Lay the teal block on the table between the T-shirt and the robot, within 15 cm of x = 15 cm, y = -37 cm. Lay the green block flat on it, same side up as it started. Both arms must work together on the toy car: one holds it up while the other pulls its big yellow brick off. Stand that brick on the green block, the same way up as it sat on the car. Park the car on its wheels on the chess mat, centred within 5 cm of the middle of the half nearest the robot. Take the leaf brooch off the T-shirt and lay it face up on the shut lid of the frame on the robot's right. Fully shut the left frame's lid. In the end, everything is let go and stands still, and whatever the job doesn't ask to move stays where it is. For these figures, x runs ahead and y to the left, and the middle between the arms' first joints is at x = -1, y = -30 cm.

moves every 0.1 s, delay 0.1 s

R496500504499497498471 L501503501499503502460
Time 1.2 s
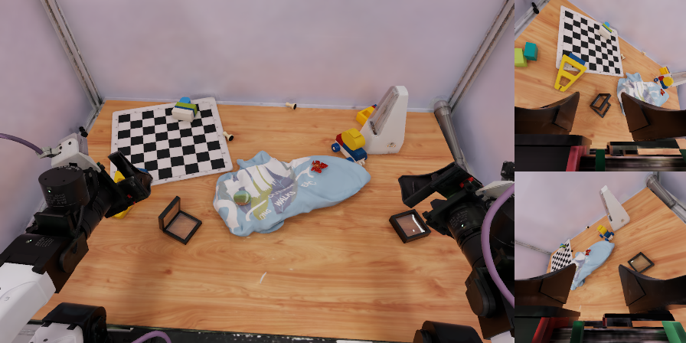C551 R582622342503522597581556485087 L439637354503538593589458515087

R492500509497494496471 L501507503499506504460
R484500518495487491479 L502513505497513509470
R476495526495481487500 L503518508497518513500
R470485531497477484500 L506519510498523515500
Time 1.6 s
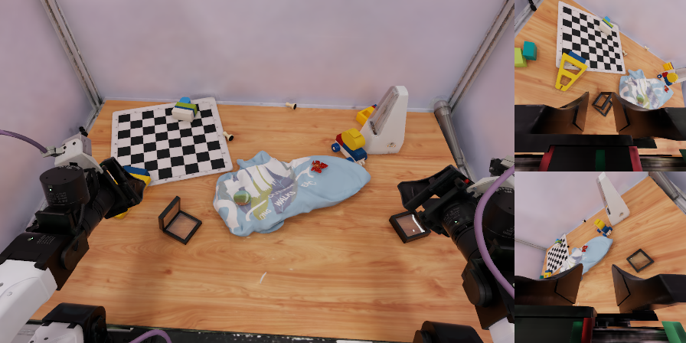C551 R581627345499531595584552484059 L439641354505542591591461512047

R468477534500475483500 L509518511499527516500
R468475534501474483500 L509515512500528517500
R469476534501474483500 L509514513501529517500
R469479533500474484500 L509512514502529517500
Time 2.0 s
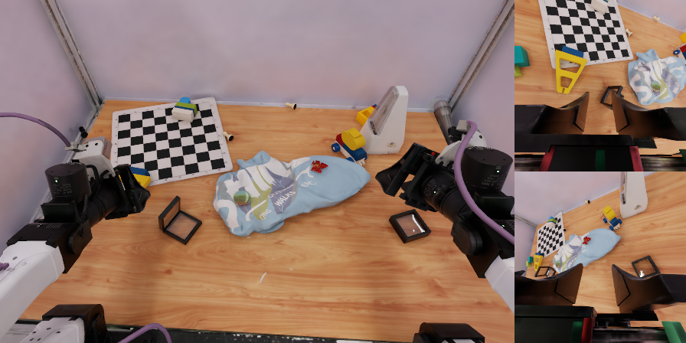C551 R573628354483543589592540498059 L439650356518551584596474495047

R468483531499474484500 L509508515503530517500
R469486528498473484500 L508504518504530517500
R470491526496473484500 L508500520505529516500
R472501523495473483500 L511502516506525514500
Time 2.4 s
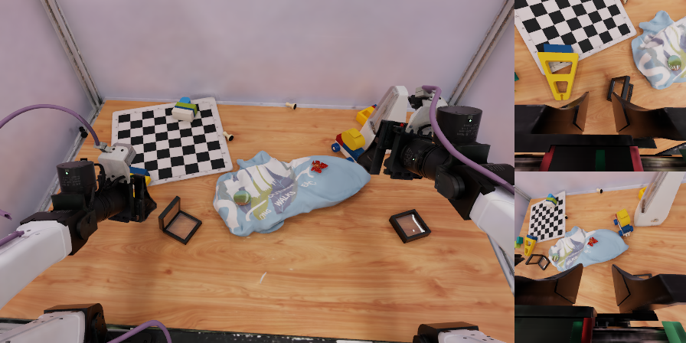C551 R565626365471552580595527518059 L441659357531560574595487471047

R473510519494473483500 L515507510506520511500
R475518516494473484500 L522505503506514507500
R476521515493473484500 L527502498506510504500
R477520516493473484500 L527503493505505502500
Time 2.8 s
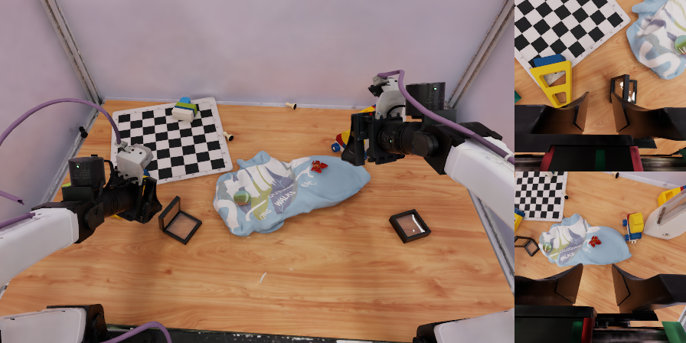C551 R558632373462564567592515537059 L445662359538562569589496455046

R476519517494473485500 L523502492504501501500
R476519516494473485500 L523501493505498500500
R477520514493473485500 L525503495505497499500
R478521514492473485500 L527497500505497498500
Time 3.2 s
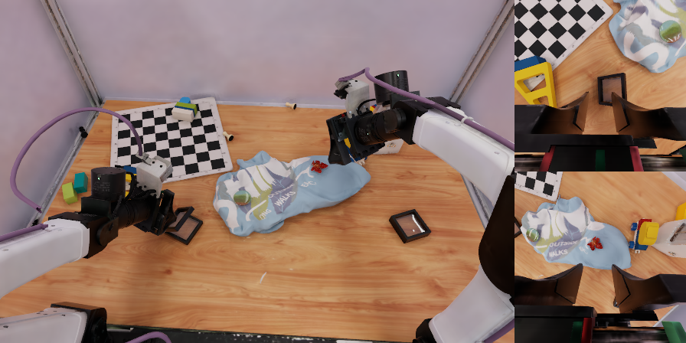C551 R553641380460576552582506556059 L454666354540563566586499449046

R478522514491473485500 L529489506505497497500
R482518509492476487500 L530476514507498496500
R486514504493480489500 L532469518507499495500
R493506496495487493500 L534461523508499495500
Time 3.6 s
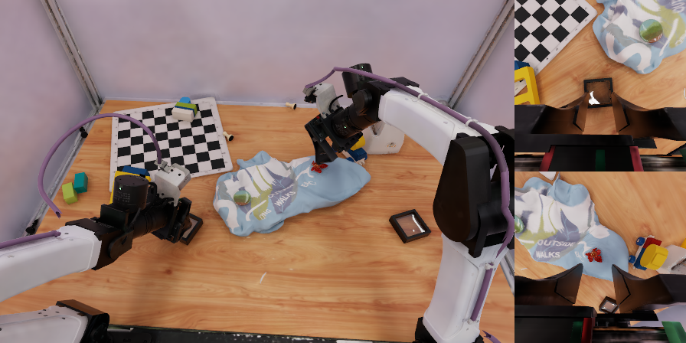C551 R547649386460585535568501573059 L463666351542562566584500446046

R497498495498492496500 L535457525508499494500
R499494495499495498500 L537463522506500495500
R499493497500497499500 L537471519504500495500
R498492499 L539481518503501496500
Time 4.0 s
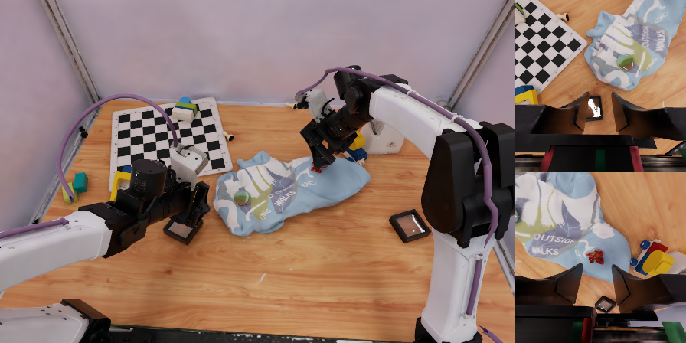C551 R546652386461587529562502578059 L475656356548555568582500443046

R498492500 L541487518504501496500
R498493500 L544487520505501495500
R498496500 L547483523507501494500
R498499498 L549478526509500492500
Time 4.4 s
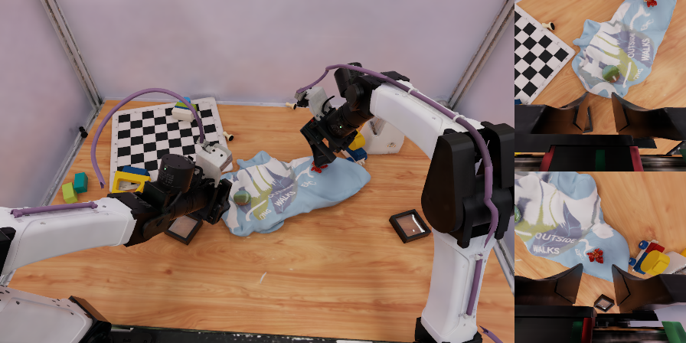C551 R546650386461587529561501579059 L486657358551557565579500439046

R499499499 L549475527510500492500
L549477526510500492500
L549477525509501492500
L550479525509501491500
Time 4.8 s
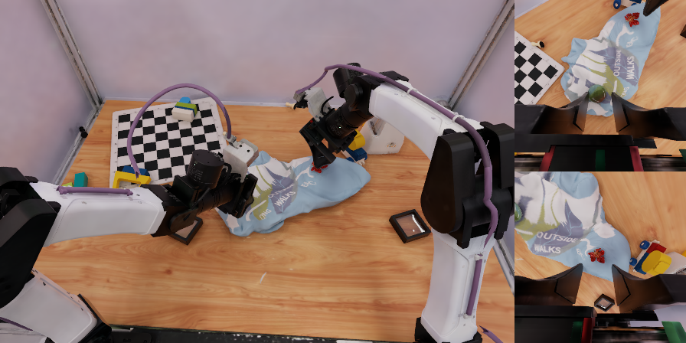C551 R546650385461588528561501579059 L500656362555552565577500436046

L550481525508501491500
L550484524508502492500
L547485522508502492500
L537484518507501493500
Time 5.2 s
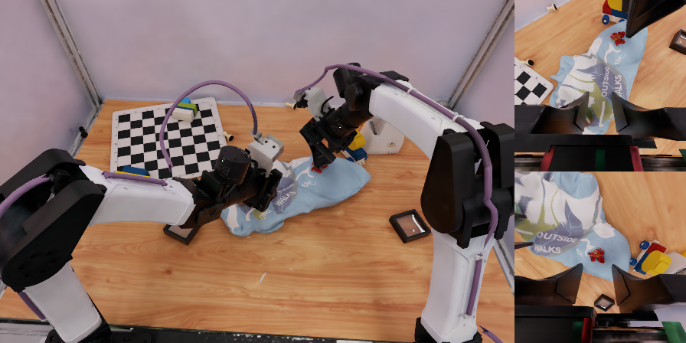C551 R546650385461588529561501579059 L514656367559548565574501433046

L531484516507500493500
L528483515506500493500
L527484516506500493500
L525485514505500494500
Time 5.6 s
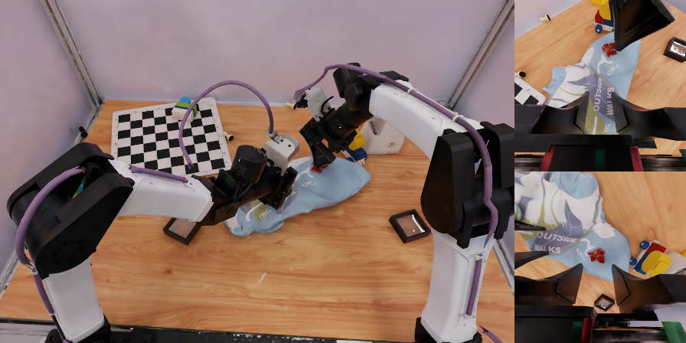C551 R546650385461588529561501579059 L522657369561545565572501431046

L522486512505500494500
L517485510505499495500
L516485510505499494500
L516485510504499495500
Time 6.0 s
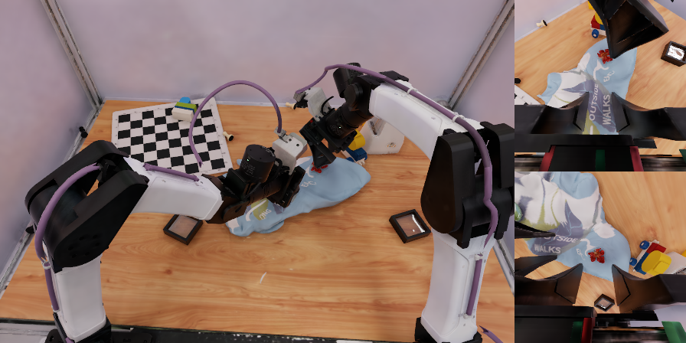C551 R546650385461588529561501579059 L526657371563544564571501430046

L517485511504499495500
L518485511504500495500
L516486509504500495500
L513488508504499495500
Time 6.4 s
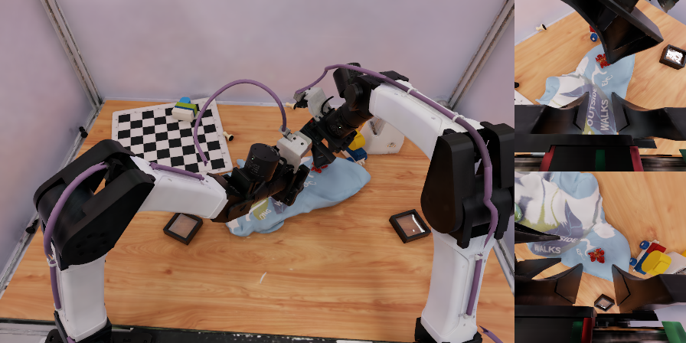C551 R546650385461588529561501579059 L529657372563542565571501430046

L510487507504499495500
L510486507504499495500
L509485507503499495500
L508486507503499496500
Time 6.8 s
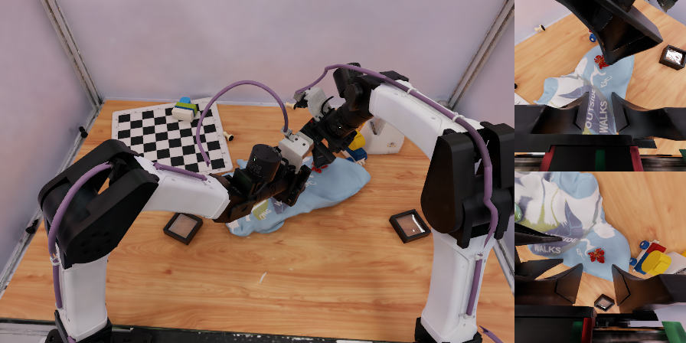C551 R546650385461588529561501579059 L530657372564542565571501429046

L507487506503499496500
L505491504502499497500
L502497502
hold
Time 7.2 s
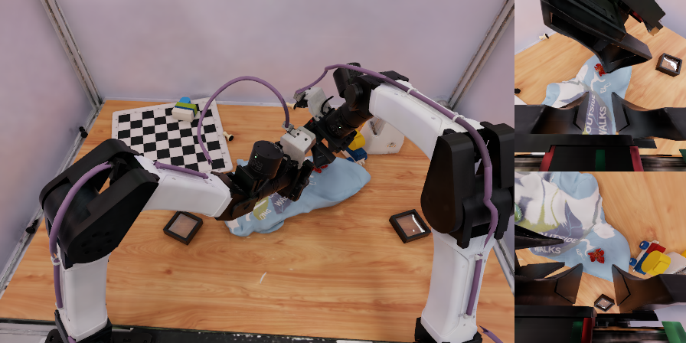C551 R546650385461588529561501579059 L532653374565538566571500430046

hold
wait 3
R499505500 L501503502
R499510500500499500500 L503506504
R499516500 L504510506
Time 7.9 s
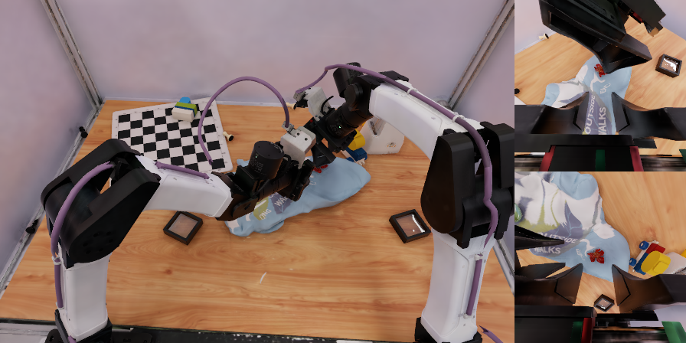C551 R545650386461587529561501579059 L532654374565538566572500430046

R499522497 L504512506
R500527494498498499500 L503511505
R501528493497498499500 L503507504
R500525494497498499500 L503504503
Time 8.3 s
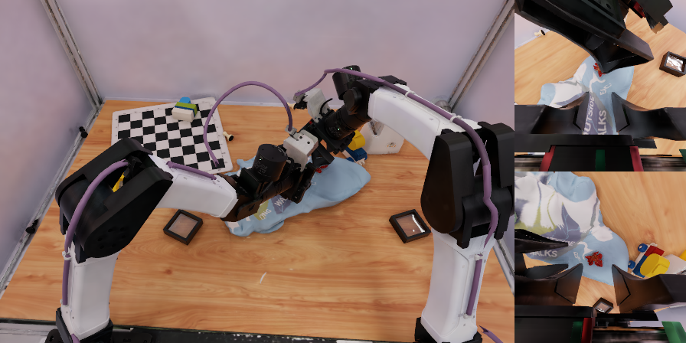C551 R545652387460586531561499580059 L533658375564539566572500430046

R500521495497498499500 L503501503
R500522494497498499500 L502502502
R500525492496498499500 L502503502
R501528491495498499500 L502505502
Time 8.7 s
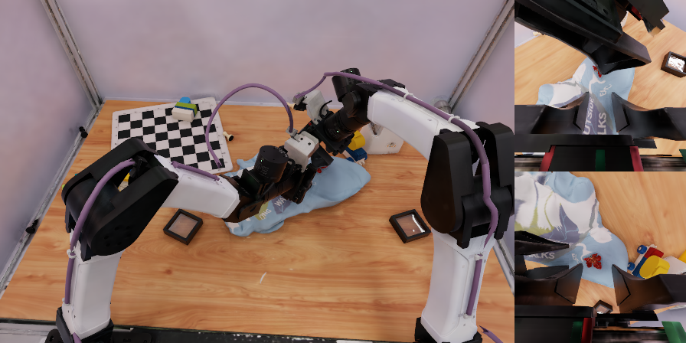C551 R545653388460586532560498580059 L534659376564538566572500430046

R501527491495498499500 L501505501
R500524491495498499500 L501503501
R501523491495499499500
R501521490495499499500
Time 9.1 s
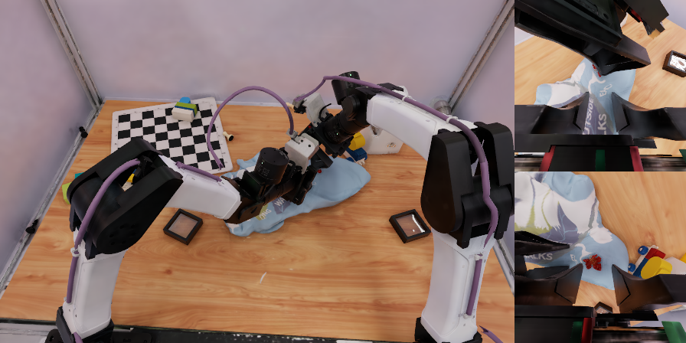C551 R545655388460586533560497580059 L535661376564538566572500430046

R501522490495499498500
R501521490494499498500
R501520490495499499500
R501518491495499499500
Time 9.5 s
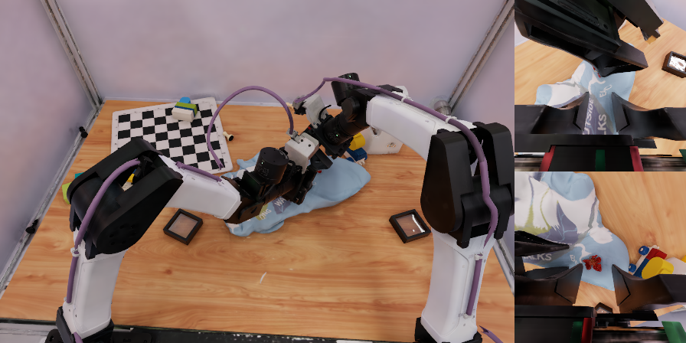C551 R545656388460586532560498580059 L535660376565538566572500430046

R500513492496499499500
R499505497
R498500499
R498498499
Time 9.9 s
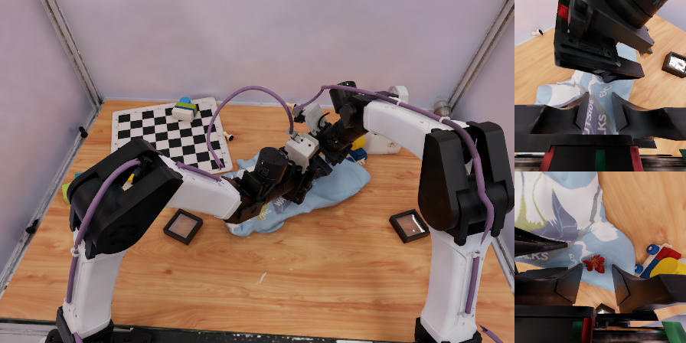C551 R546661386461588529560500580059 L535660376565538566572500430046

R498498499
R498498499
R499498499
R500498500
hold
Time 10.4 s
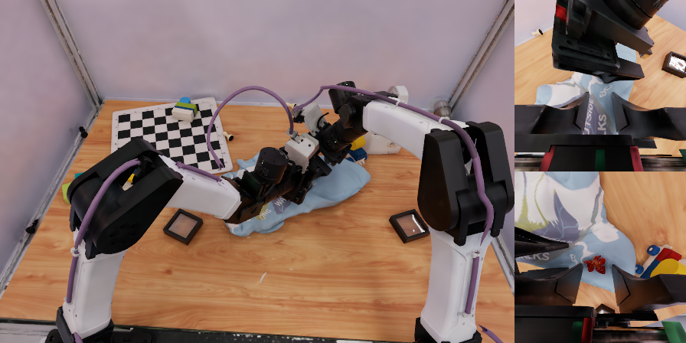C551 R545661385461587528559501581059 L535660376565538566572500430046

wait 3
R500498500500500500460
R500498500500500500460
R500498501500500500460
R500498501501500500465
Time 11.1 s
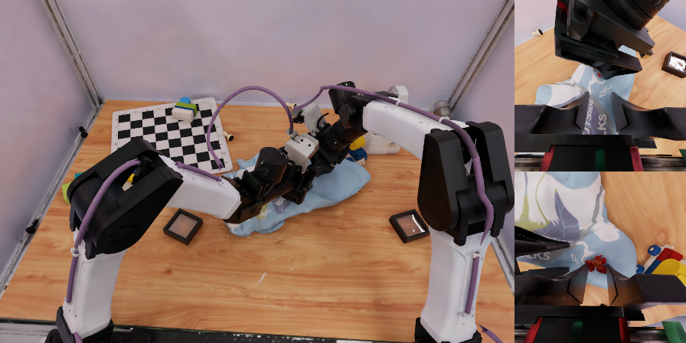C551 R545661385460588528559501581036 L535660376565538566572500430046

R500498501501500500465
R500498501501500500465
R500496501
R500493501
R500487501
R500480501
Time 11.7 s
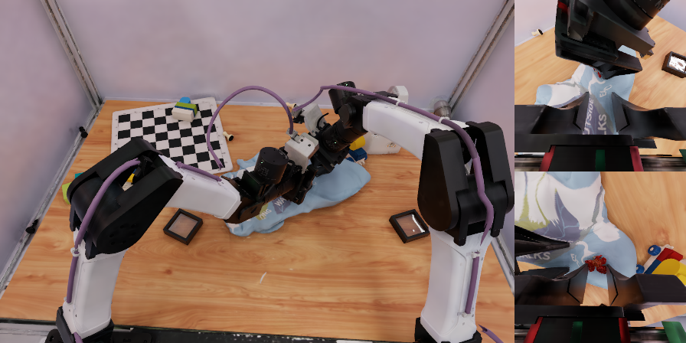C551 R545661385461588528559501581036 L535660376565538566572500430046

R500473502
R500467504
R504465501502502500490 L498495498
R508465499502503500490 L496490496
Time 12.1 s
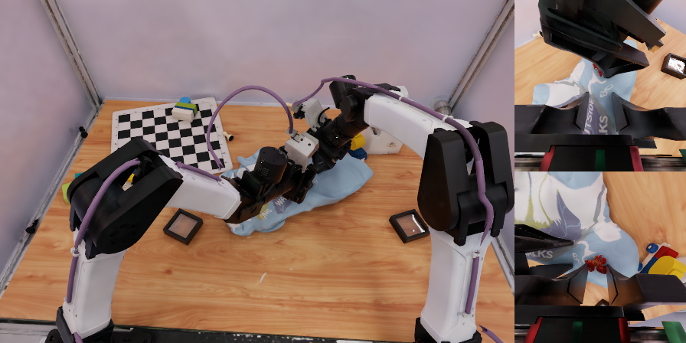C551 R545656384461588526559502581036 L535659377565536567571500430046

R519471493503507501490 L491480492
R529476487503511501490 L487467490
R538482481503514500490 L476461492497497501500
R545490480502517500490 L466462494496495500500
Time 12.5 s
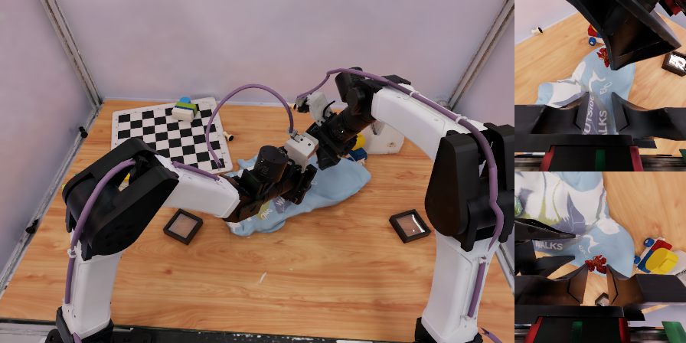C551 R548650381461588527561502579036 L534658375564539566572500430046

R545496483503518500490 L455477497492493501500
R545500484503519499490 L448495496489492503500
R545501485503519499490 L447505495486491504500
R545500486504519499490 L448505493486491503500
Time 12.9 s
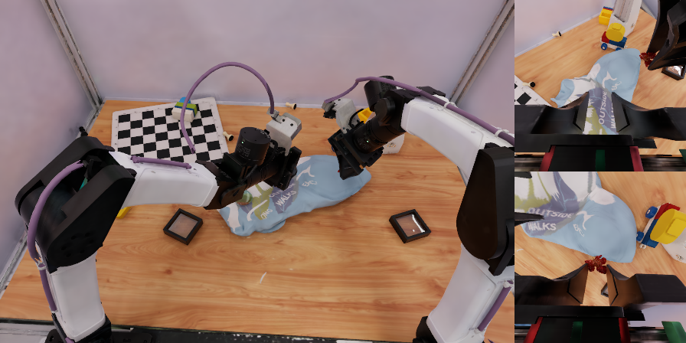C551 R560650373465588531571504570036 L522650378559541569576498435046

R545503487504519499490 L450500492486492502500
R545506486504519498490 L450498492487492501500
R544510486504519498490 L450498492487492501500
R543512486504519498490 L451500490486491501500
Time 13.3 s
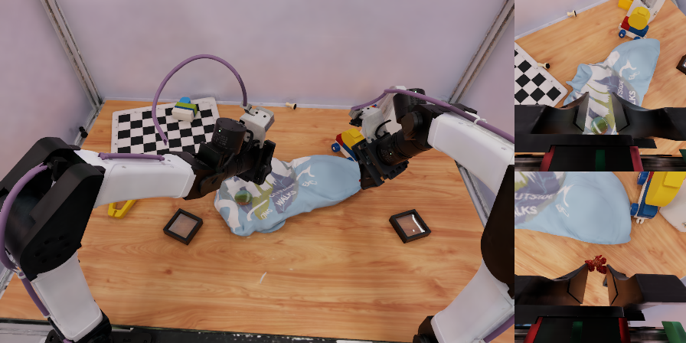C551 R572652367470588536581504558036 L507650380551550569582494443046

R543512486504519498490 L451502489486492502500
R544512487504519498490 L452503488485492502500
R544512487504519498490 L451503488486492502500
R544513486504519497490 L452502489486492502500
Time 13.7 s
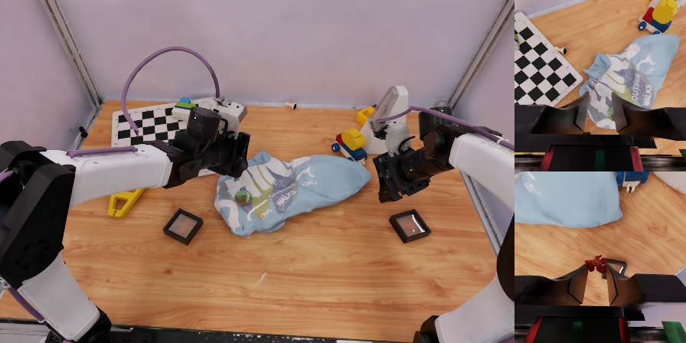C551 R583656360476588540589504545036 L492650381543559568587491452046

R542513485503518497490 L453500489486492501500
R541513485503517497490 L454498490487492501500
R534509489503514497490 L455494492488492501500
R528507493503512497490 L457490494489492500500
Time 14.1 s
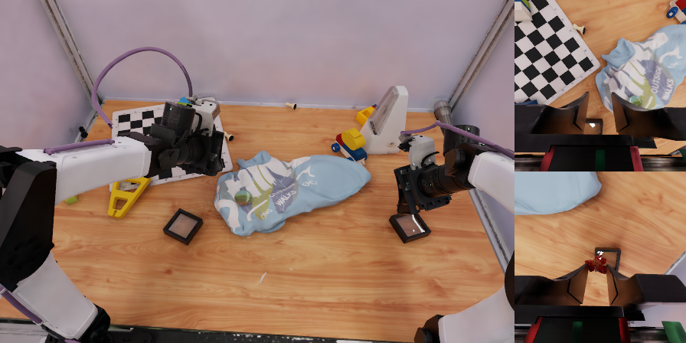C551 R594660354483588543595503531036 L476653381534569564592488463046

R518503497503508497490 L458489494490493500500
R512502500503506497490 L458492494490493501500
R509501500503505498490 L457496493489494502500
R509501500502505498490 L458498493489494502500
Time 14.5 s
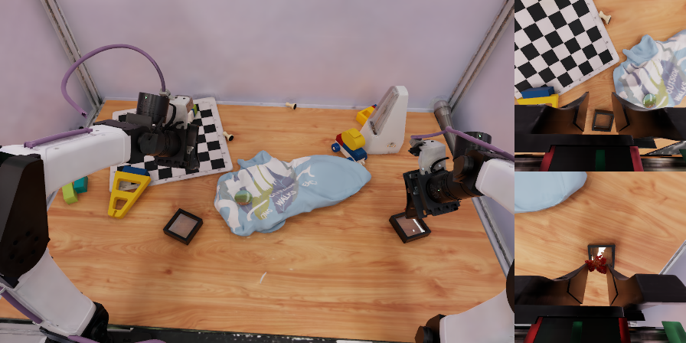C551 R597662353485588545596503527036 L462653382527575560596486475046

R508501499502505498490 L458502493488494502500
R508501499502505498490 L458508492487494502500
R507501499501504498490 L459512492485495502500
R506500500501503498490 L459514491485495502500
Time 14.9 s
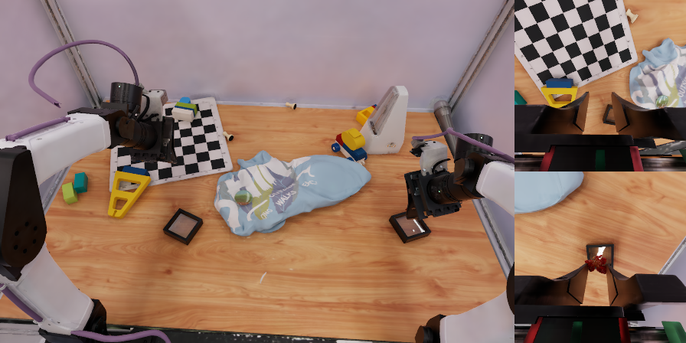C551 R598662353487588546597502525036 L447652384520580557598486485046

R503500501 L459512492485495502500
L459511491486494502500
L460510491486494502500
L460510491486494502500
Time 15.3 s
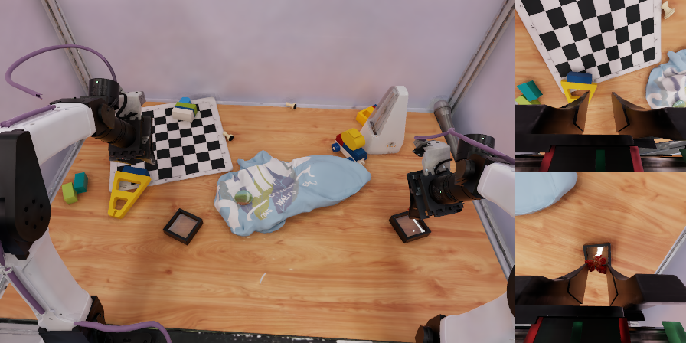C551 R600662353489587547598500522036 L433655385513586549599487495046

L460510491485494501500
L459510491485494502500
L458510490485494502500
L459511488484494502500
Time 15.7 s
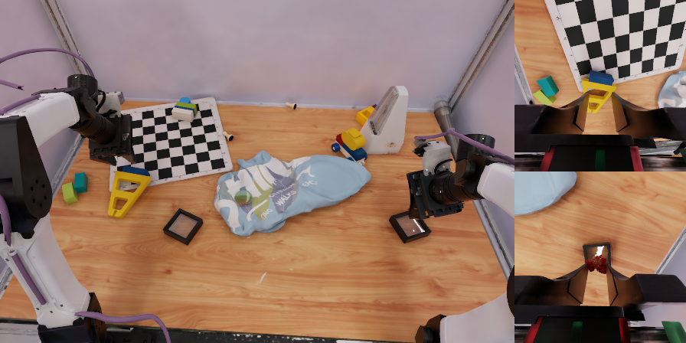C551 R600662353490587547598500522036 L419658387508590542599488505046

L458510488484493502500
L458510487484493503500
L458510486484493503500
L461509485484493503500
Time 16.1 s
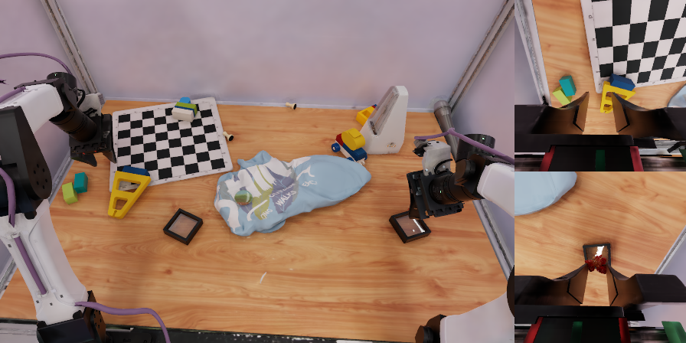C551 R600662353490587547598500522036 L405661389504594534599491514046

L473507485486495502500
L478506484487496501500
L484504484487497501500
L484503486488497501500
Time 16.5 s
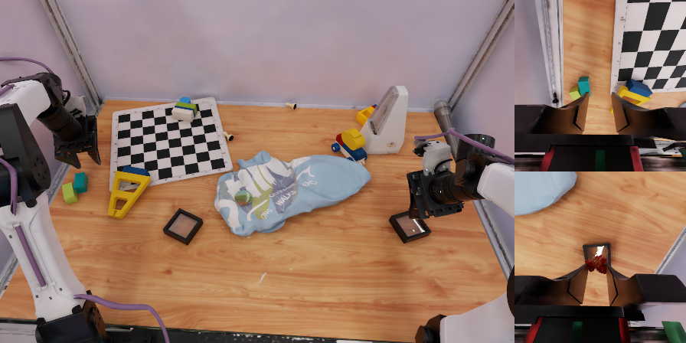C551 R600662353490587547598500522036 L395663389500596527598494521046

L485503486489497501500
L488503484490497500500
L494502483491498500500
L495501485491499500500
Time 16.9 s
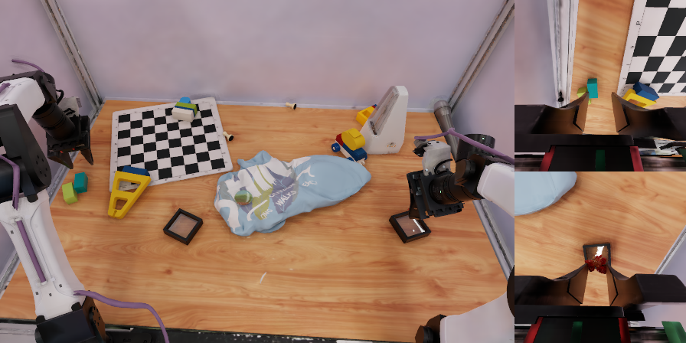C551 R600662353490587547598500522036 L390664390498597522597496525046

L496501487492499500500
L494501488492499500500
L493502487492499500500
L494502486492499500500
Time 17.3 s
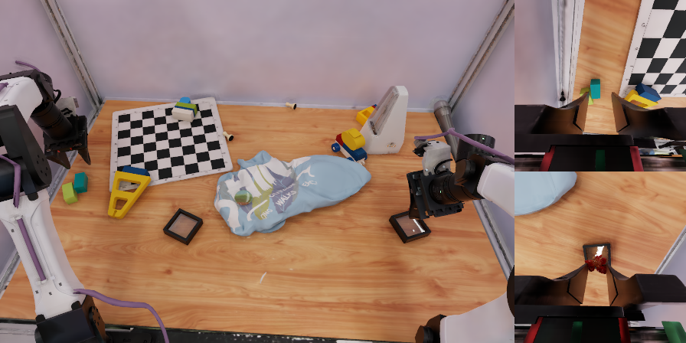C551 R600662353490587547598500522036 L388664390498598521597497526046

L497501486492499500500
L501500486493500500500
L502500487493500500500
L503499487494500500500
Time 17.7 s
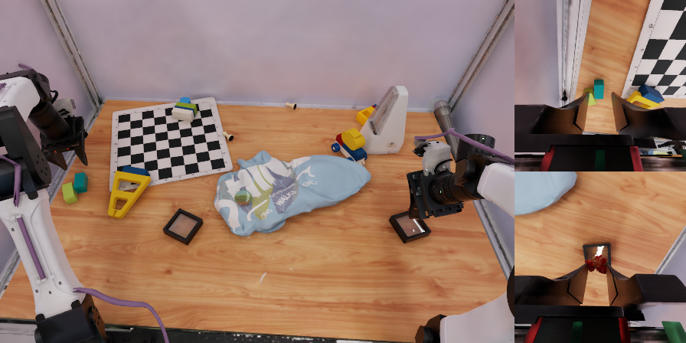C551 R600662353490587547598500522036 L386665390498598519596497527046

L503499488494500500500
L502499489495500500500
L502499492496500500500
L502499496
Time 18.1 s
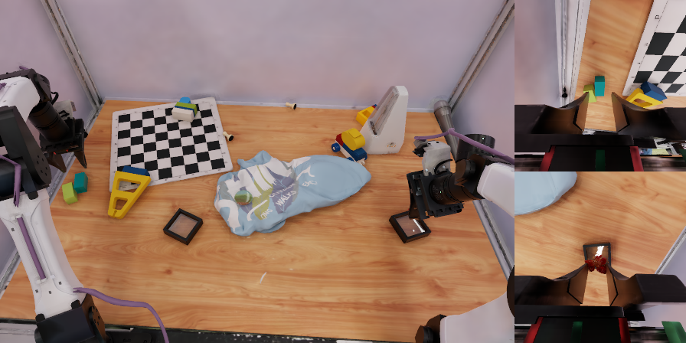C551 R600662353489587547598500522036 L386664387497599515596498527046

hold
hold
hold
L501500502
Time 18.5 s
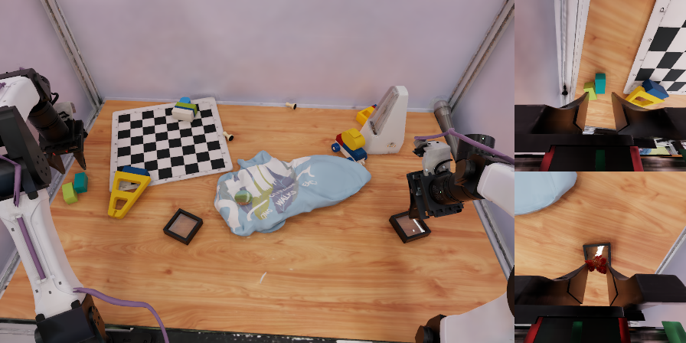C551 R600662353489588547598500522036 L386664386497599513596499527046

L500500502
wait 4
R500504499 L500506501
R500508498 L500512500
R500513498 L500519499
R501513501 L501525497
R502512505 L502525496
R502510506503500500490 L501521498
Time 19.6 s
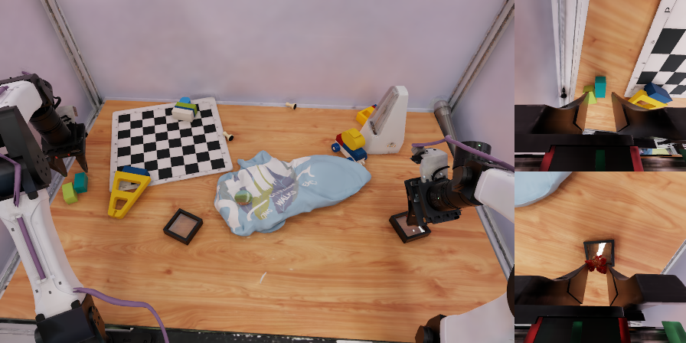C551 R599665350489589545598501522036 L386668386497599513596499527046

R502510507 L500518499
R502508506 L500515499
R502509506 L501515498
R502510505 L502516497
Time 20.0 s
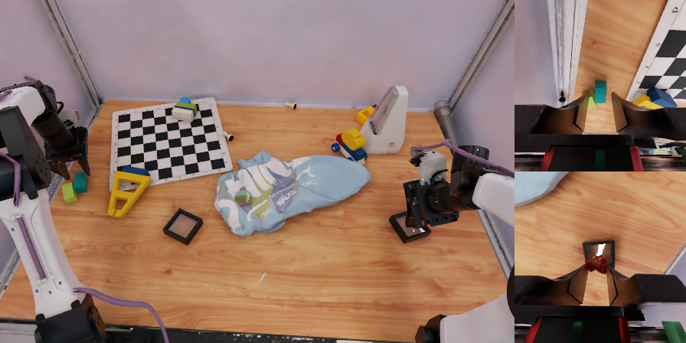C551 R599667350489588547598500522036 L386671386497599515596499527046

R502512505 L502518496
R502512504 L502518495
R502510504 L502515496
R502507504 L502513495
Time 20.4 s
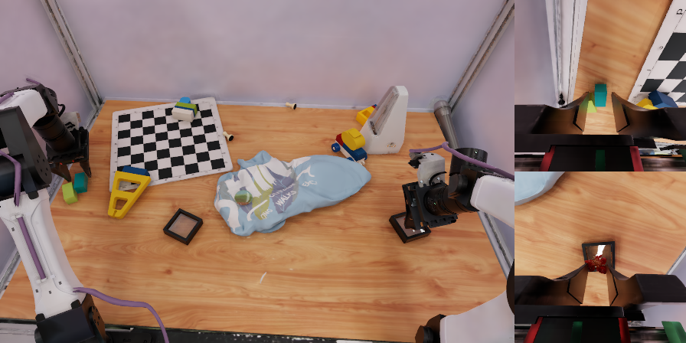C551 R599669350489588547598500522036 L386674387496599515596499527046

R502506505 L502510495
R502505505 L502509495
R502505504 L503509494
R502504503 L503509494
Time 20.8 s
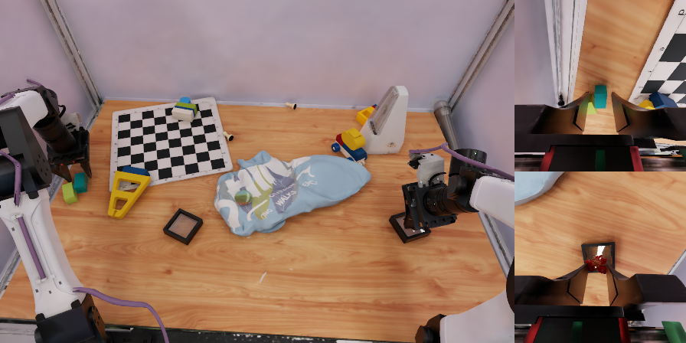C551 R599670351489588547598500522036 L386674387496599515596499527046

R502502503 L502508495
R501500502 L501504498
hold
hold
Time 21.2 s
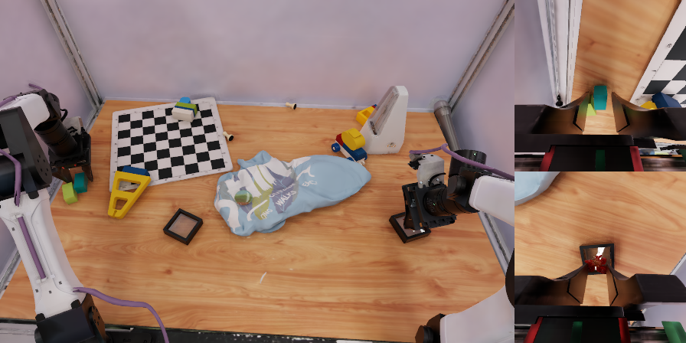C551 R599671351489587547598501522036 L387676385497599513596499527046

hold
hold
R500500500500499499514 L500500499500499500460
R500500500500499499513 L500500499500499500460
R500500500500500500513 L500500499500499500466
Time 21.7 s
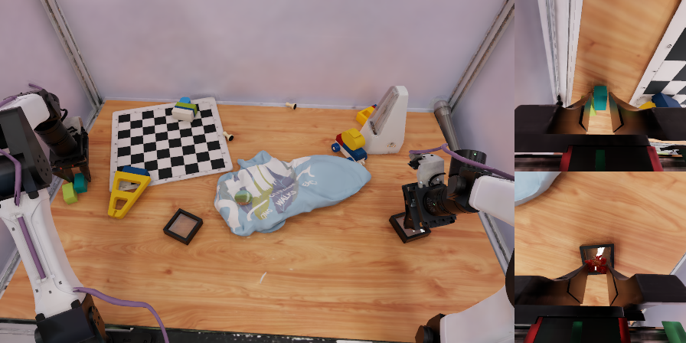C551 R599671352489587547598501522041 L386676385497599514596499527029

L500500500500500500477
L501500500500500500477
L501500500500500500477
hold
L500495499
L500490499
R500497500 L503479498500503500490
R500494500 L507467496500505500490
R499483501 L514457492500508500490
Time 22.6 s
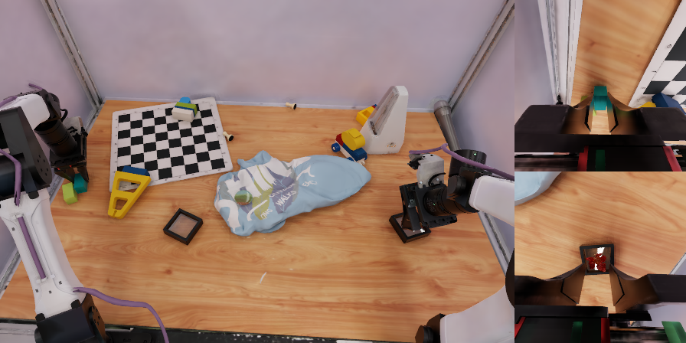C551 R599671352489587547597500522047 L387676385497599513596499527024

R499472501501499500500 L520447490501511500490
R497460508504498501500 L526440490504513501490
R495451515507497501500 L531438488505514501490
R491451523509496503500 L536450483504515501490
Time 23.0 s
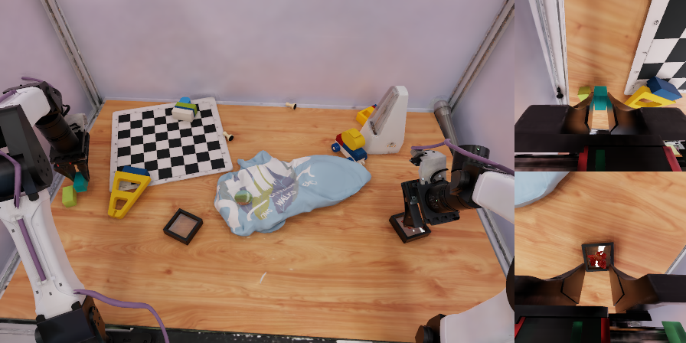C551 R599666352488587548597501523047 L391669382498599511598499519024

R486455525508495503500 L538464479503515500490
R483458527508495504500 L541476477502514499490
R480459528508494504500 L542482478502514499490
R478464531508494505500 L541482482504514499490
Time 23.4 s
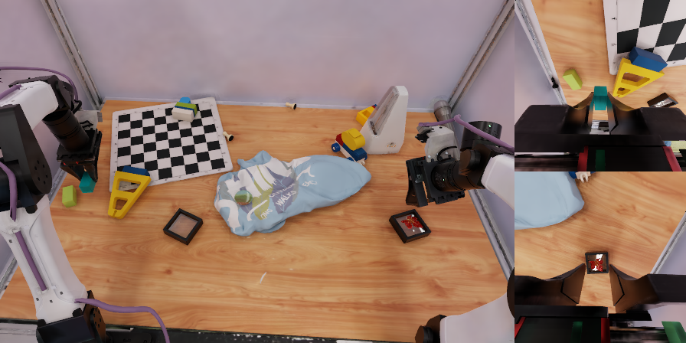C551 R598654360485582555597499526047 L403662374500600509600500506024

R478470533507495506500 L541481486506514499490
R477481536506495506500 L540481487507513499490
R476487539507495506500 L540482487507513499490
R475490543509495505500 L541483486507513499490
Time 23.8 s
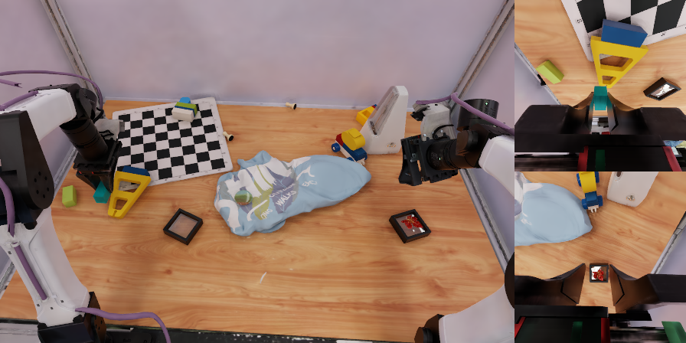C551 R593647370480578560595501531048 L415661367501600508600499493024

R475489548511495505500 L541484486507513499490
R475486552513496505500 L542485485506513498490
R475484554514496505500 L541485486506513498490
R475483554514496505500 L541486485506512498490
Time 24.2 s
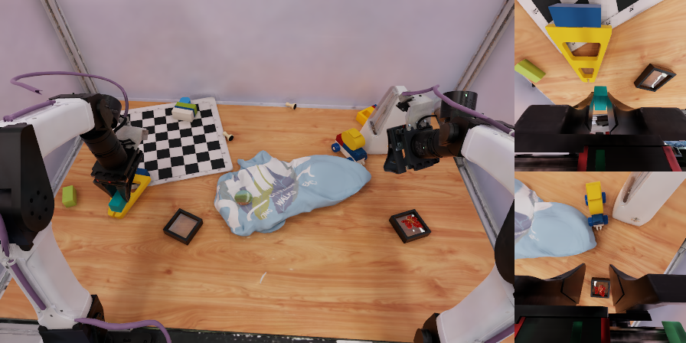C551 R587648381474574562593503536048 L427660360502600509598500479024

R475483554514495505500 L542487484505511498490
R475483554514495505500 L542488483505511498490
R475483554514495505500 L542488483505510498490
R474483553514495505500 L541489483505509498490
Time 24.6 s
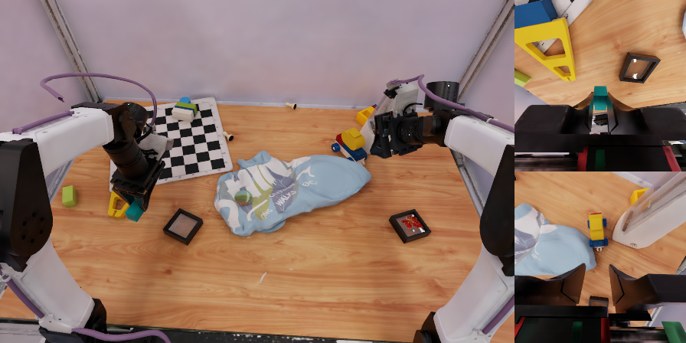C551 R582649394469567567592503540048 L439660354504600509594499465024

R473482553514495505500 L541488483504509498490
R474484550513495505500 L541488483504509498490
R474486548513495505500 L540489483504508498490
R479488538511496504500 L539490481504508498490
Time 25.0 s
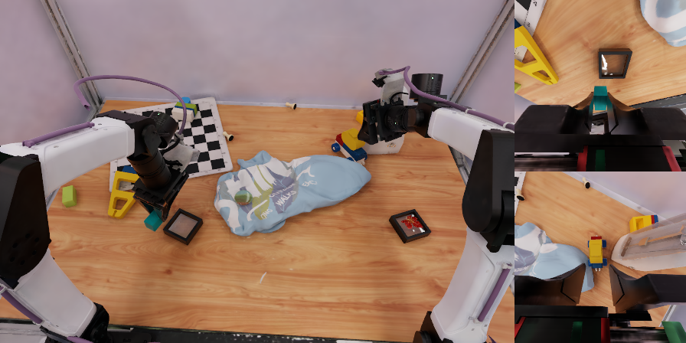C551 R577649408464560571590502544048 L452659347506599509588499452024

R482490530510497504500 L539490481504508498490
R487487520508498503500 L539489481504508498490
R489484515507498502500 L540489482504508498490
R490482513507499502500 L540490482503507498490
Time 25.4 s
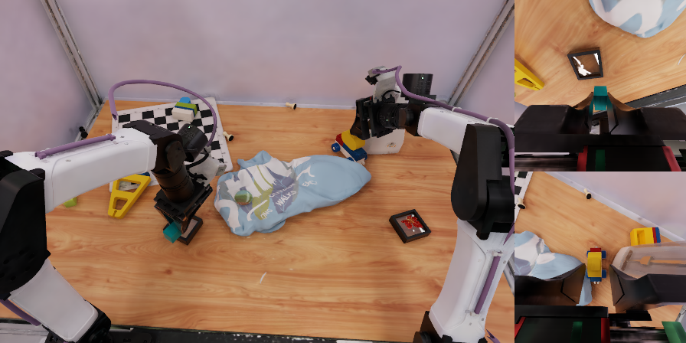C551 R574651414461556573589502546048 L464659340507599508581499441024

R491482511506499502500 L540490482503507498490
R491484510505499501500 L540490483503507498490
R491485509505499501500 L541490485503508498490
R492487508504499501500 L542492487503508497490
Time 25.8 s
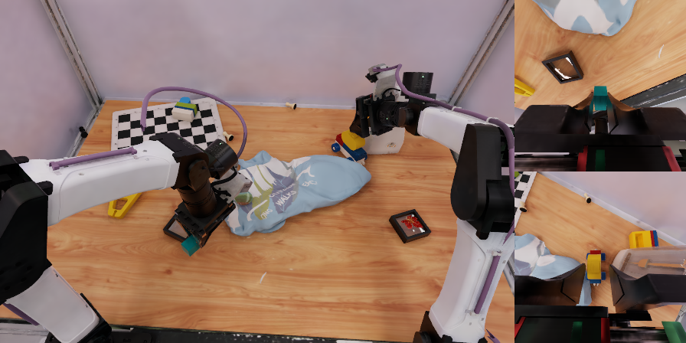C551 R573649415460554574589501546048 L476659332508599507573499432024

R495492505503499501500 L542496488503508498490
R499497502 L539505489502508498490
L538512490503508498490
R502501500 L536517493503507497490
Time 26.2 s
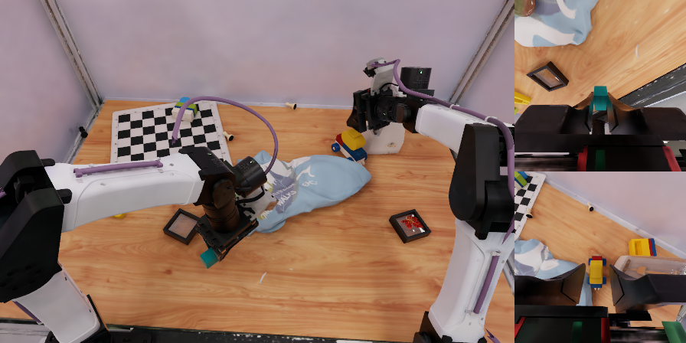C551 R571646417459551575588501548048 L486661326508599506564499423024

R502502500 L533517496503507496490
R502502500 L528515498503505496490
R502502500 L521514500502503497490
L515514500502502498490
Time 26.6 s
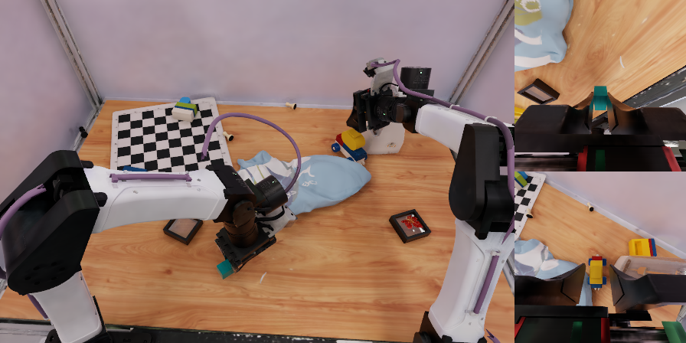C551 R571647417459551575588501548048 L494667323510599506557499418024

L511513499
L509512499501501498490
L509509500
L508505501501501498490
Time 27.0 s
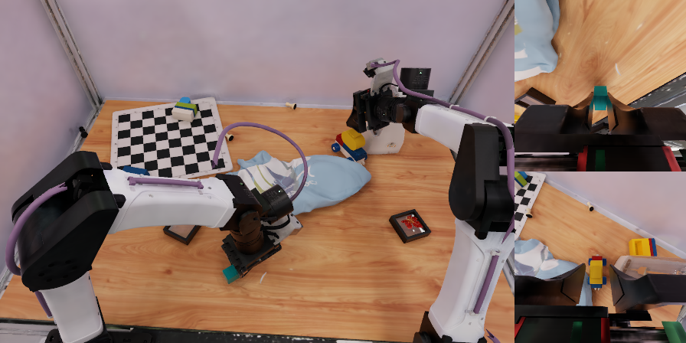C551 R571647417459552575588501548048 L497672322511599506555499416024

L507505501
L505506500
L504508500
L504507500
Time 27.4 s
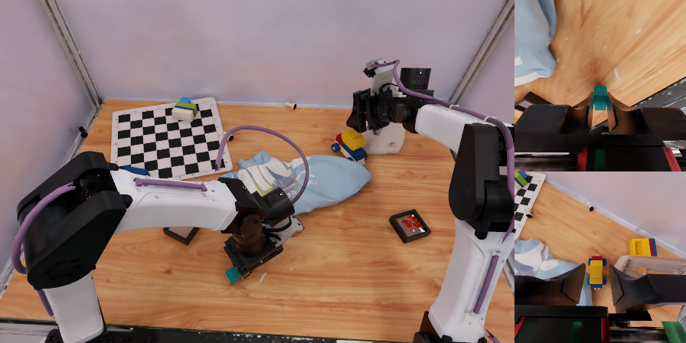C551 R571647417459552575588501548048 L498674322512599507555499416024

L504503501
L505500501
L504499500
L503499500
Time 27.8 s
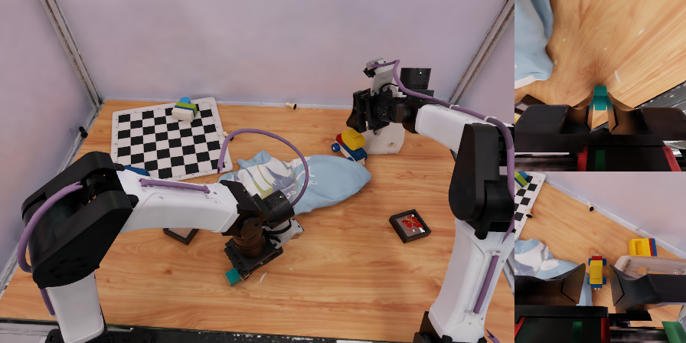C551 R571647417459552575588501548048 L498676322512599507555499416024

L503499500
L502499500
L502499500
L502499500
L502499500
hold
L501499501
L501499501
L501499501
L501499501
L501499501
L501499501500499500523
L501499501500499500523
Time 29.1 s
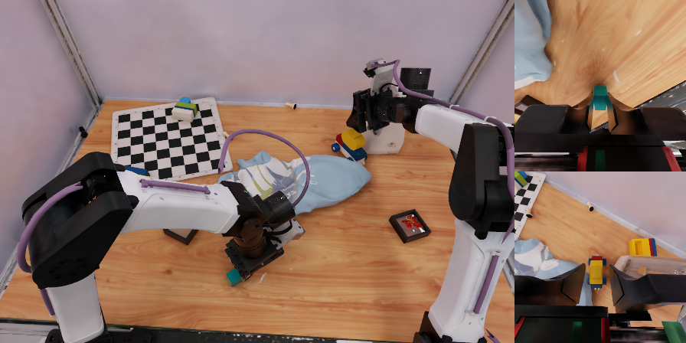C551 R571647417459552575588501548048 L498676322512599507554499416024

L501499501500500500522
L501499501
L501498501
hold
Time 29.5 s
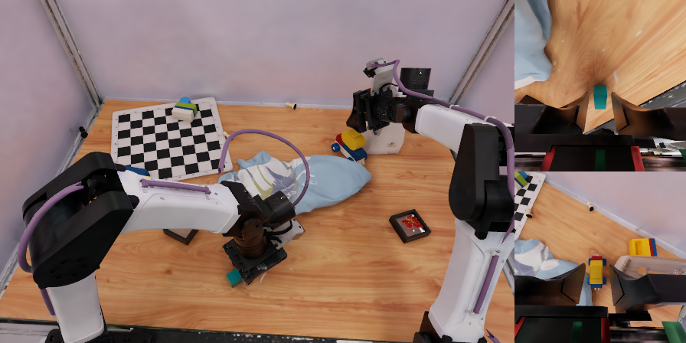C551 R571647417459552575588501548048 L498676322512599507555499416046

hold
L499497500
L498494500
L497482500501499500500
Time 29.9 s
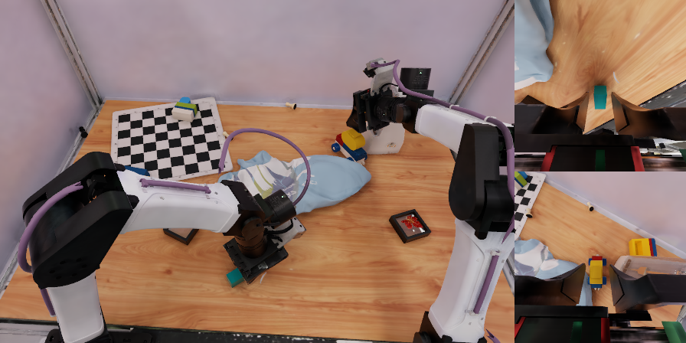C551 R571647417459552575588501548048 L499675322513599507555499416046

L496471500501497500500
L488463503503494499500
L482455507505490498500
L471457510507487497500
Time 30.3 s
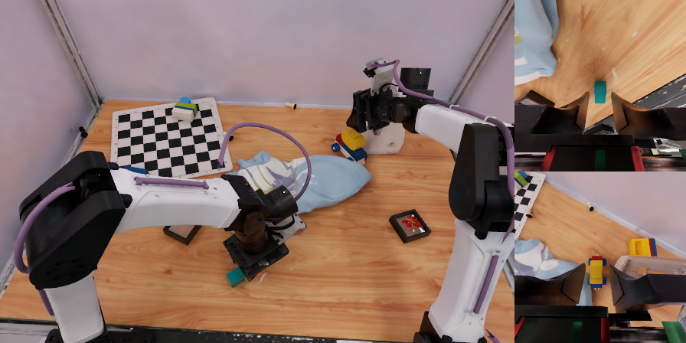C551 R571647417459552575588501548048 L498670322512599507556499417046

L463464515507485498500
L455478517507484499500
L449491515506485501500
L446500513505485502500
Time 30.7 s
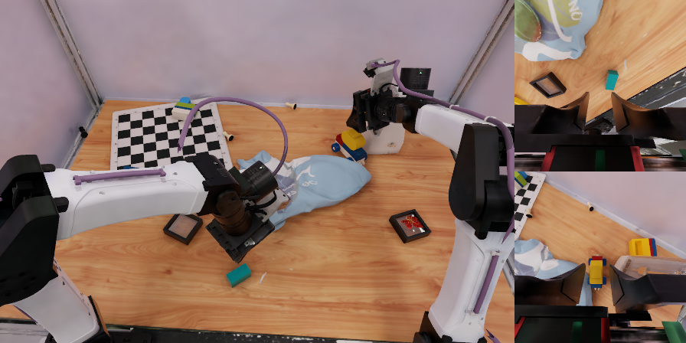C551 R571647417459552575588501548048 L491660327515598516567502425046

L448500514505486500500
L451499517507486499500
L453498519508487498500
L455498520509488498500
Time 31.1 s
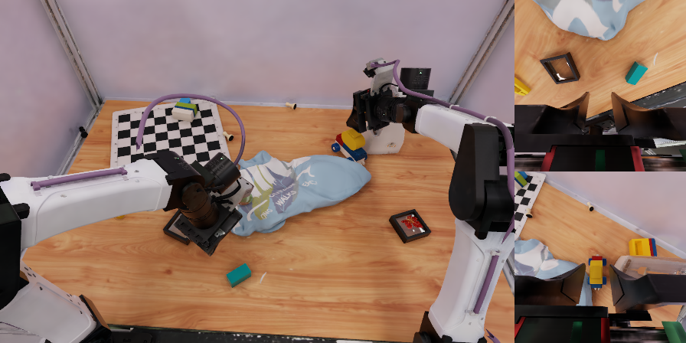C551 R571647417459552575588501548048 L475660331511597520578504438046

L456499520509489498500
L456500519509490498500
L456500519509490499500
L456500519509490499500
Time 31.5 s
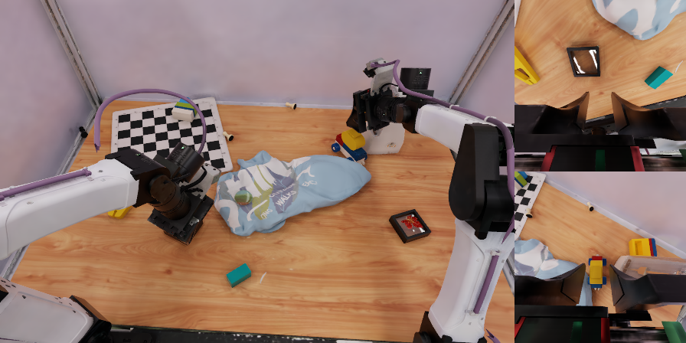C551 R571647417459552575588501548048 L462660337509596527587506451046

L457499519509491499500
L457500519509491499500
L458500519509491498500
L458500519509491498500
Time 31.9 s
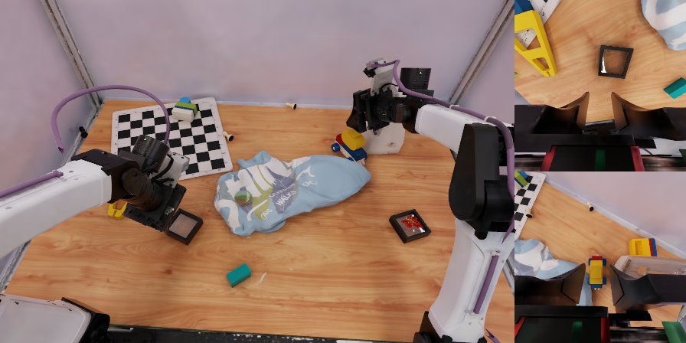C551 R571647417459552575588501548048 L448660343505594534593508465046

L460500519509492498500
L461499519509492498500
L461499519509492498500
L461500519509492497500
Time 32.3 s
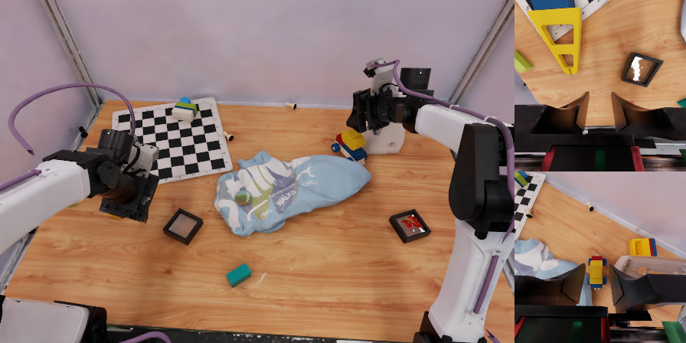C551 R571647417459552575588501548048 L435660349500592540597509479046

L461501519509492497500
L461503520509492498500
L462504521508492498500
L462502522508492498500
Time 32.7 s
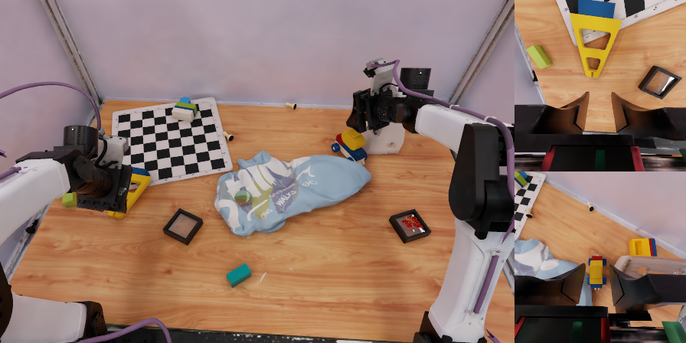C551 R571647417459552575588501548048 L422660353496589545600508494046

L461500524509492498500
L459495528511491499500
L458492531512491499500
L457491531512491500500
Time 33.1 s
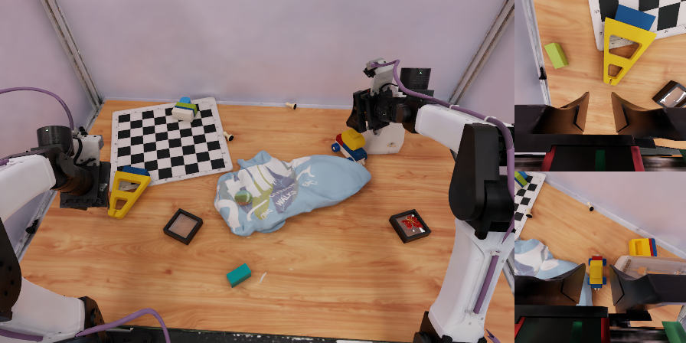C551 R571647417459552575588501548048 L409662357492588547600505507046

L457492530512491499500
L458492528512491500500
L462492527511491500500
L470492524510493500500
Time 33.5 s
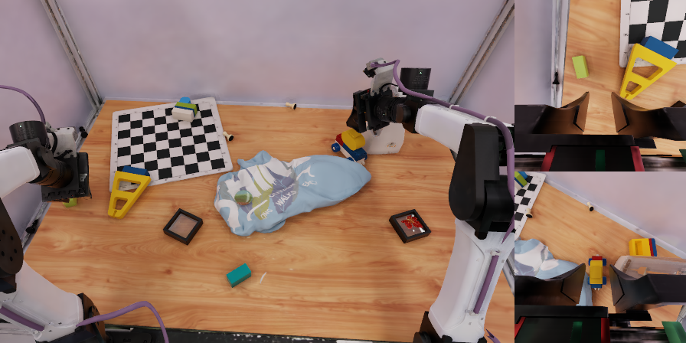C551 R571647417459552575588501548048 L397662363487585550598504520046

L476494522510494500500
L479496518509495499500
L481498516509495499500
L482497515508495499500
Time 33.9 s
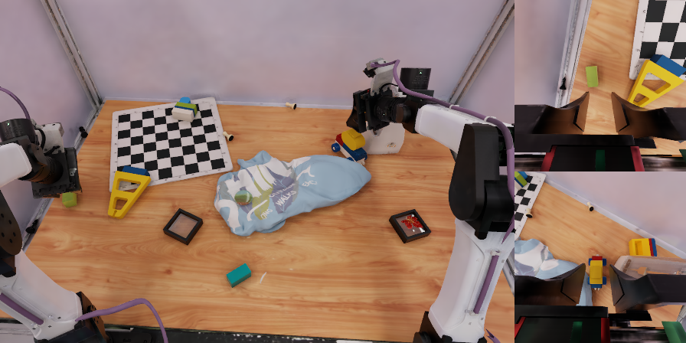C551 R571647417459552575588501548048 L390663367483583552596502526046

L485495515508496500500
L489494514508497500500
L490494513508498501500
L490496512507497500500
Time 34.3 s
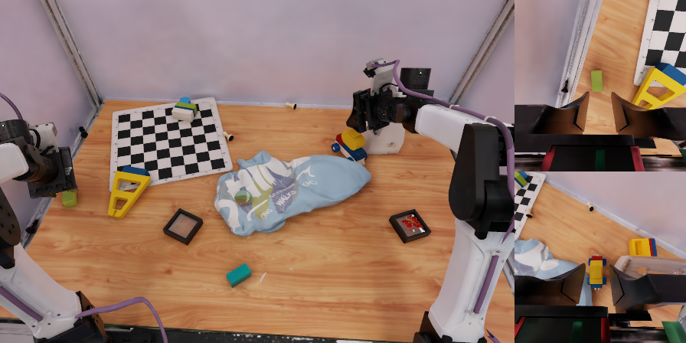C551 R571647417459552575588501548048 L387664369482582554595501530046

L489499512507497500500
L489500511506497500500
L491498510506498501500
L493494509506499501500
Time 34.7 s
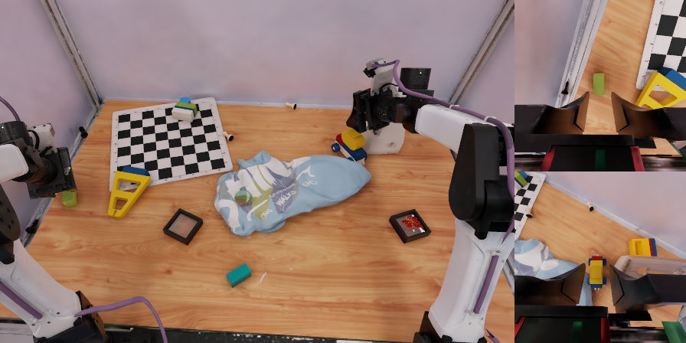C551 R571647417459552575588501548048 L385666370481582554594500533046

L494492509506499501500
L495493508505500501500
L495493508505500501500
L496494507505500501500
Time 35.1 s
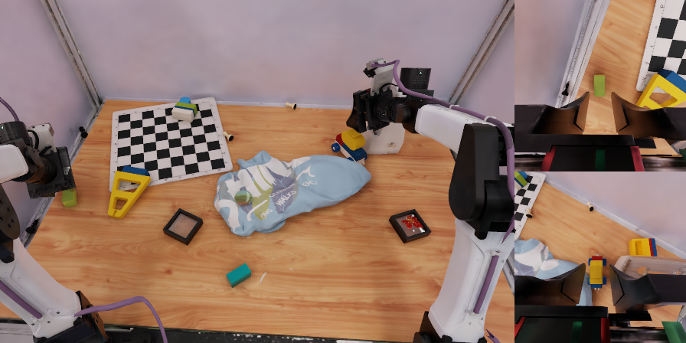C551 R571647417459552575588501548048 L384666370480581555594500533046

L497495505504500500500
L499496503
L500498501
hold
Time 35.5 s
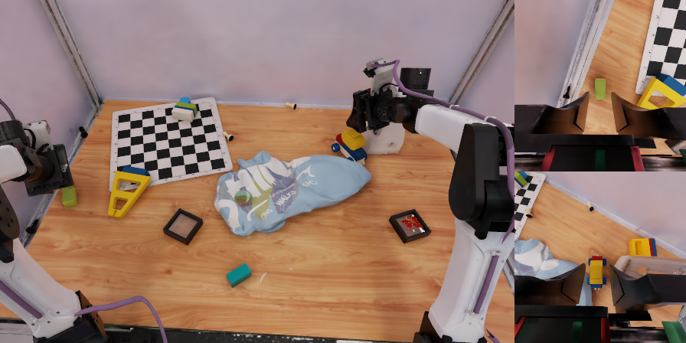C551 R571647417459552575588501548048 L383665372480579558594499534046

hold
hold
R500504499498500499500 L500505500
R499508498497500498500 L500510501
R499517497495500497500 L500521501
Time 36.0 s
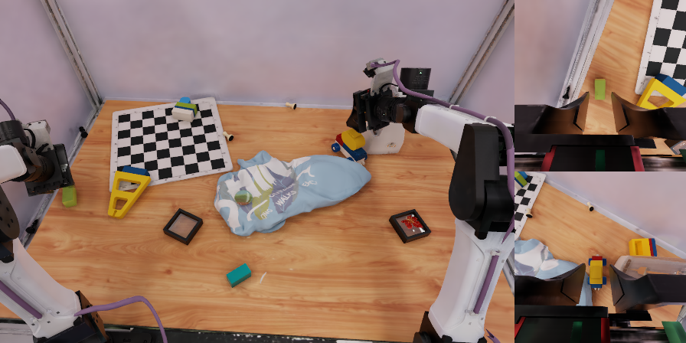C551 R571647417459552575588501548048 L383665372480579559594499534046

R500525496493500496500 L500530500
R500527495493500496500 L502535498
R500527496494501496500 L504533495497499499500
R500523497496501496500 L504524495
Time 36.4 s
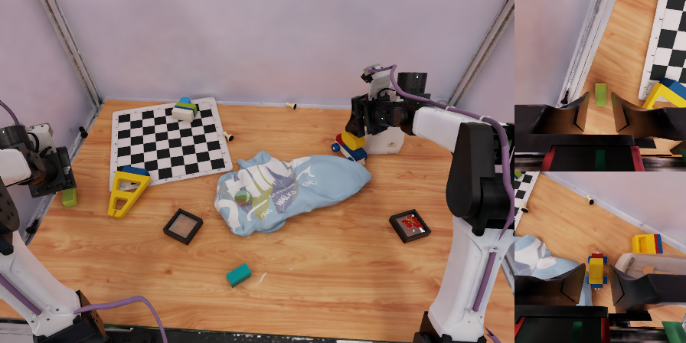C551 R571652417459555573588502548048 L382670374480578559594499534046

R500521497497501496500 L503518495
R500521497497501497500 L503516495
R500520498498501497500 L504518493497500499500
R500515499499500497500 L505518492496500499500
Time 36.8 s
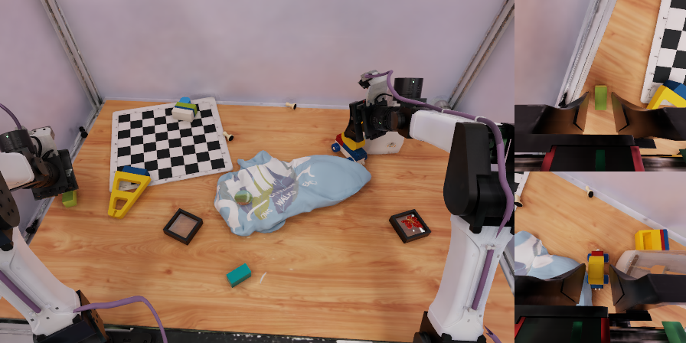C551 R571656416460557571588503548048 L382671375479577561594499534046

R499514499499500497500 L506517491496500499500
R499514499499500497500 L506516491496500499500
R499515499 L506515491496500499500
R499513499 L506515491496500499500
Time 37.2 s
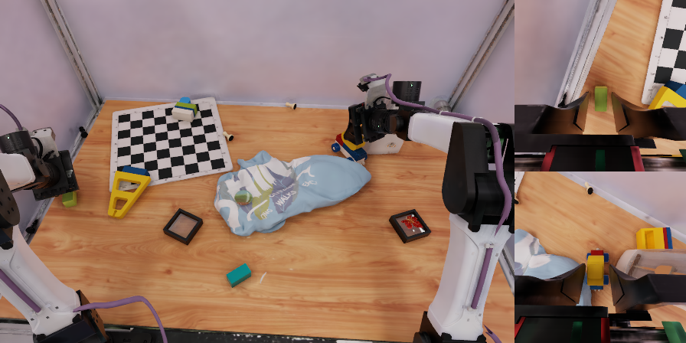C551 R571658416460557571588502548048 L382672375479576561594499534046

R499511499 L506515491496500499500
R499508499 L505514492496500499500
R499507499 L503508495497500499500
R499507499 L500502498
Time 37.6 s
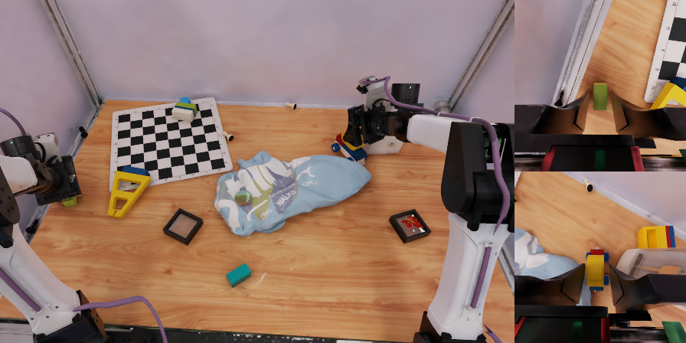C551 R571660416460558571588503548048 L383676373480578559594498534046

R499507499
R500506499
R501503499
R502501499
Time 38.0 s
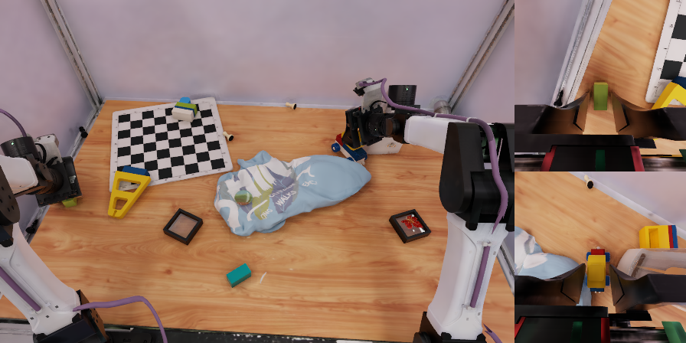C551 R571662416461559571588501548048 L383676373480579558594499534046

hold
hold
R501498500
R501498501
R501498501
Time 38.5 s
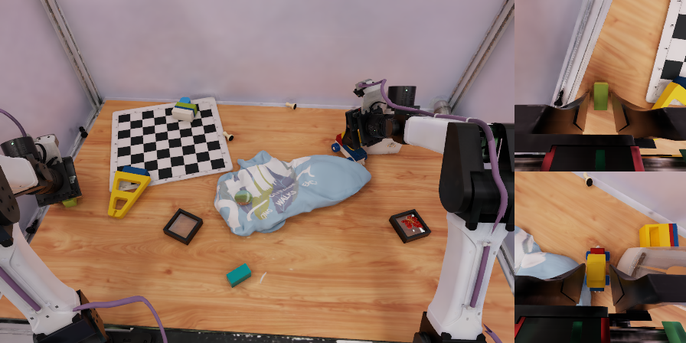C551 R571662415461559570588501548048 L383676372480579558594499535046

R501498500
R501498500
R500498500 L499498501
L499498501
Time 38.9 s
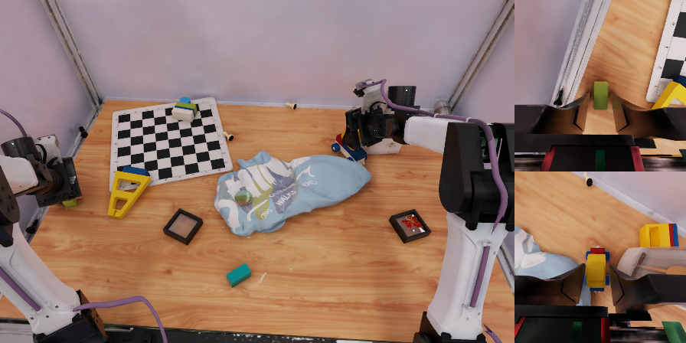C551 R571662415461559570588501548048 L383676372480579557594499535046

R500498500501500500460 L499498501501500501460
R500498500501500500460 L499498502501500501460
R500498500501500500464 L499498502501500501466
R500498500500500500469 L499498501501500501476
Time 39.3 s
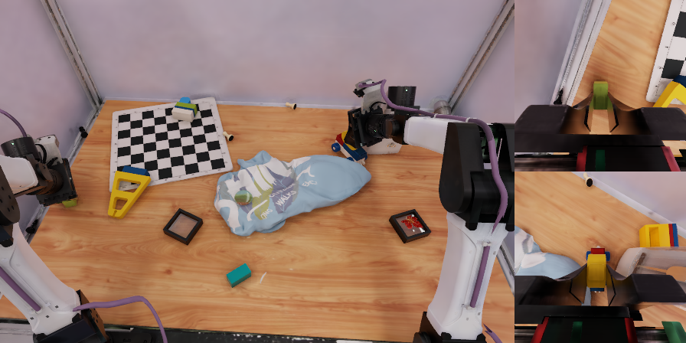C551 R571662415461559571588501548032 L383676372480579557594499535025

R500498500500500500469 L499498501501500501476
R500498500500501500469 L499498501501500501476
R500493500 L499494501
R501489500 L499489501
R500476500 L503477500501503500490
R501463500 L506466499501506500490
R500449500500499500490 L514457496501510500490
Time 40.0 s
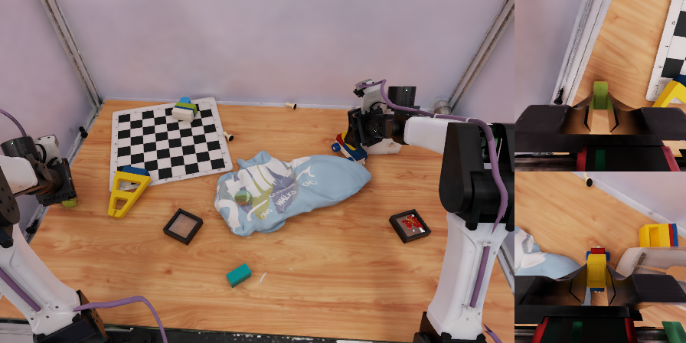C551 R571662415461560570588501548032 L383675371480580557594499535025

R499436501502497501490 L522454495502513500490
R493429498504491501490 L531461490500516499490
R486429490505485501490 L537469487499517498490
R479435481504480501490 L543481484498518498490
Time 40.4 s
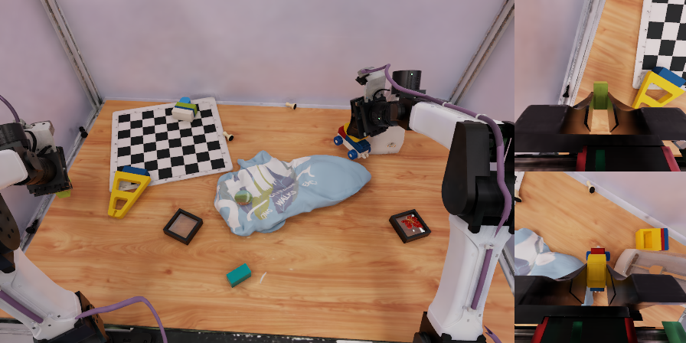C551 R571652415460562568587502550032 L387662370483577561596501526025

R474442474502477502490 L546489481498517497490
R470451469502475502490 L550498477497517497490
R467456466502474502490 L552505474496517497490
R462465461502473502490 L551507475496517497490
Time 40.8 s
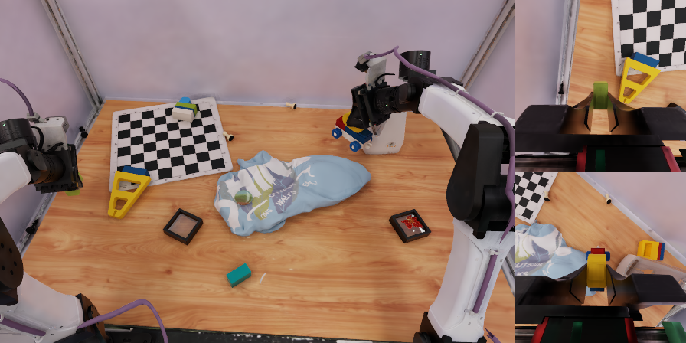C551 R566641410449561560577501564032 L398656366491577563599501512025

R457470459503473503490 L550507476497517497490
R454472458504472503490 L549506476498516497490
R455475457504472504490 L549506476498516497490
R457481454502473504490 L548506475497516497490
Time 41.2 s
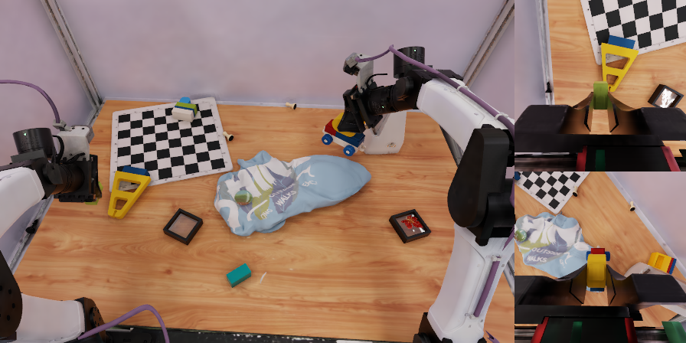C551 R557636401437561548561501579032 L412656360501577563600501497025

R458487453500473503490 L548506476497516497490
R459490452499473503490 L547507475496516497490
R459489451499473503490 L547508474496515497490
R459487450499473504490 L546508473496515498490
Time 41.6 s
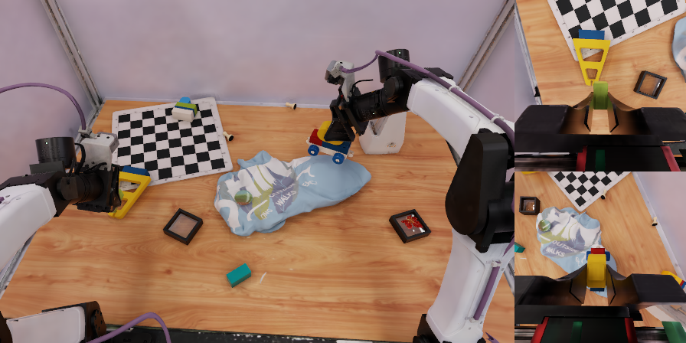C551 R546636391428561533541500591032 L425655355510577563598502482025

R460485450500474504490 L546508473496514498490
R460484450500474505490 L544509473495513498490
R461483450499474505490 L542509473495511498490
R462484449498474505490 L539510473494510499490
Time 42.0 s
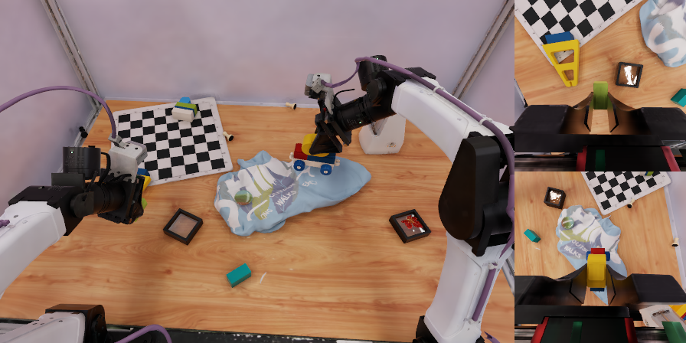C551 R535636381423562515519500598032 L440655349522576561593502464025

R463484450498474505490 L539510473495509499490
R462482452499475505490 L538510474495509500490
R462481454499475506490 L537510474495509500490
R468483461498479506490 L536510475495508500490
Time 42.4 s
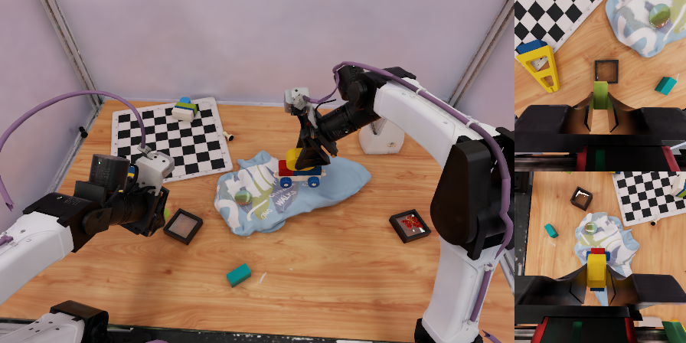C551 R525636369422562497496500600032 L453655343532576557587501450025

R474485467497483506490 L535509475495508500490
R484489478496489505490 L535509476495508501490
R490492484495493504490 L535509477496508501490
R492492489494496504490 L535508479496508501490
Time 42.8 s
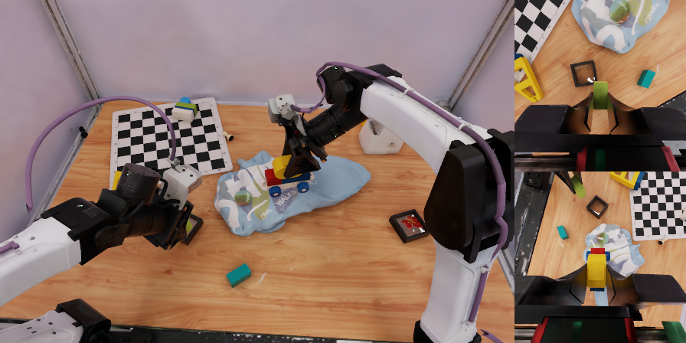C551 R519634362422562487482497598032 L466655335540577551578500438025

R493492491494497504490 L536508481497508501490
R492492491495497504490 L538505484498507501490
R492492491495497505490 L541501486499508499490
R493493492495497504490 L543498489500508498490
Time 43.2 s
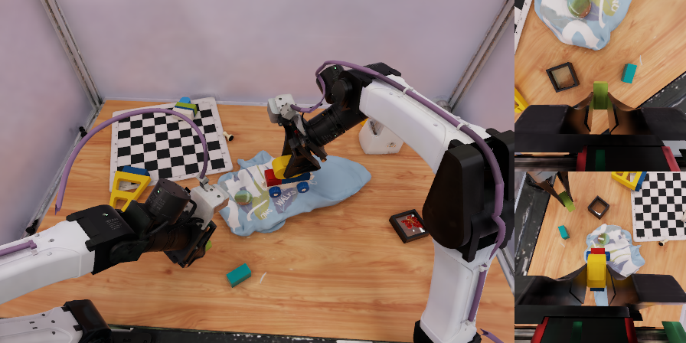C551 R519633362422561486481498598032 L477658327543580542569500428025

R494495493496498503490 L544496491501508497490
R497498496497499502490 L541502492502508497490
R499500497 L536508494501507498490
L528509497501505498490
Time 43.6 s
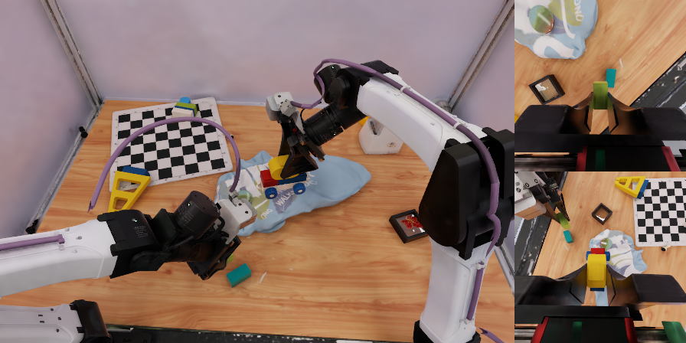C551 R517632360420558482478501598032 L488660322548580536559500420025

L521511500501503498490
R501502500 L517510502501502497490
R501502500 L514512502501501497490
R501502500 L510515500
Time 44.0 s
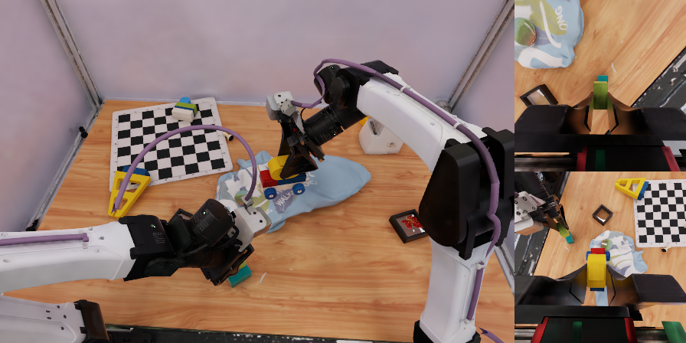C551 R517631360420557482478501598032 L494662321551579534555500417025

R501502500 L506517498500501500490
R502502500 L504515497
R502502499 L502514499
R502502499 L501515499
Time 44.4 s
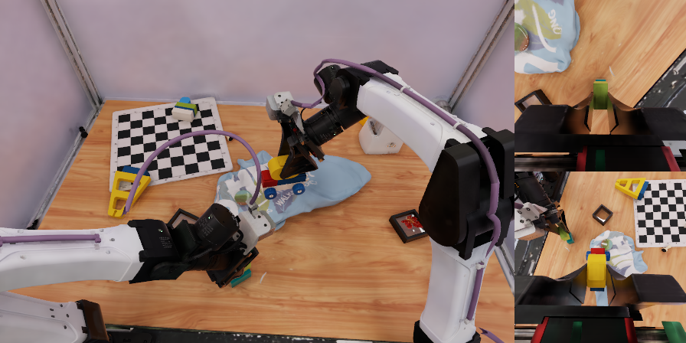C551 R517631360420557482478501598032 L496665321553578534554500416025

R502501500 L500517499
R501500500 L499516499
L499512499
L499509499
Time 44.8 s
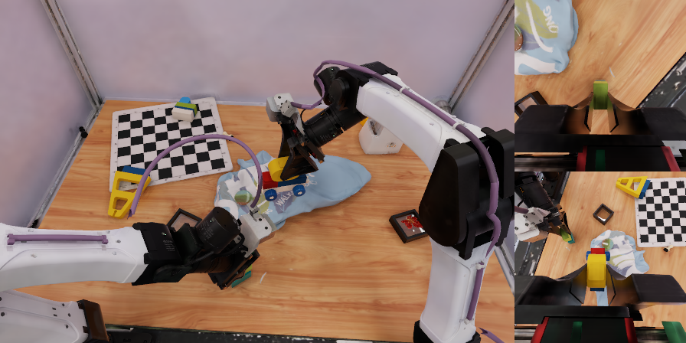C551 R517632359420557481478502598032 L497667321553578534554500416025

L499508499
L498508498
L497509498
L497508498
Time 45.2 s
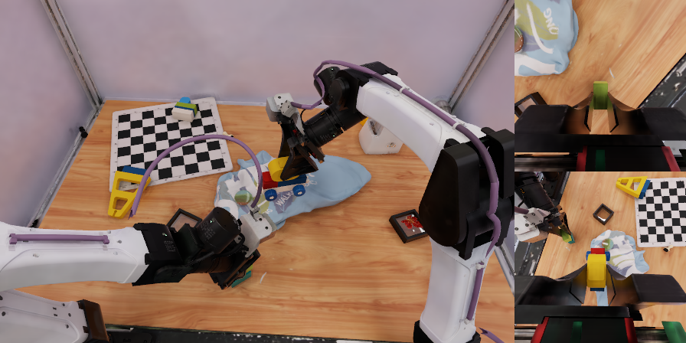C551 R517632359420557481478502598032 L497667321553578534554500416025

L498506498
L500502499
hold
hold
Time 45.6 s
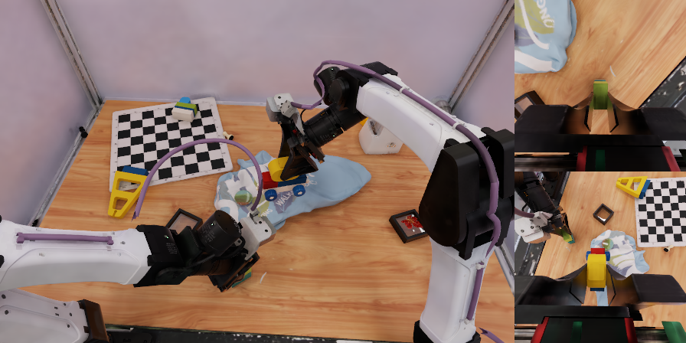C551 R517632359420557481478502598032 L496669320552579534554500416025

hold
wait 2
L500500500500501500524
L500500500500501500524
L500500500500501500523
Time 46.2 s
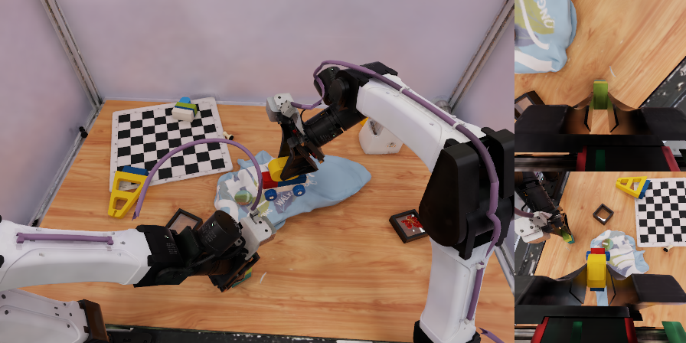C551 R517632359420557481478502598032 L497669320552579534555500416035

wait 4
L500497500
L500494500
L500483502500501499500
L500472504501502498500
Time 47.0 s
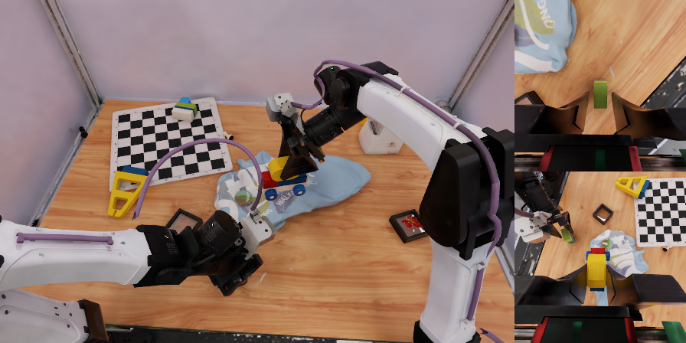C551 R517632359420558482478501598032 L496669320552579534555500416047

L501462514503505493500
L503454526506507487500
L502456534508509483500
L503460535509512481500
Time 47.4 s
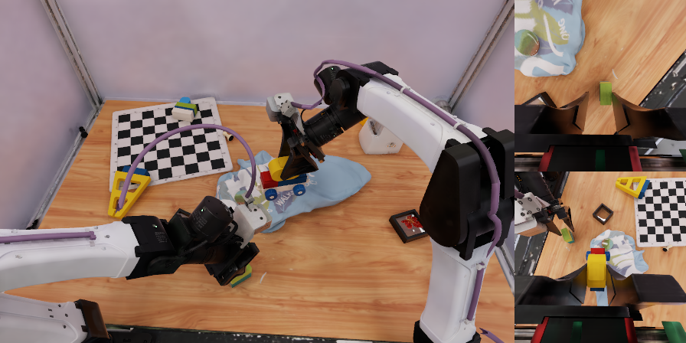C551 R517632359420558482478501598032 L495662325556575535554499416047

L508459535510515479500
L511458535511517477500
L512456534512518476500
L513455535513518475500
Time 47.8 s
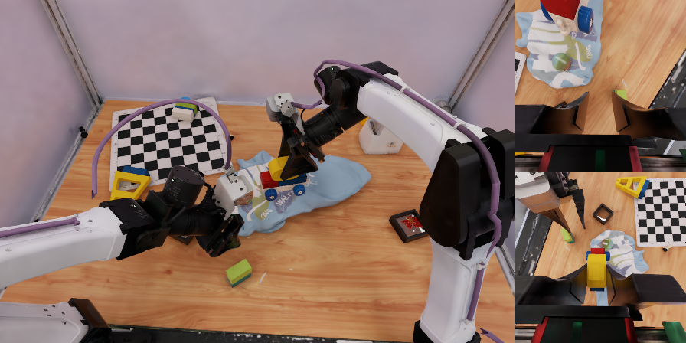C551 R517632359420558482478501598032 L494655337570563535548495413047

L514455535514519476500
L514452536514519475500
L517449534515518475500
L518448532516518475500
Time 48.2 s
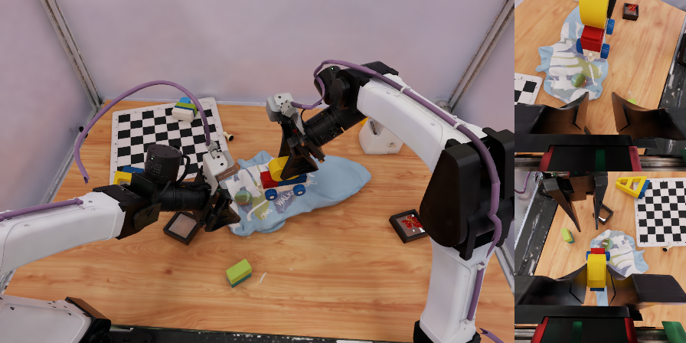C551 R517632359420558482478501598032 L495648348584545531538492408047

L520454521514516479500
L520459513512514483500
L515467506509510488500
L510473503506507491500
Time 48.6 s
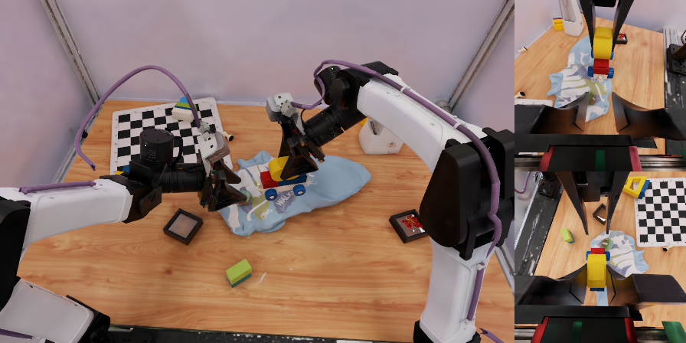C551 R517632359420558482478501598032 L499641355593527525527496404047

L506480502504504494500
L504484502502503496500
L503488502501502497500
L503489502500502497500
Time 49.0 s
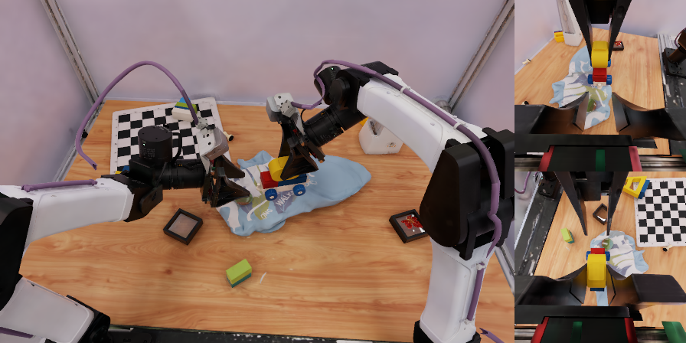C551 R517632359420558482478501598032 L501638356595522523524499403047

L502490502
L501493502
L500497501
hold
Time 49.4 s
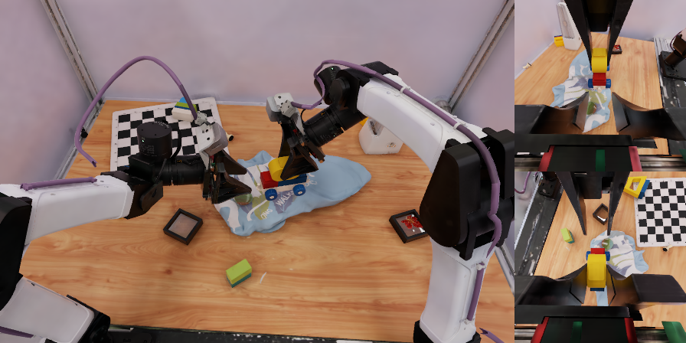C551 R517632359420558482478501598032 L502635356596519521522498402047

hold
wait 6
L505501503
L510502504500500502500
L517503506
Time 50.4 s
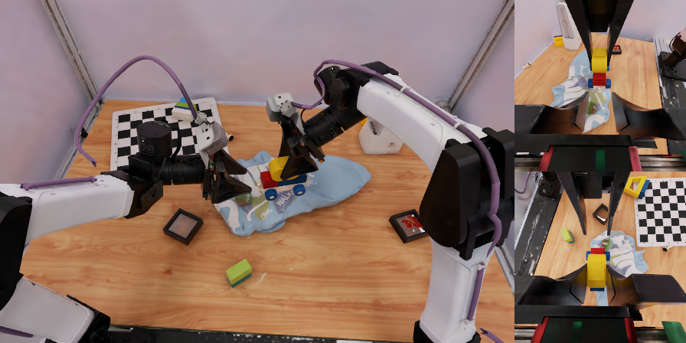C551 R517632359420558482478501598032 L502635356596520521522498402047

L520503507500500502500
L520505504
L517505505
L513503505499498502500
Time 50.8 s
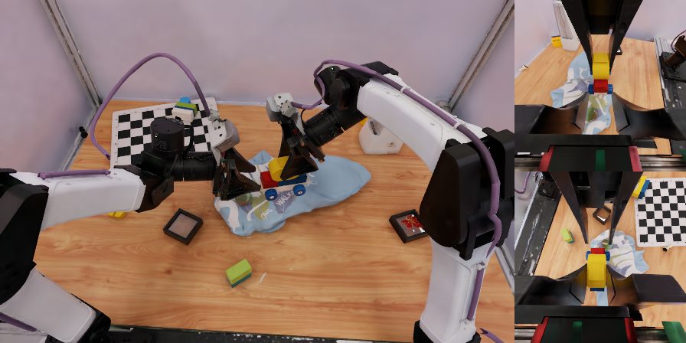C551 R517632359420558482478501598032 L507636358596521519520497402047

L510500504
L509500504
L509503502
L510506502
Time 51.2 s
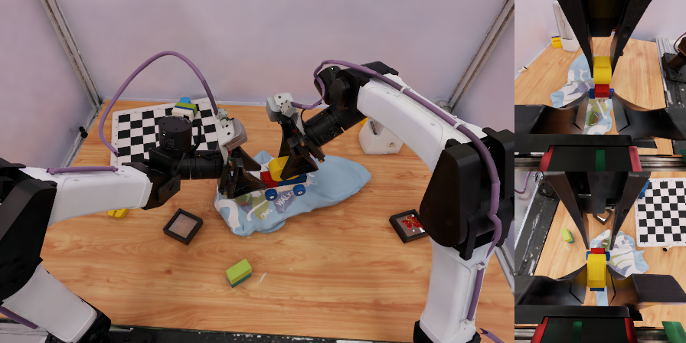C551 R517632359420558482478501598032 L509636359596521520521498402047

L511505502
L509501502
L506498502
L504497502
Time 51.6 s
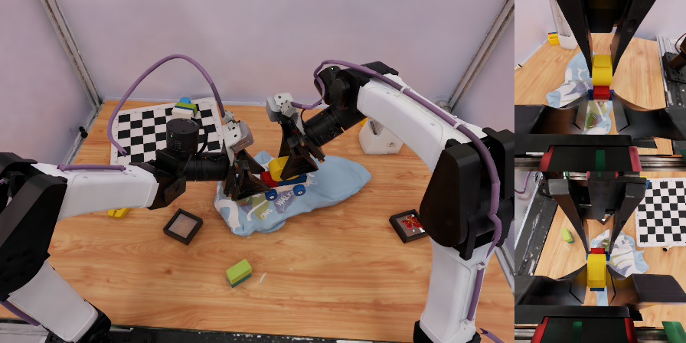C551 R517632359420558482478501598032 L511639359595523519521496402047

L503497501
L503497501
L503497501
L503497501
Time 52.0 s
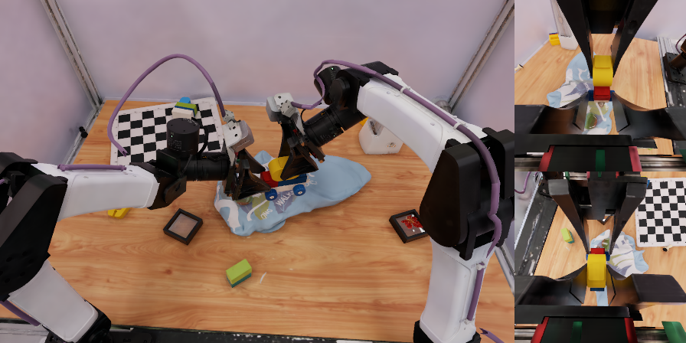C551 R517632359420558482478501598032 L512638360595523520521496402047

L502498500
L501498500
hold
hold
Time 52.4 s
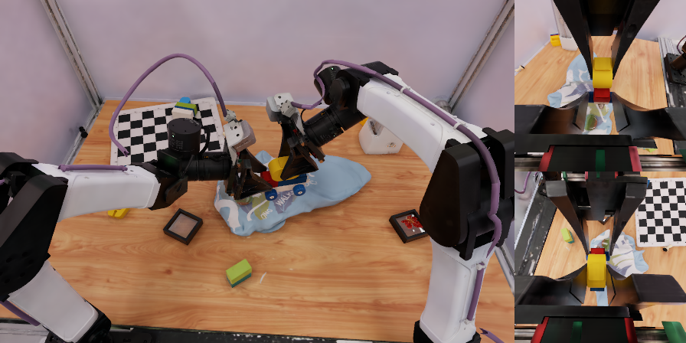C551 R517632359420558482478501598032 L512638360595523521522497403047

hold
hold
L500500499500500500460
L500500499500500500460
L500500499500500500464
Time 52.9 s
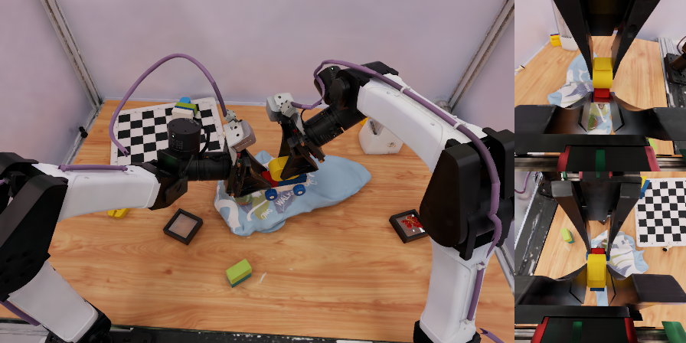C551 R517632360420558482479501598032 L512638360595523521522497402034

L499500501500499500470
L500500501500499500470
L500500500500500500470
R500497500
R500495500500500501490
R501489500499500503490
R501484500499500504490
R500479499499499506490
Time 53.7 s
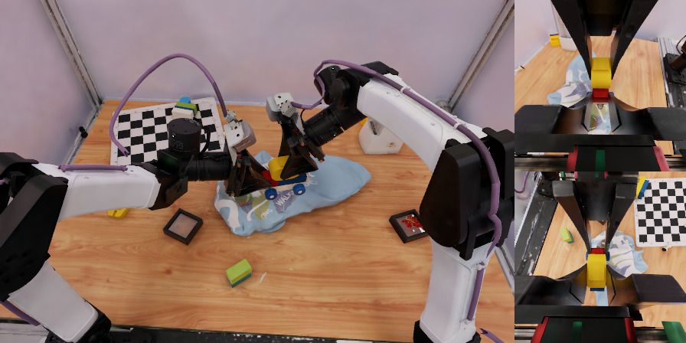C551 R517632360420558482479501598032 L513638359595523520522497402031

R499473500499499507490
R498470500499499509490 L498502501
R497468500498499510490 L498505499
R495469499498499511490 L496509498497499502490
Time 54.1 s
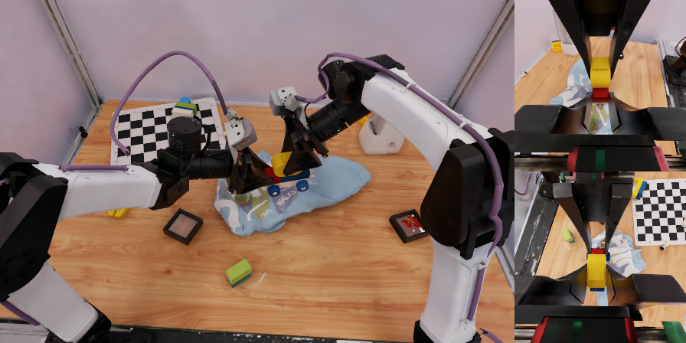C551 R518628360420558483479501598032 L514635360596519520521500402031

R494470498497498511490 L496513496496499503490
R494471498497498511490 L495516496494499504490
R494472498497498510490 L495517496494499504490
R495484499497498507490 L498507499
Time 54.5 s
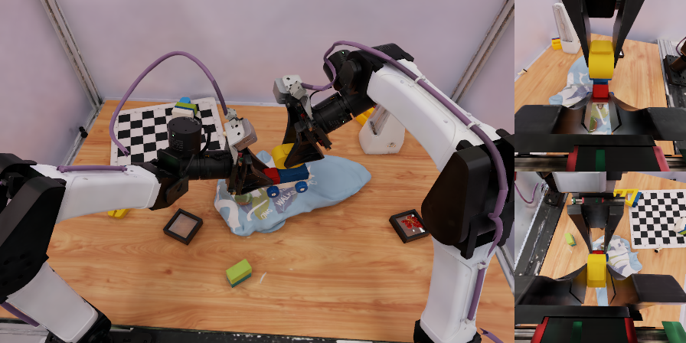C551 R518621360417554483479500598032 L513637359595523521522497403031

R496490500497499505490 L501496502503501498490
R497492502498499504490 L502492504505501497490
R497493503498499503490 L503491504505501497490
R497494504498499503490 L503491503505501497490
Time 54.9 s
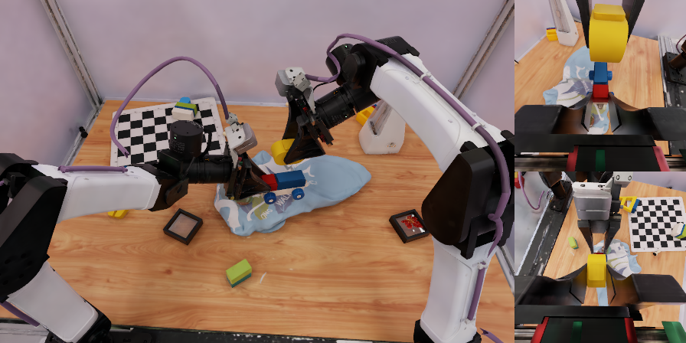C551 R518618359416552482479500598032 L512640358595525521523494403031

R497498504498499503490 L503492502504501498490
R497502504497499503490 L502494501503501498490
R497503504498499503490 L501497500
R497503505498499503490 L501498499
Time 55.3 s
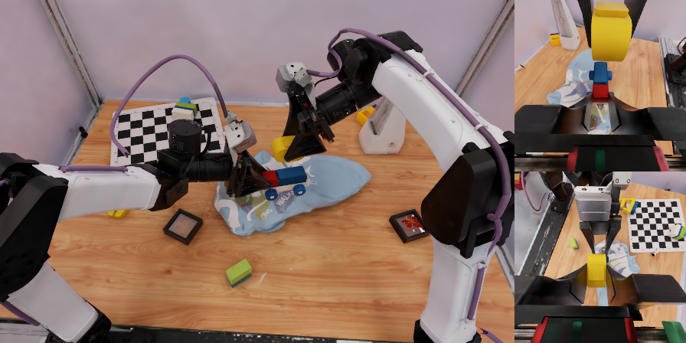C551 R518616358416552482479500598032 L513638359595523521523497403031

R497503505498499503490
R497503505 L500501498
R498501503 L500501498
R499498501 L500502498
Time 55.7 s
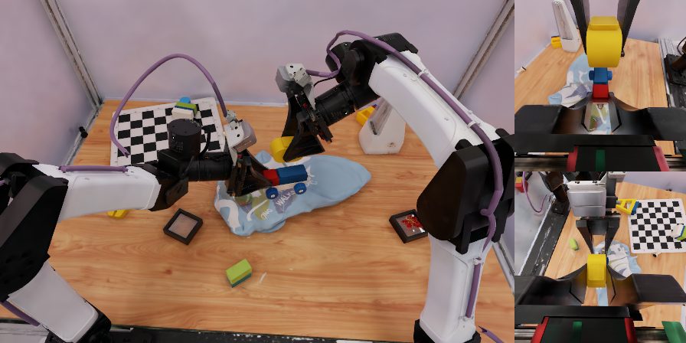C551 R517617360416550480479502598032 L513637360595522521522498403031

R499496500 L500502499
R500497500
hold
hold
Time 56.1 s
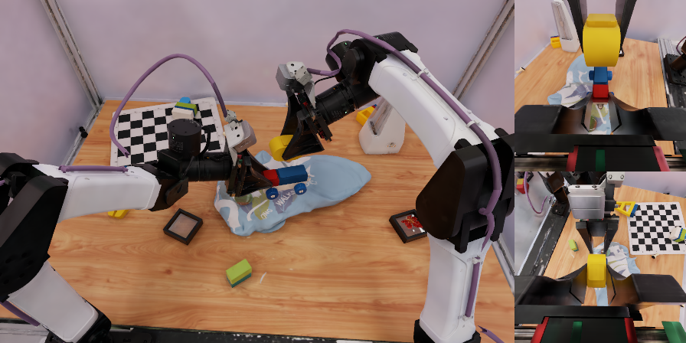C551 R517616360415549480478501598032 L513637359595522521522498402031

hold
R500501500 L497501504
R500501499 L495501508
R499501498 L488500518499497501490
R498501497 L482498526500495500490
R498501496 L474494529501488500490
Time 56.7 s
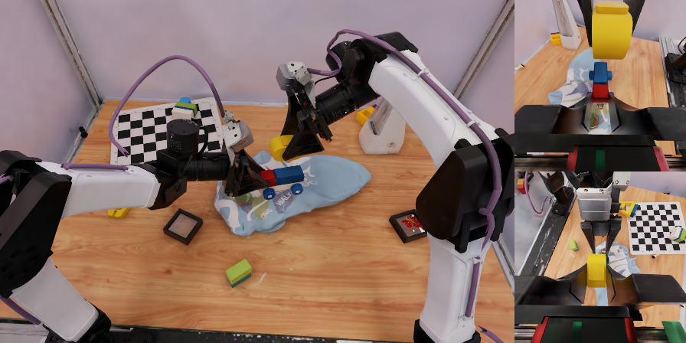C551 R517616360415549480478501598032 L511640361595523522523496403031

R497501494 L469490529502483499490
R497501493 L465488526503477499490
R497500492 L460488524503473499490
R496500489 L457484524504470499490
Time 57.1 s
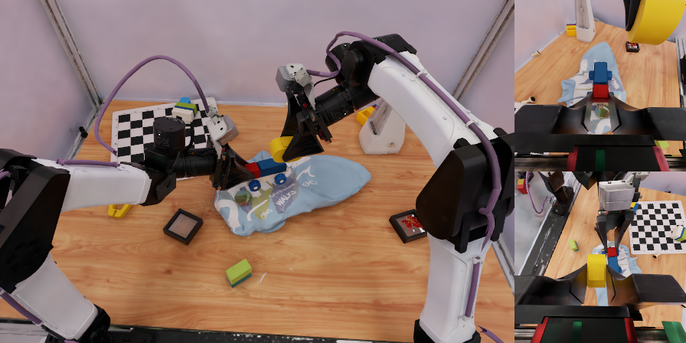C551 R517617360415549480478502598032 L501643368590526535537495407031

R494500486501499499490 L456478527505468498490
R489505478503497499490 L455479529506467498490
R485509473504494499490 L453482529505466498490
R483517467504493498490 L453488529505466498490
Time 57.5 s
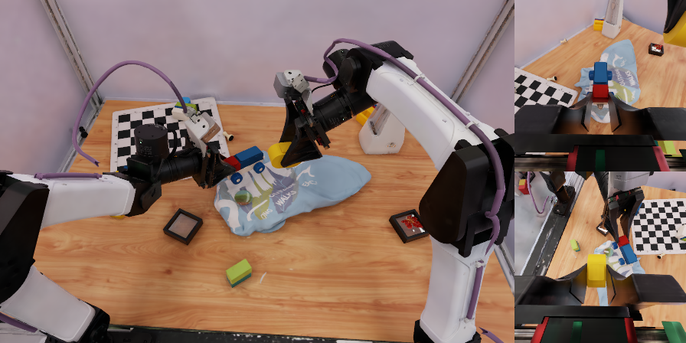C551 R516620356415549478477504597032 L489642374578527557560497420031

R481520468505492498490 L454492529505465497490
R482523469505493497490 L455496529506465497490
R482524470506493497490 L456499530506465497490
R483525471507493497490 L456501532506465497490
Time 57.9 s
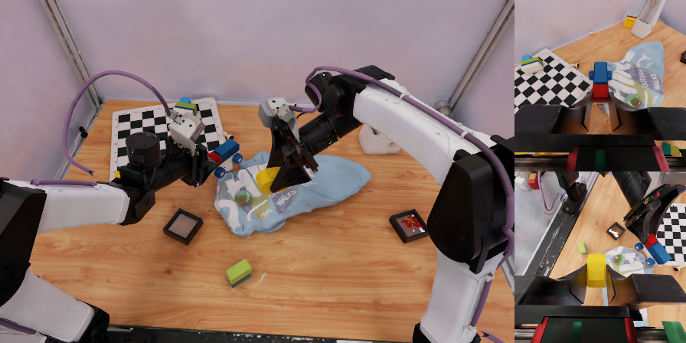C551 R510627346418549470468505595032 L478646379558528576580499440031

R483525471507493496490 L455506532506465497490
R483526472507493496490 L454509530505464497490
R483526472507494496490 L453508529506464497490
R484527472507494496490 L453505529507464497490
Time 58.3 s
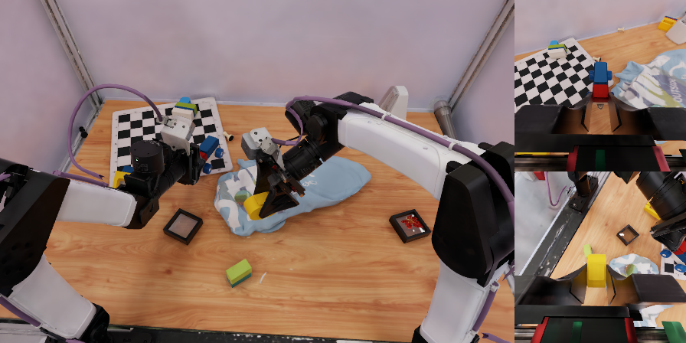C551 R504635336422551463460505591032 L468653386535528589593501464031

R484527473507494497490 L453504529508464497490
R484526474508494497490 L454502529508464497490
R484526474507494497490 L454499530509463497490
R485526475507495497490 L461495529511468497490
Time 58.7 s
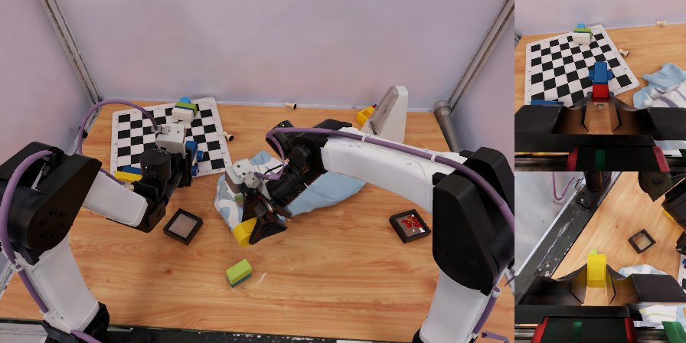C551 R499644326427553457452505587032 L456663391507531595600504491031

R486524479507496498490 L468493525512473496490
R490521485507497498490 L475493519511479496490
R493519492507499498490 L481492514509485497490
R495518497506500499490 L486493510507488497490
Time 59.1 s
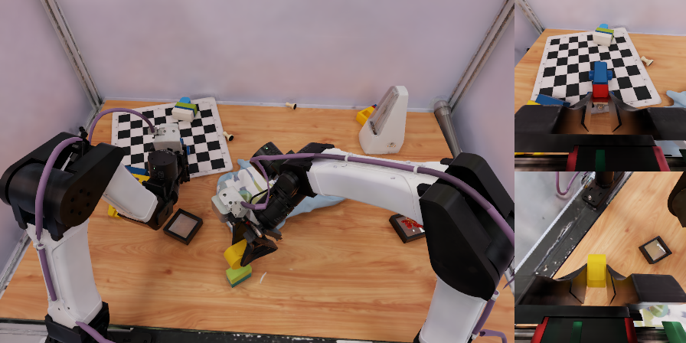C551 R495651319431555453446504584032 L450666396489526596599503511031

R498520498505501498490 L488494508505491498490
R499520498504501498490 L490495507504492498490
R499520498503501497490 L491495507504493498490
R499517498503501497490 L491495506503493498490
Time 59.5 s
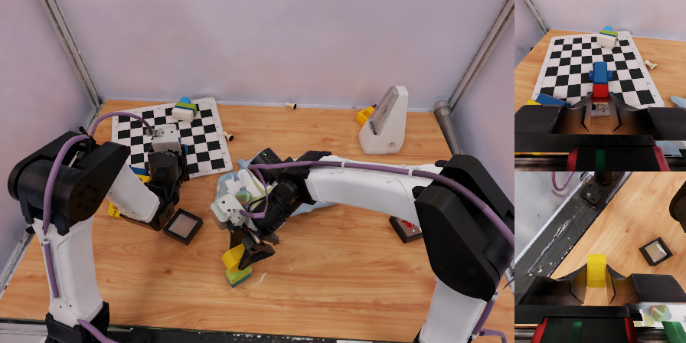C551 R494654318430555454446501584032 L449667397486524596599502514031

R500518498503501496490 L492495506503493499490
R501521497502501496490 L492495505503493499490
R501523497502501495490 L492494506503494499490
R502522497502501495490 L492494505502494499490
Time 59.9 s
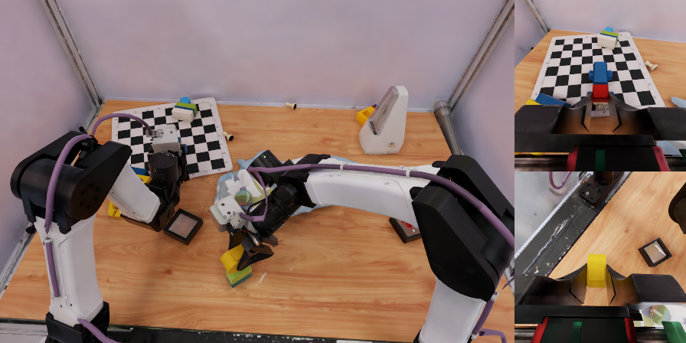C551 R494655318430554454446500584032 L449667397485523596599502515031

R502518497502501496490 L493494505502495499490
R502514497502501496490 L495495503501496499490
R502513497502501496490 L499496503
R502512498502501496490 L501498501
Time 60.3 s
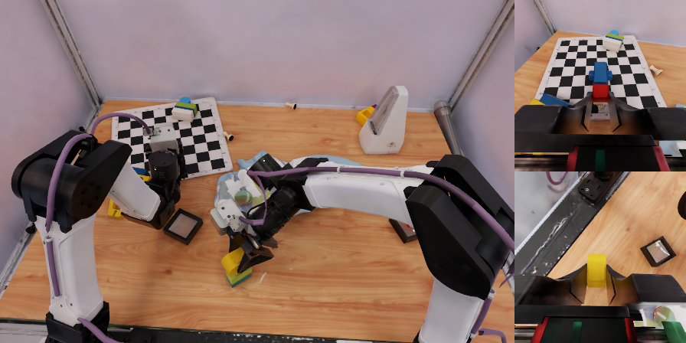C551 R494657318430555454446500584032 L446666398480522596598501520031

R502512497502501496490 L502499501
R502511498501501496490 L502499500
R501507499501501497490 L502499500
R500503501 L502498500
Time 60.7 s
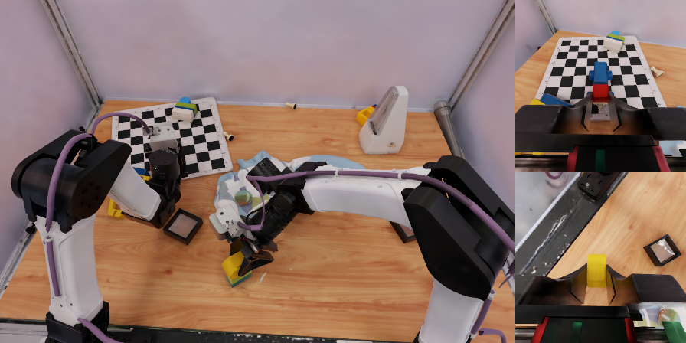C551 R494660317431557455446501584032 L446666399479522595598501521031

L502498500
L502498500
L502498500
L502498500
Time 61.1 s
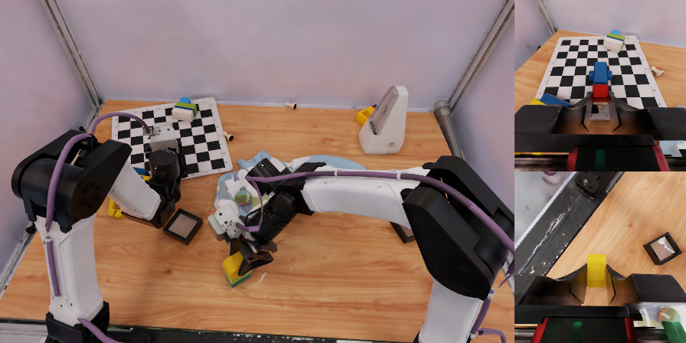C551 R494660318432558456447501585032 L446666399479522595598501521031

L502498500
R500500499499499500526 L502498500501501500526
R500500499499499500526 L502498500501501500526
R500500499499499500525 L501498500501501500524
L501498500
R500497499 L501498500
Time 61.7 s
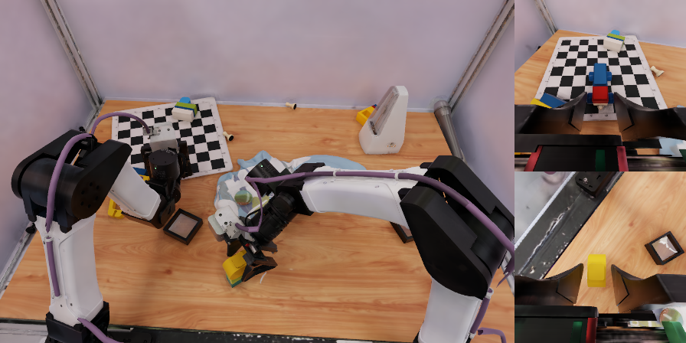C551 R494661318432559456447502585056 L446666399479522595598501521055

R499497500
R499497500
R498495500 L500498499
R498493501 L500497499
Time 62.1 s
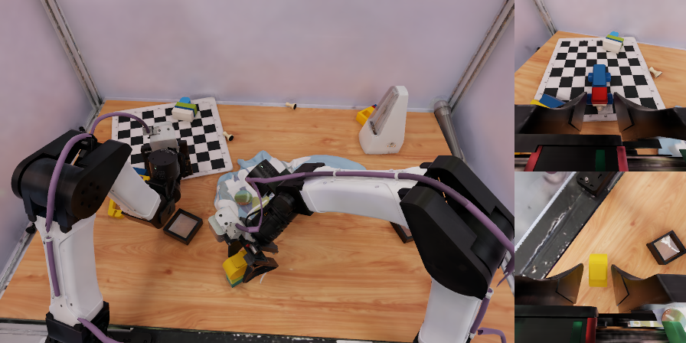C551 R495661317433559455447503584057 L447665399480521596598500520055

R498483501 L500488499
R497474502 L500478499
R498462504501500503500 L500468496
R501454505502500503500 L501463494
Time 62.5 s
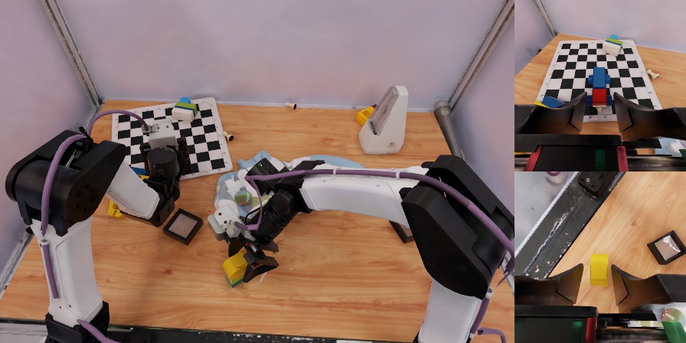C551 R495659317433559455446504584057 L447661399480520596598500520055

R508451506502500503500 L502467488497500501500
R513449509502500503500 L502474483495499502500
R514457509501500503500 L502485483494499502500
R514466508 L501495484493499502500
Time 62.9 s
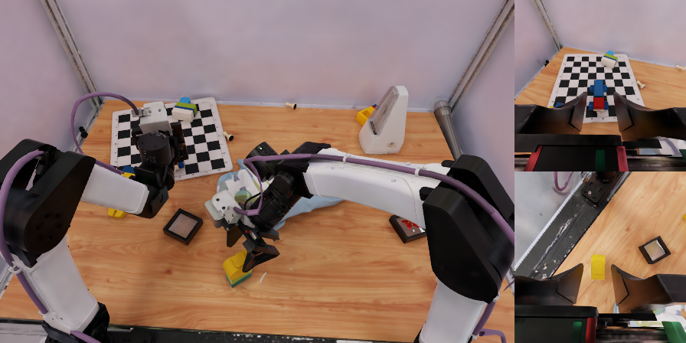C551 R495649319433559455445503584057 L447647397481516597598497519055

R511477503 L497507488493498503500
R507482499 L495514490492497503500
R503483500501500504500 L495515492493497502500
R501483502502500505500 L496513493494498502500
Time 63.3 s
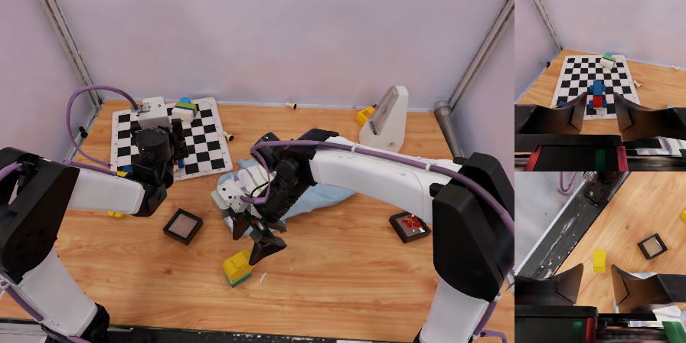C551 R498646320435560454445505584057 L448644395482517597598498519055

R500483503502501505500 L496511494495498502500
R500483503502501505500 L496509494496498501500
R500484503502501505500 L497508495497498501500
R499488502501501503500 L498506496
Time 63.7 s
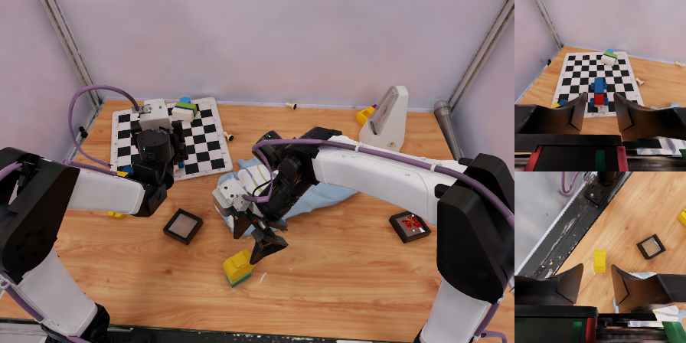C551 R499644320433559455445503584057 L448646395481520596598500519055

R499494502 L499503497
hold
R500503500
R500504500
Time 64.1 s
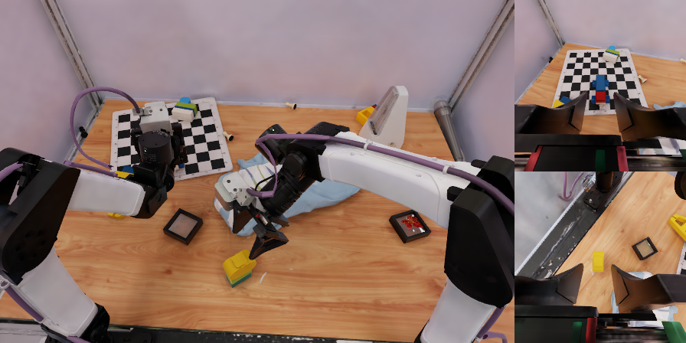C551 R498640321431558456446500584057 L447647394480521596598501521055

R500504500
R500504500
R500504500
R500504500
R500504500
R500504500
R500504500
R501504500
R501503500
R501503499
hold
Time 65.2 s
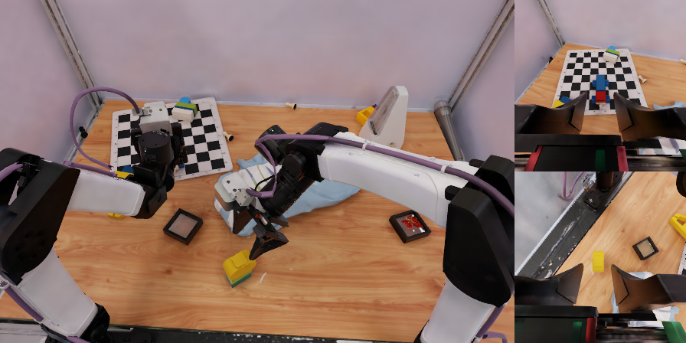C551 R498641321432558455446501584057 L447647394480521596598501521055

hold
hold
hold
hold
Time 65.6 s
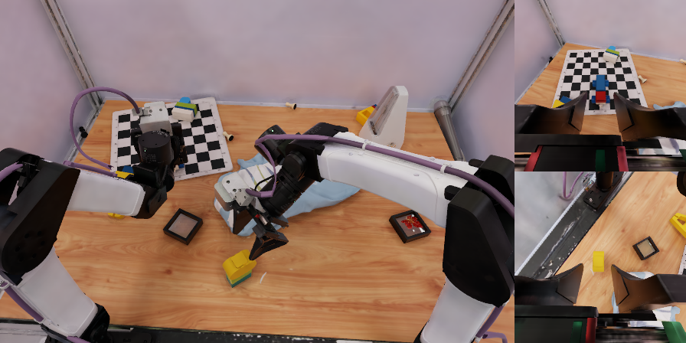C551 R498641320432558455446501584057 L447647394480521596598501521055

hold
hold
hold
hold
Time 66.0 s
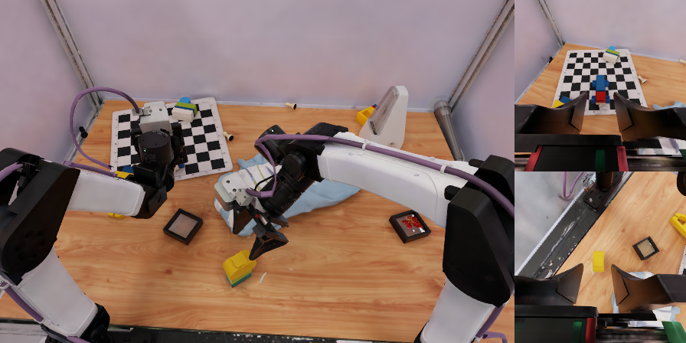C551 R498641320432558455446501584057 L447647394480521596598501521055

done
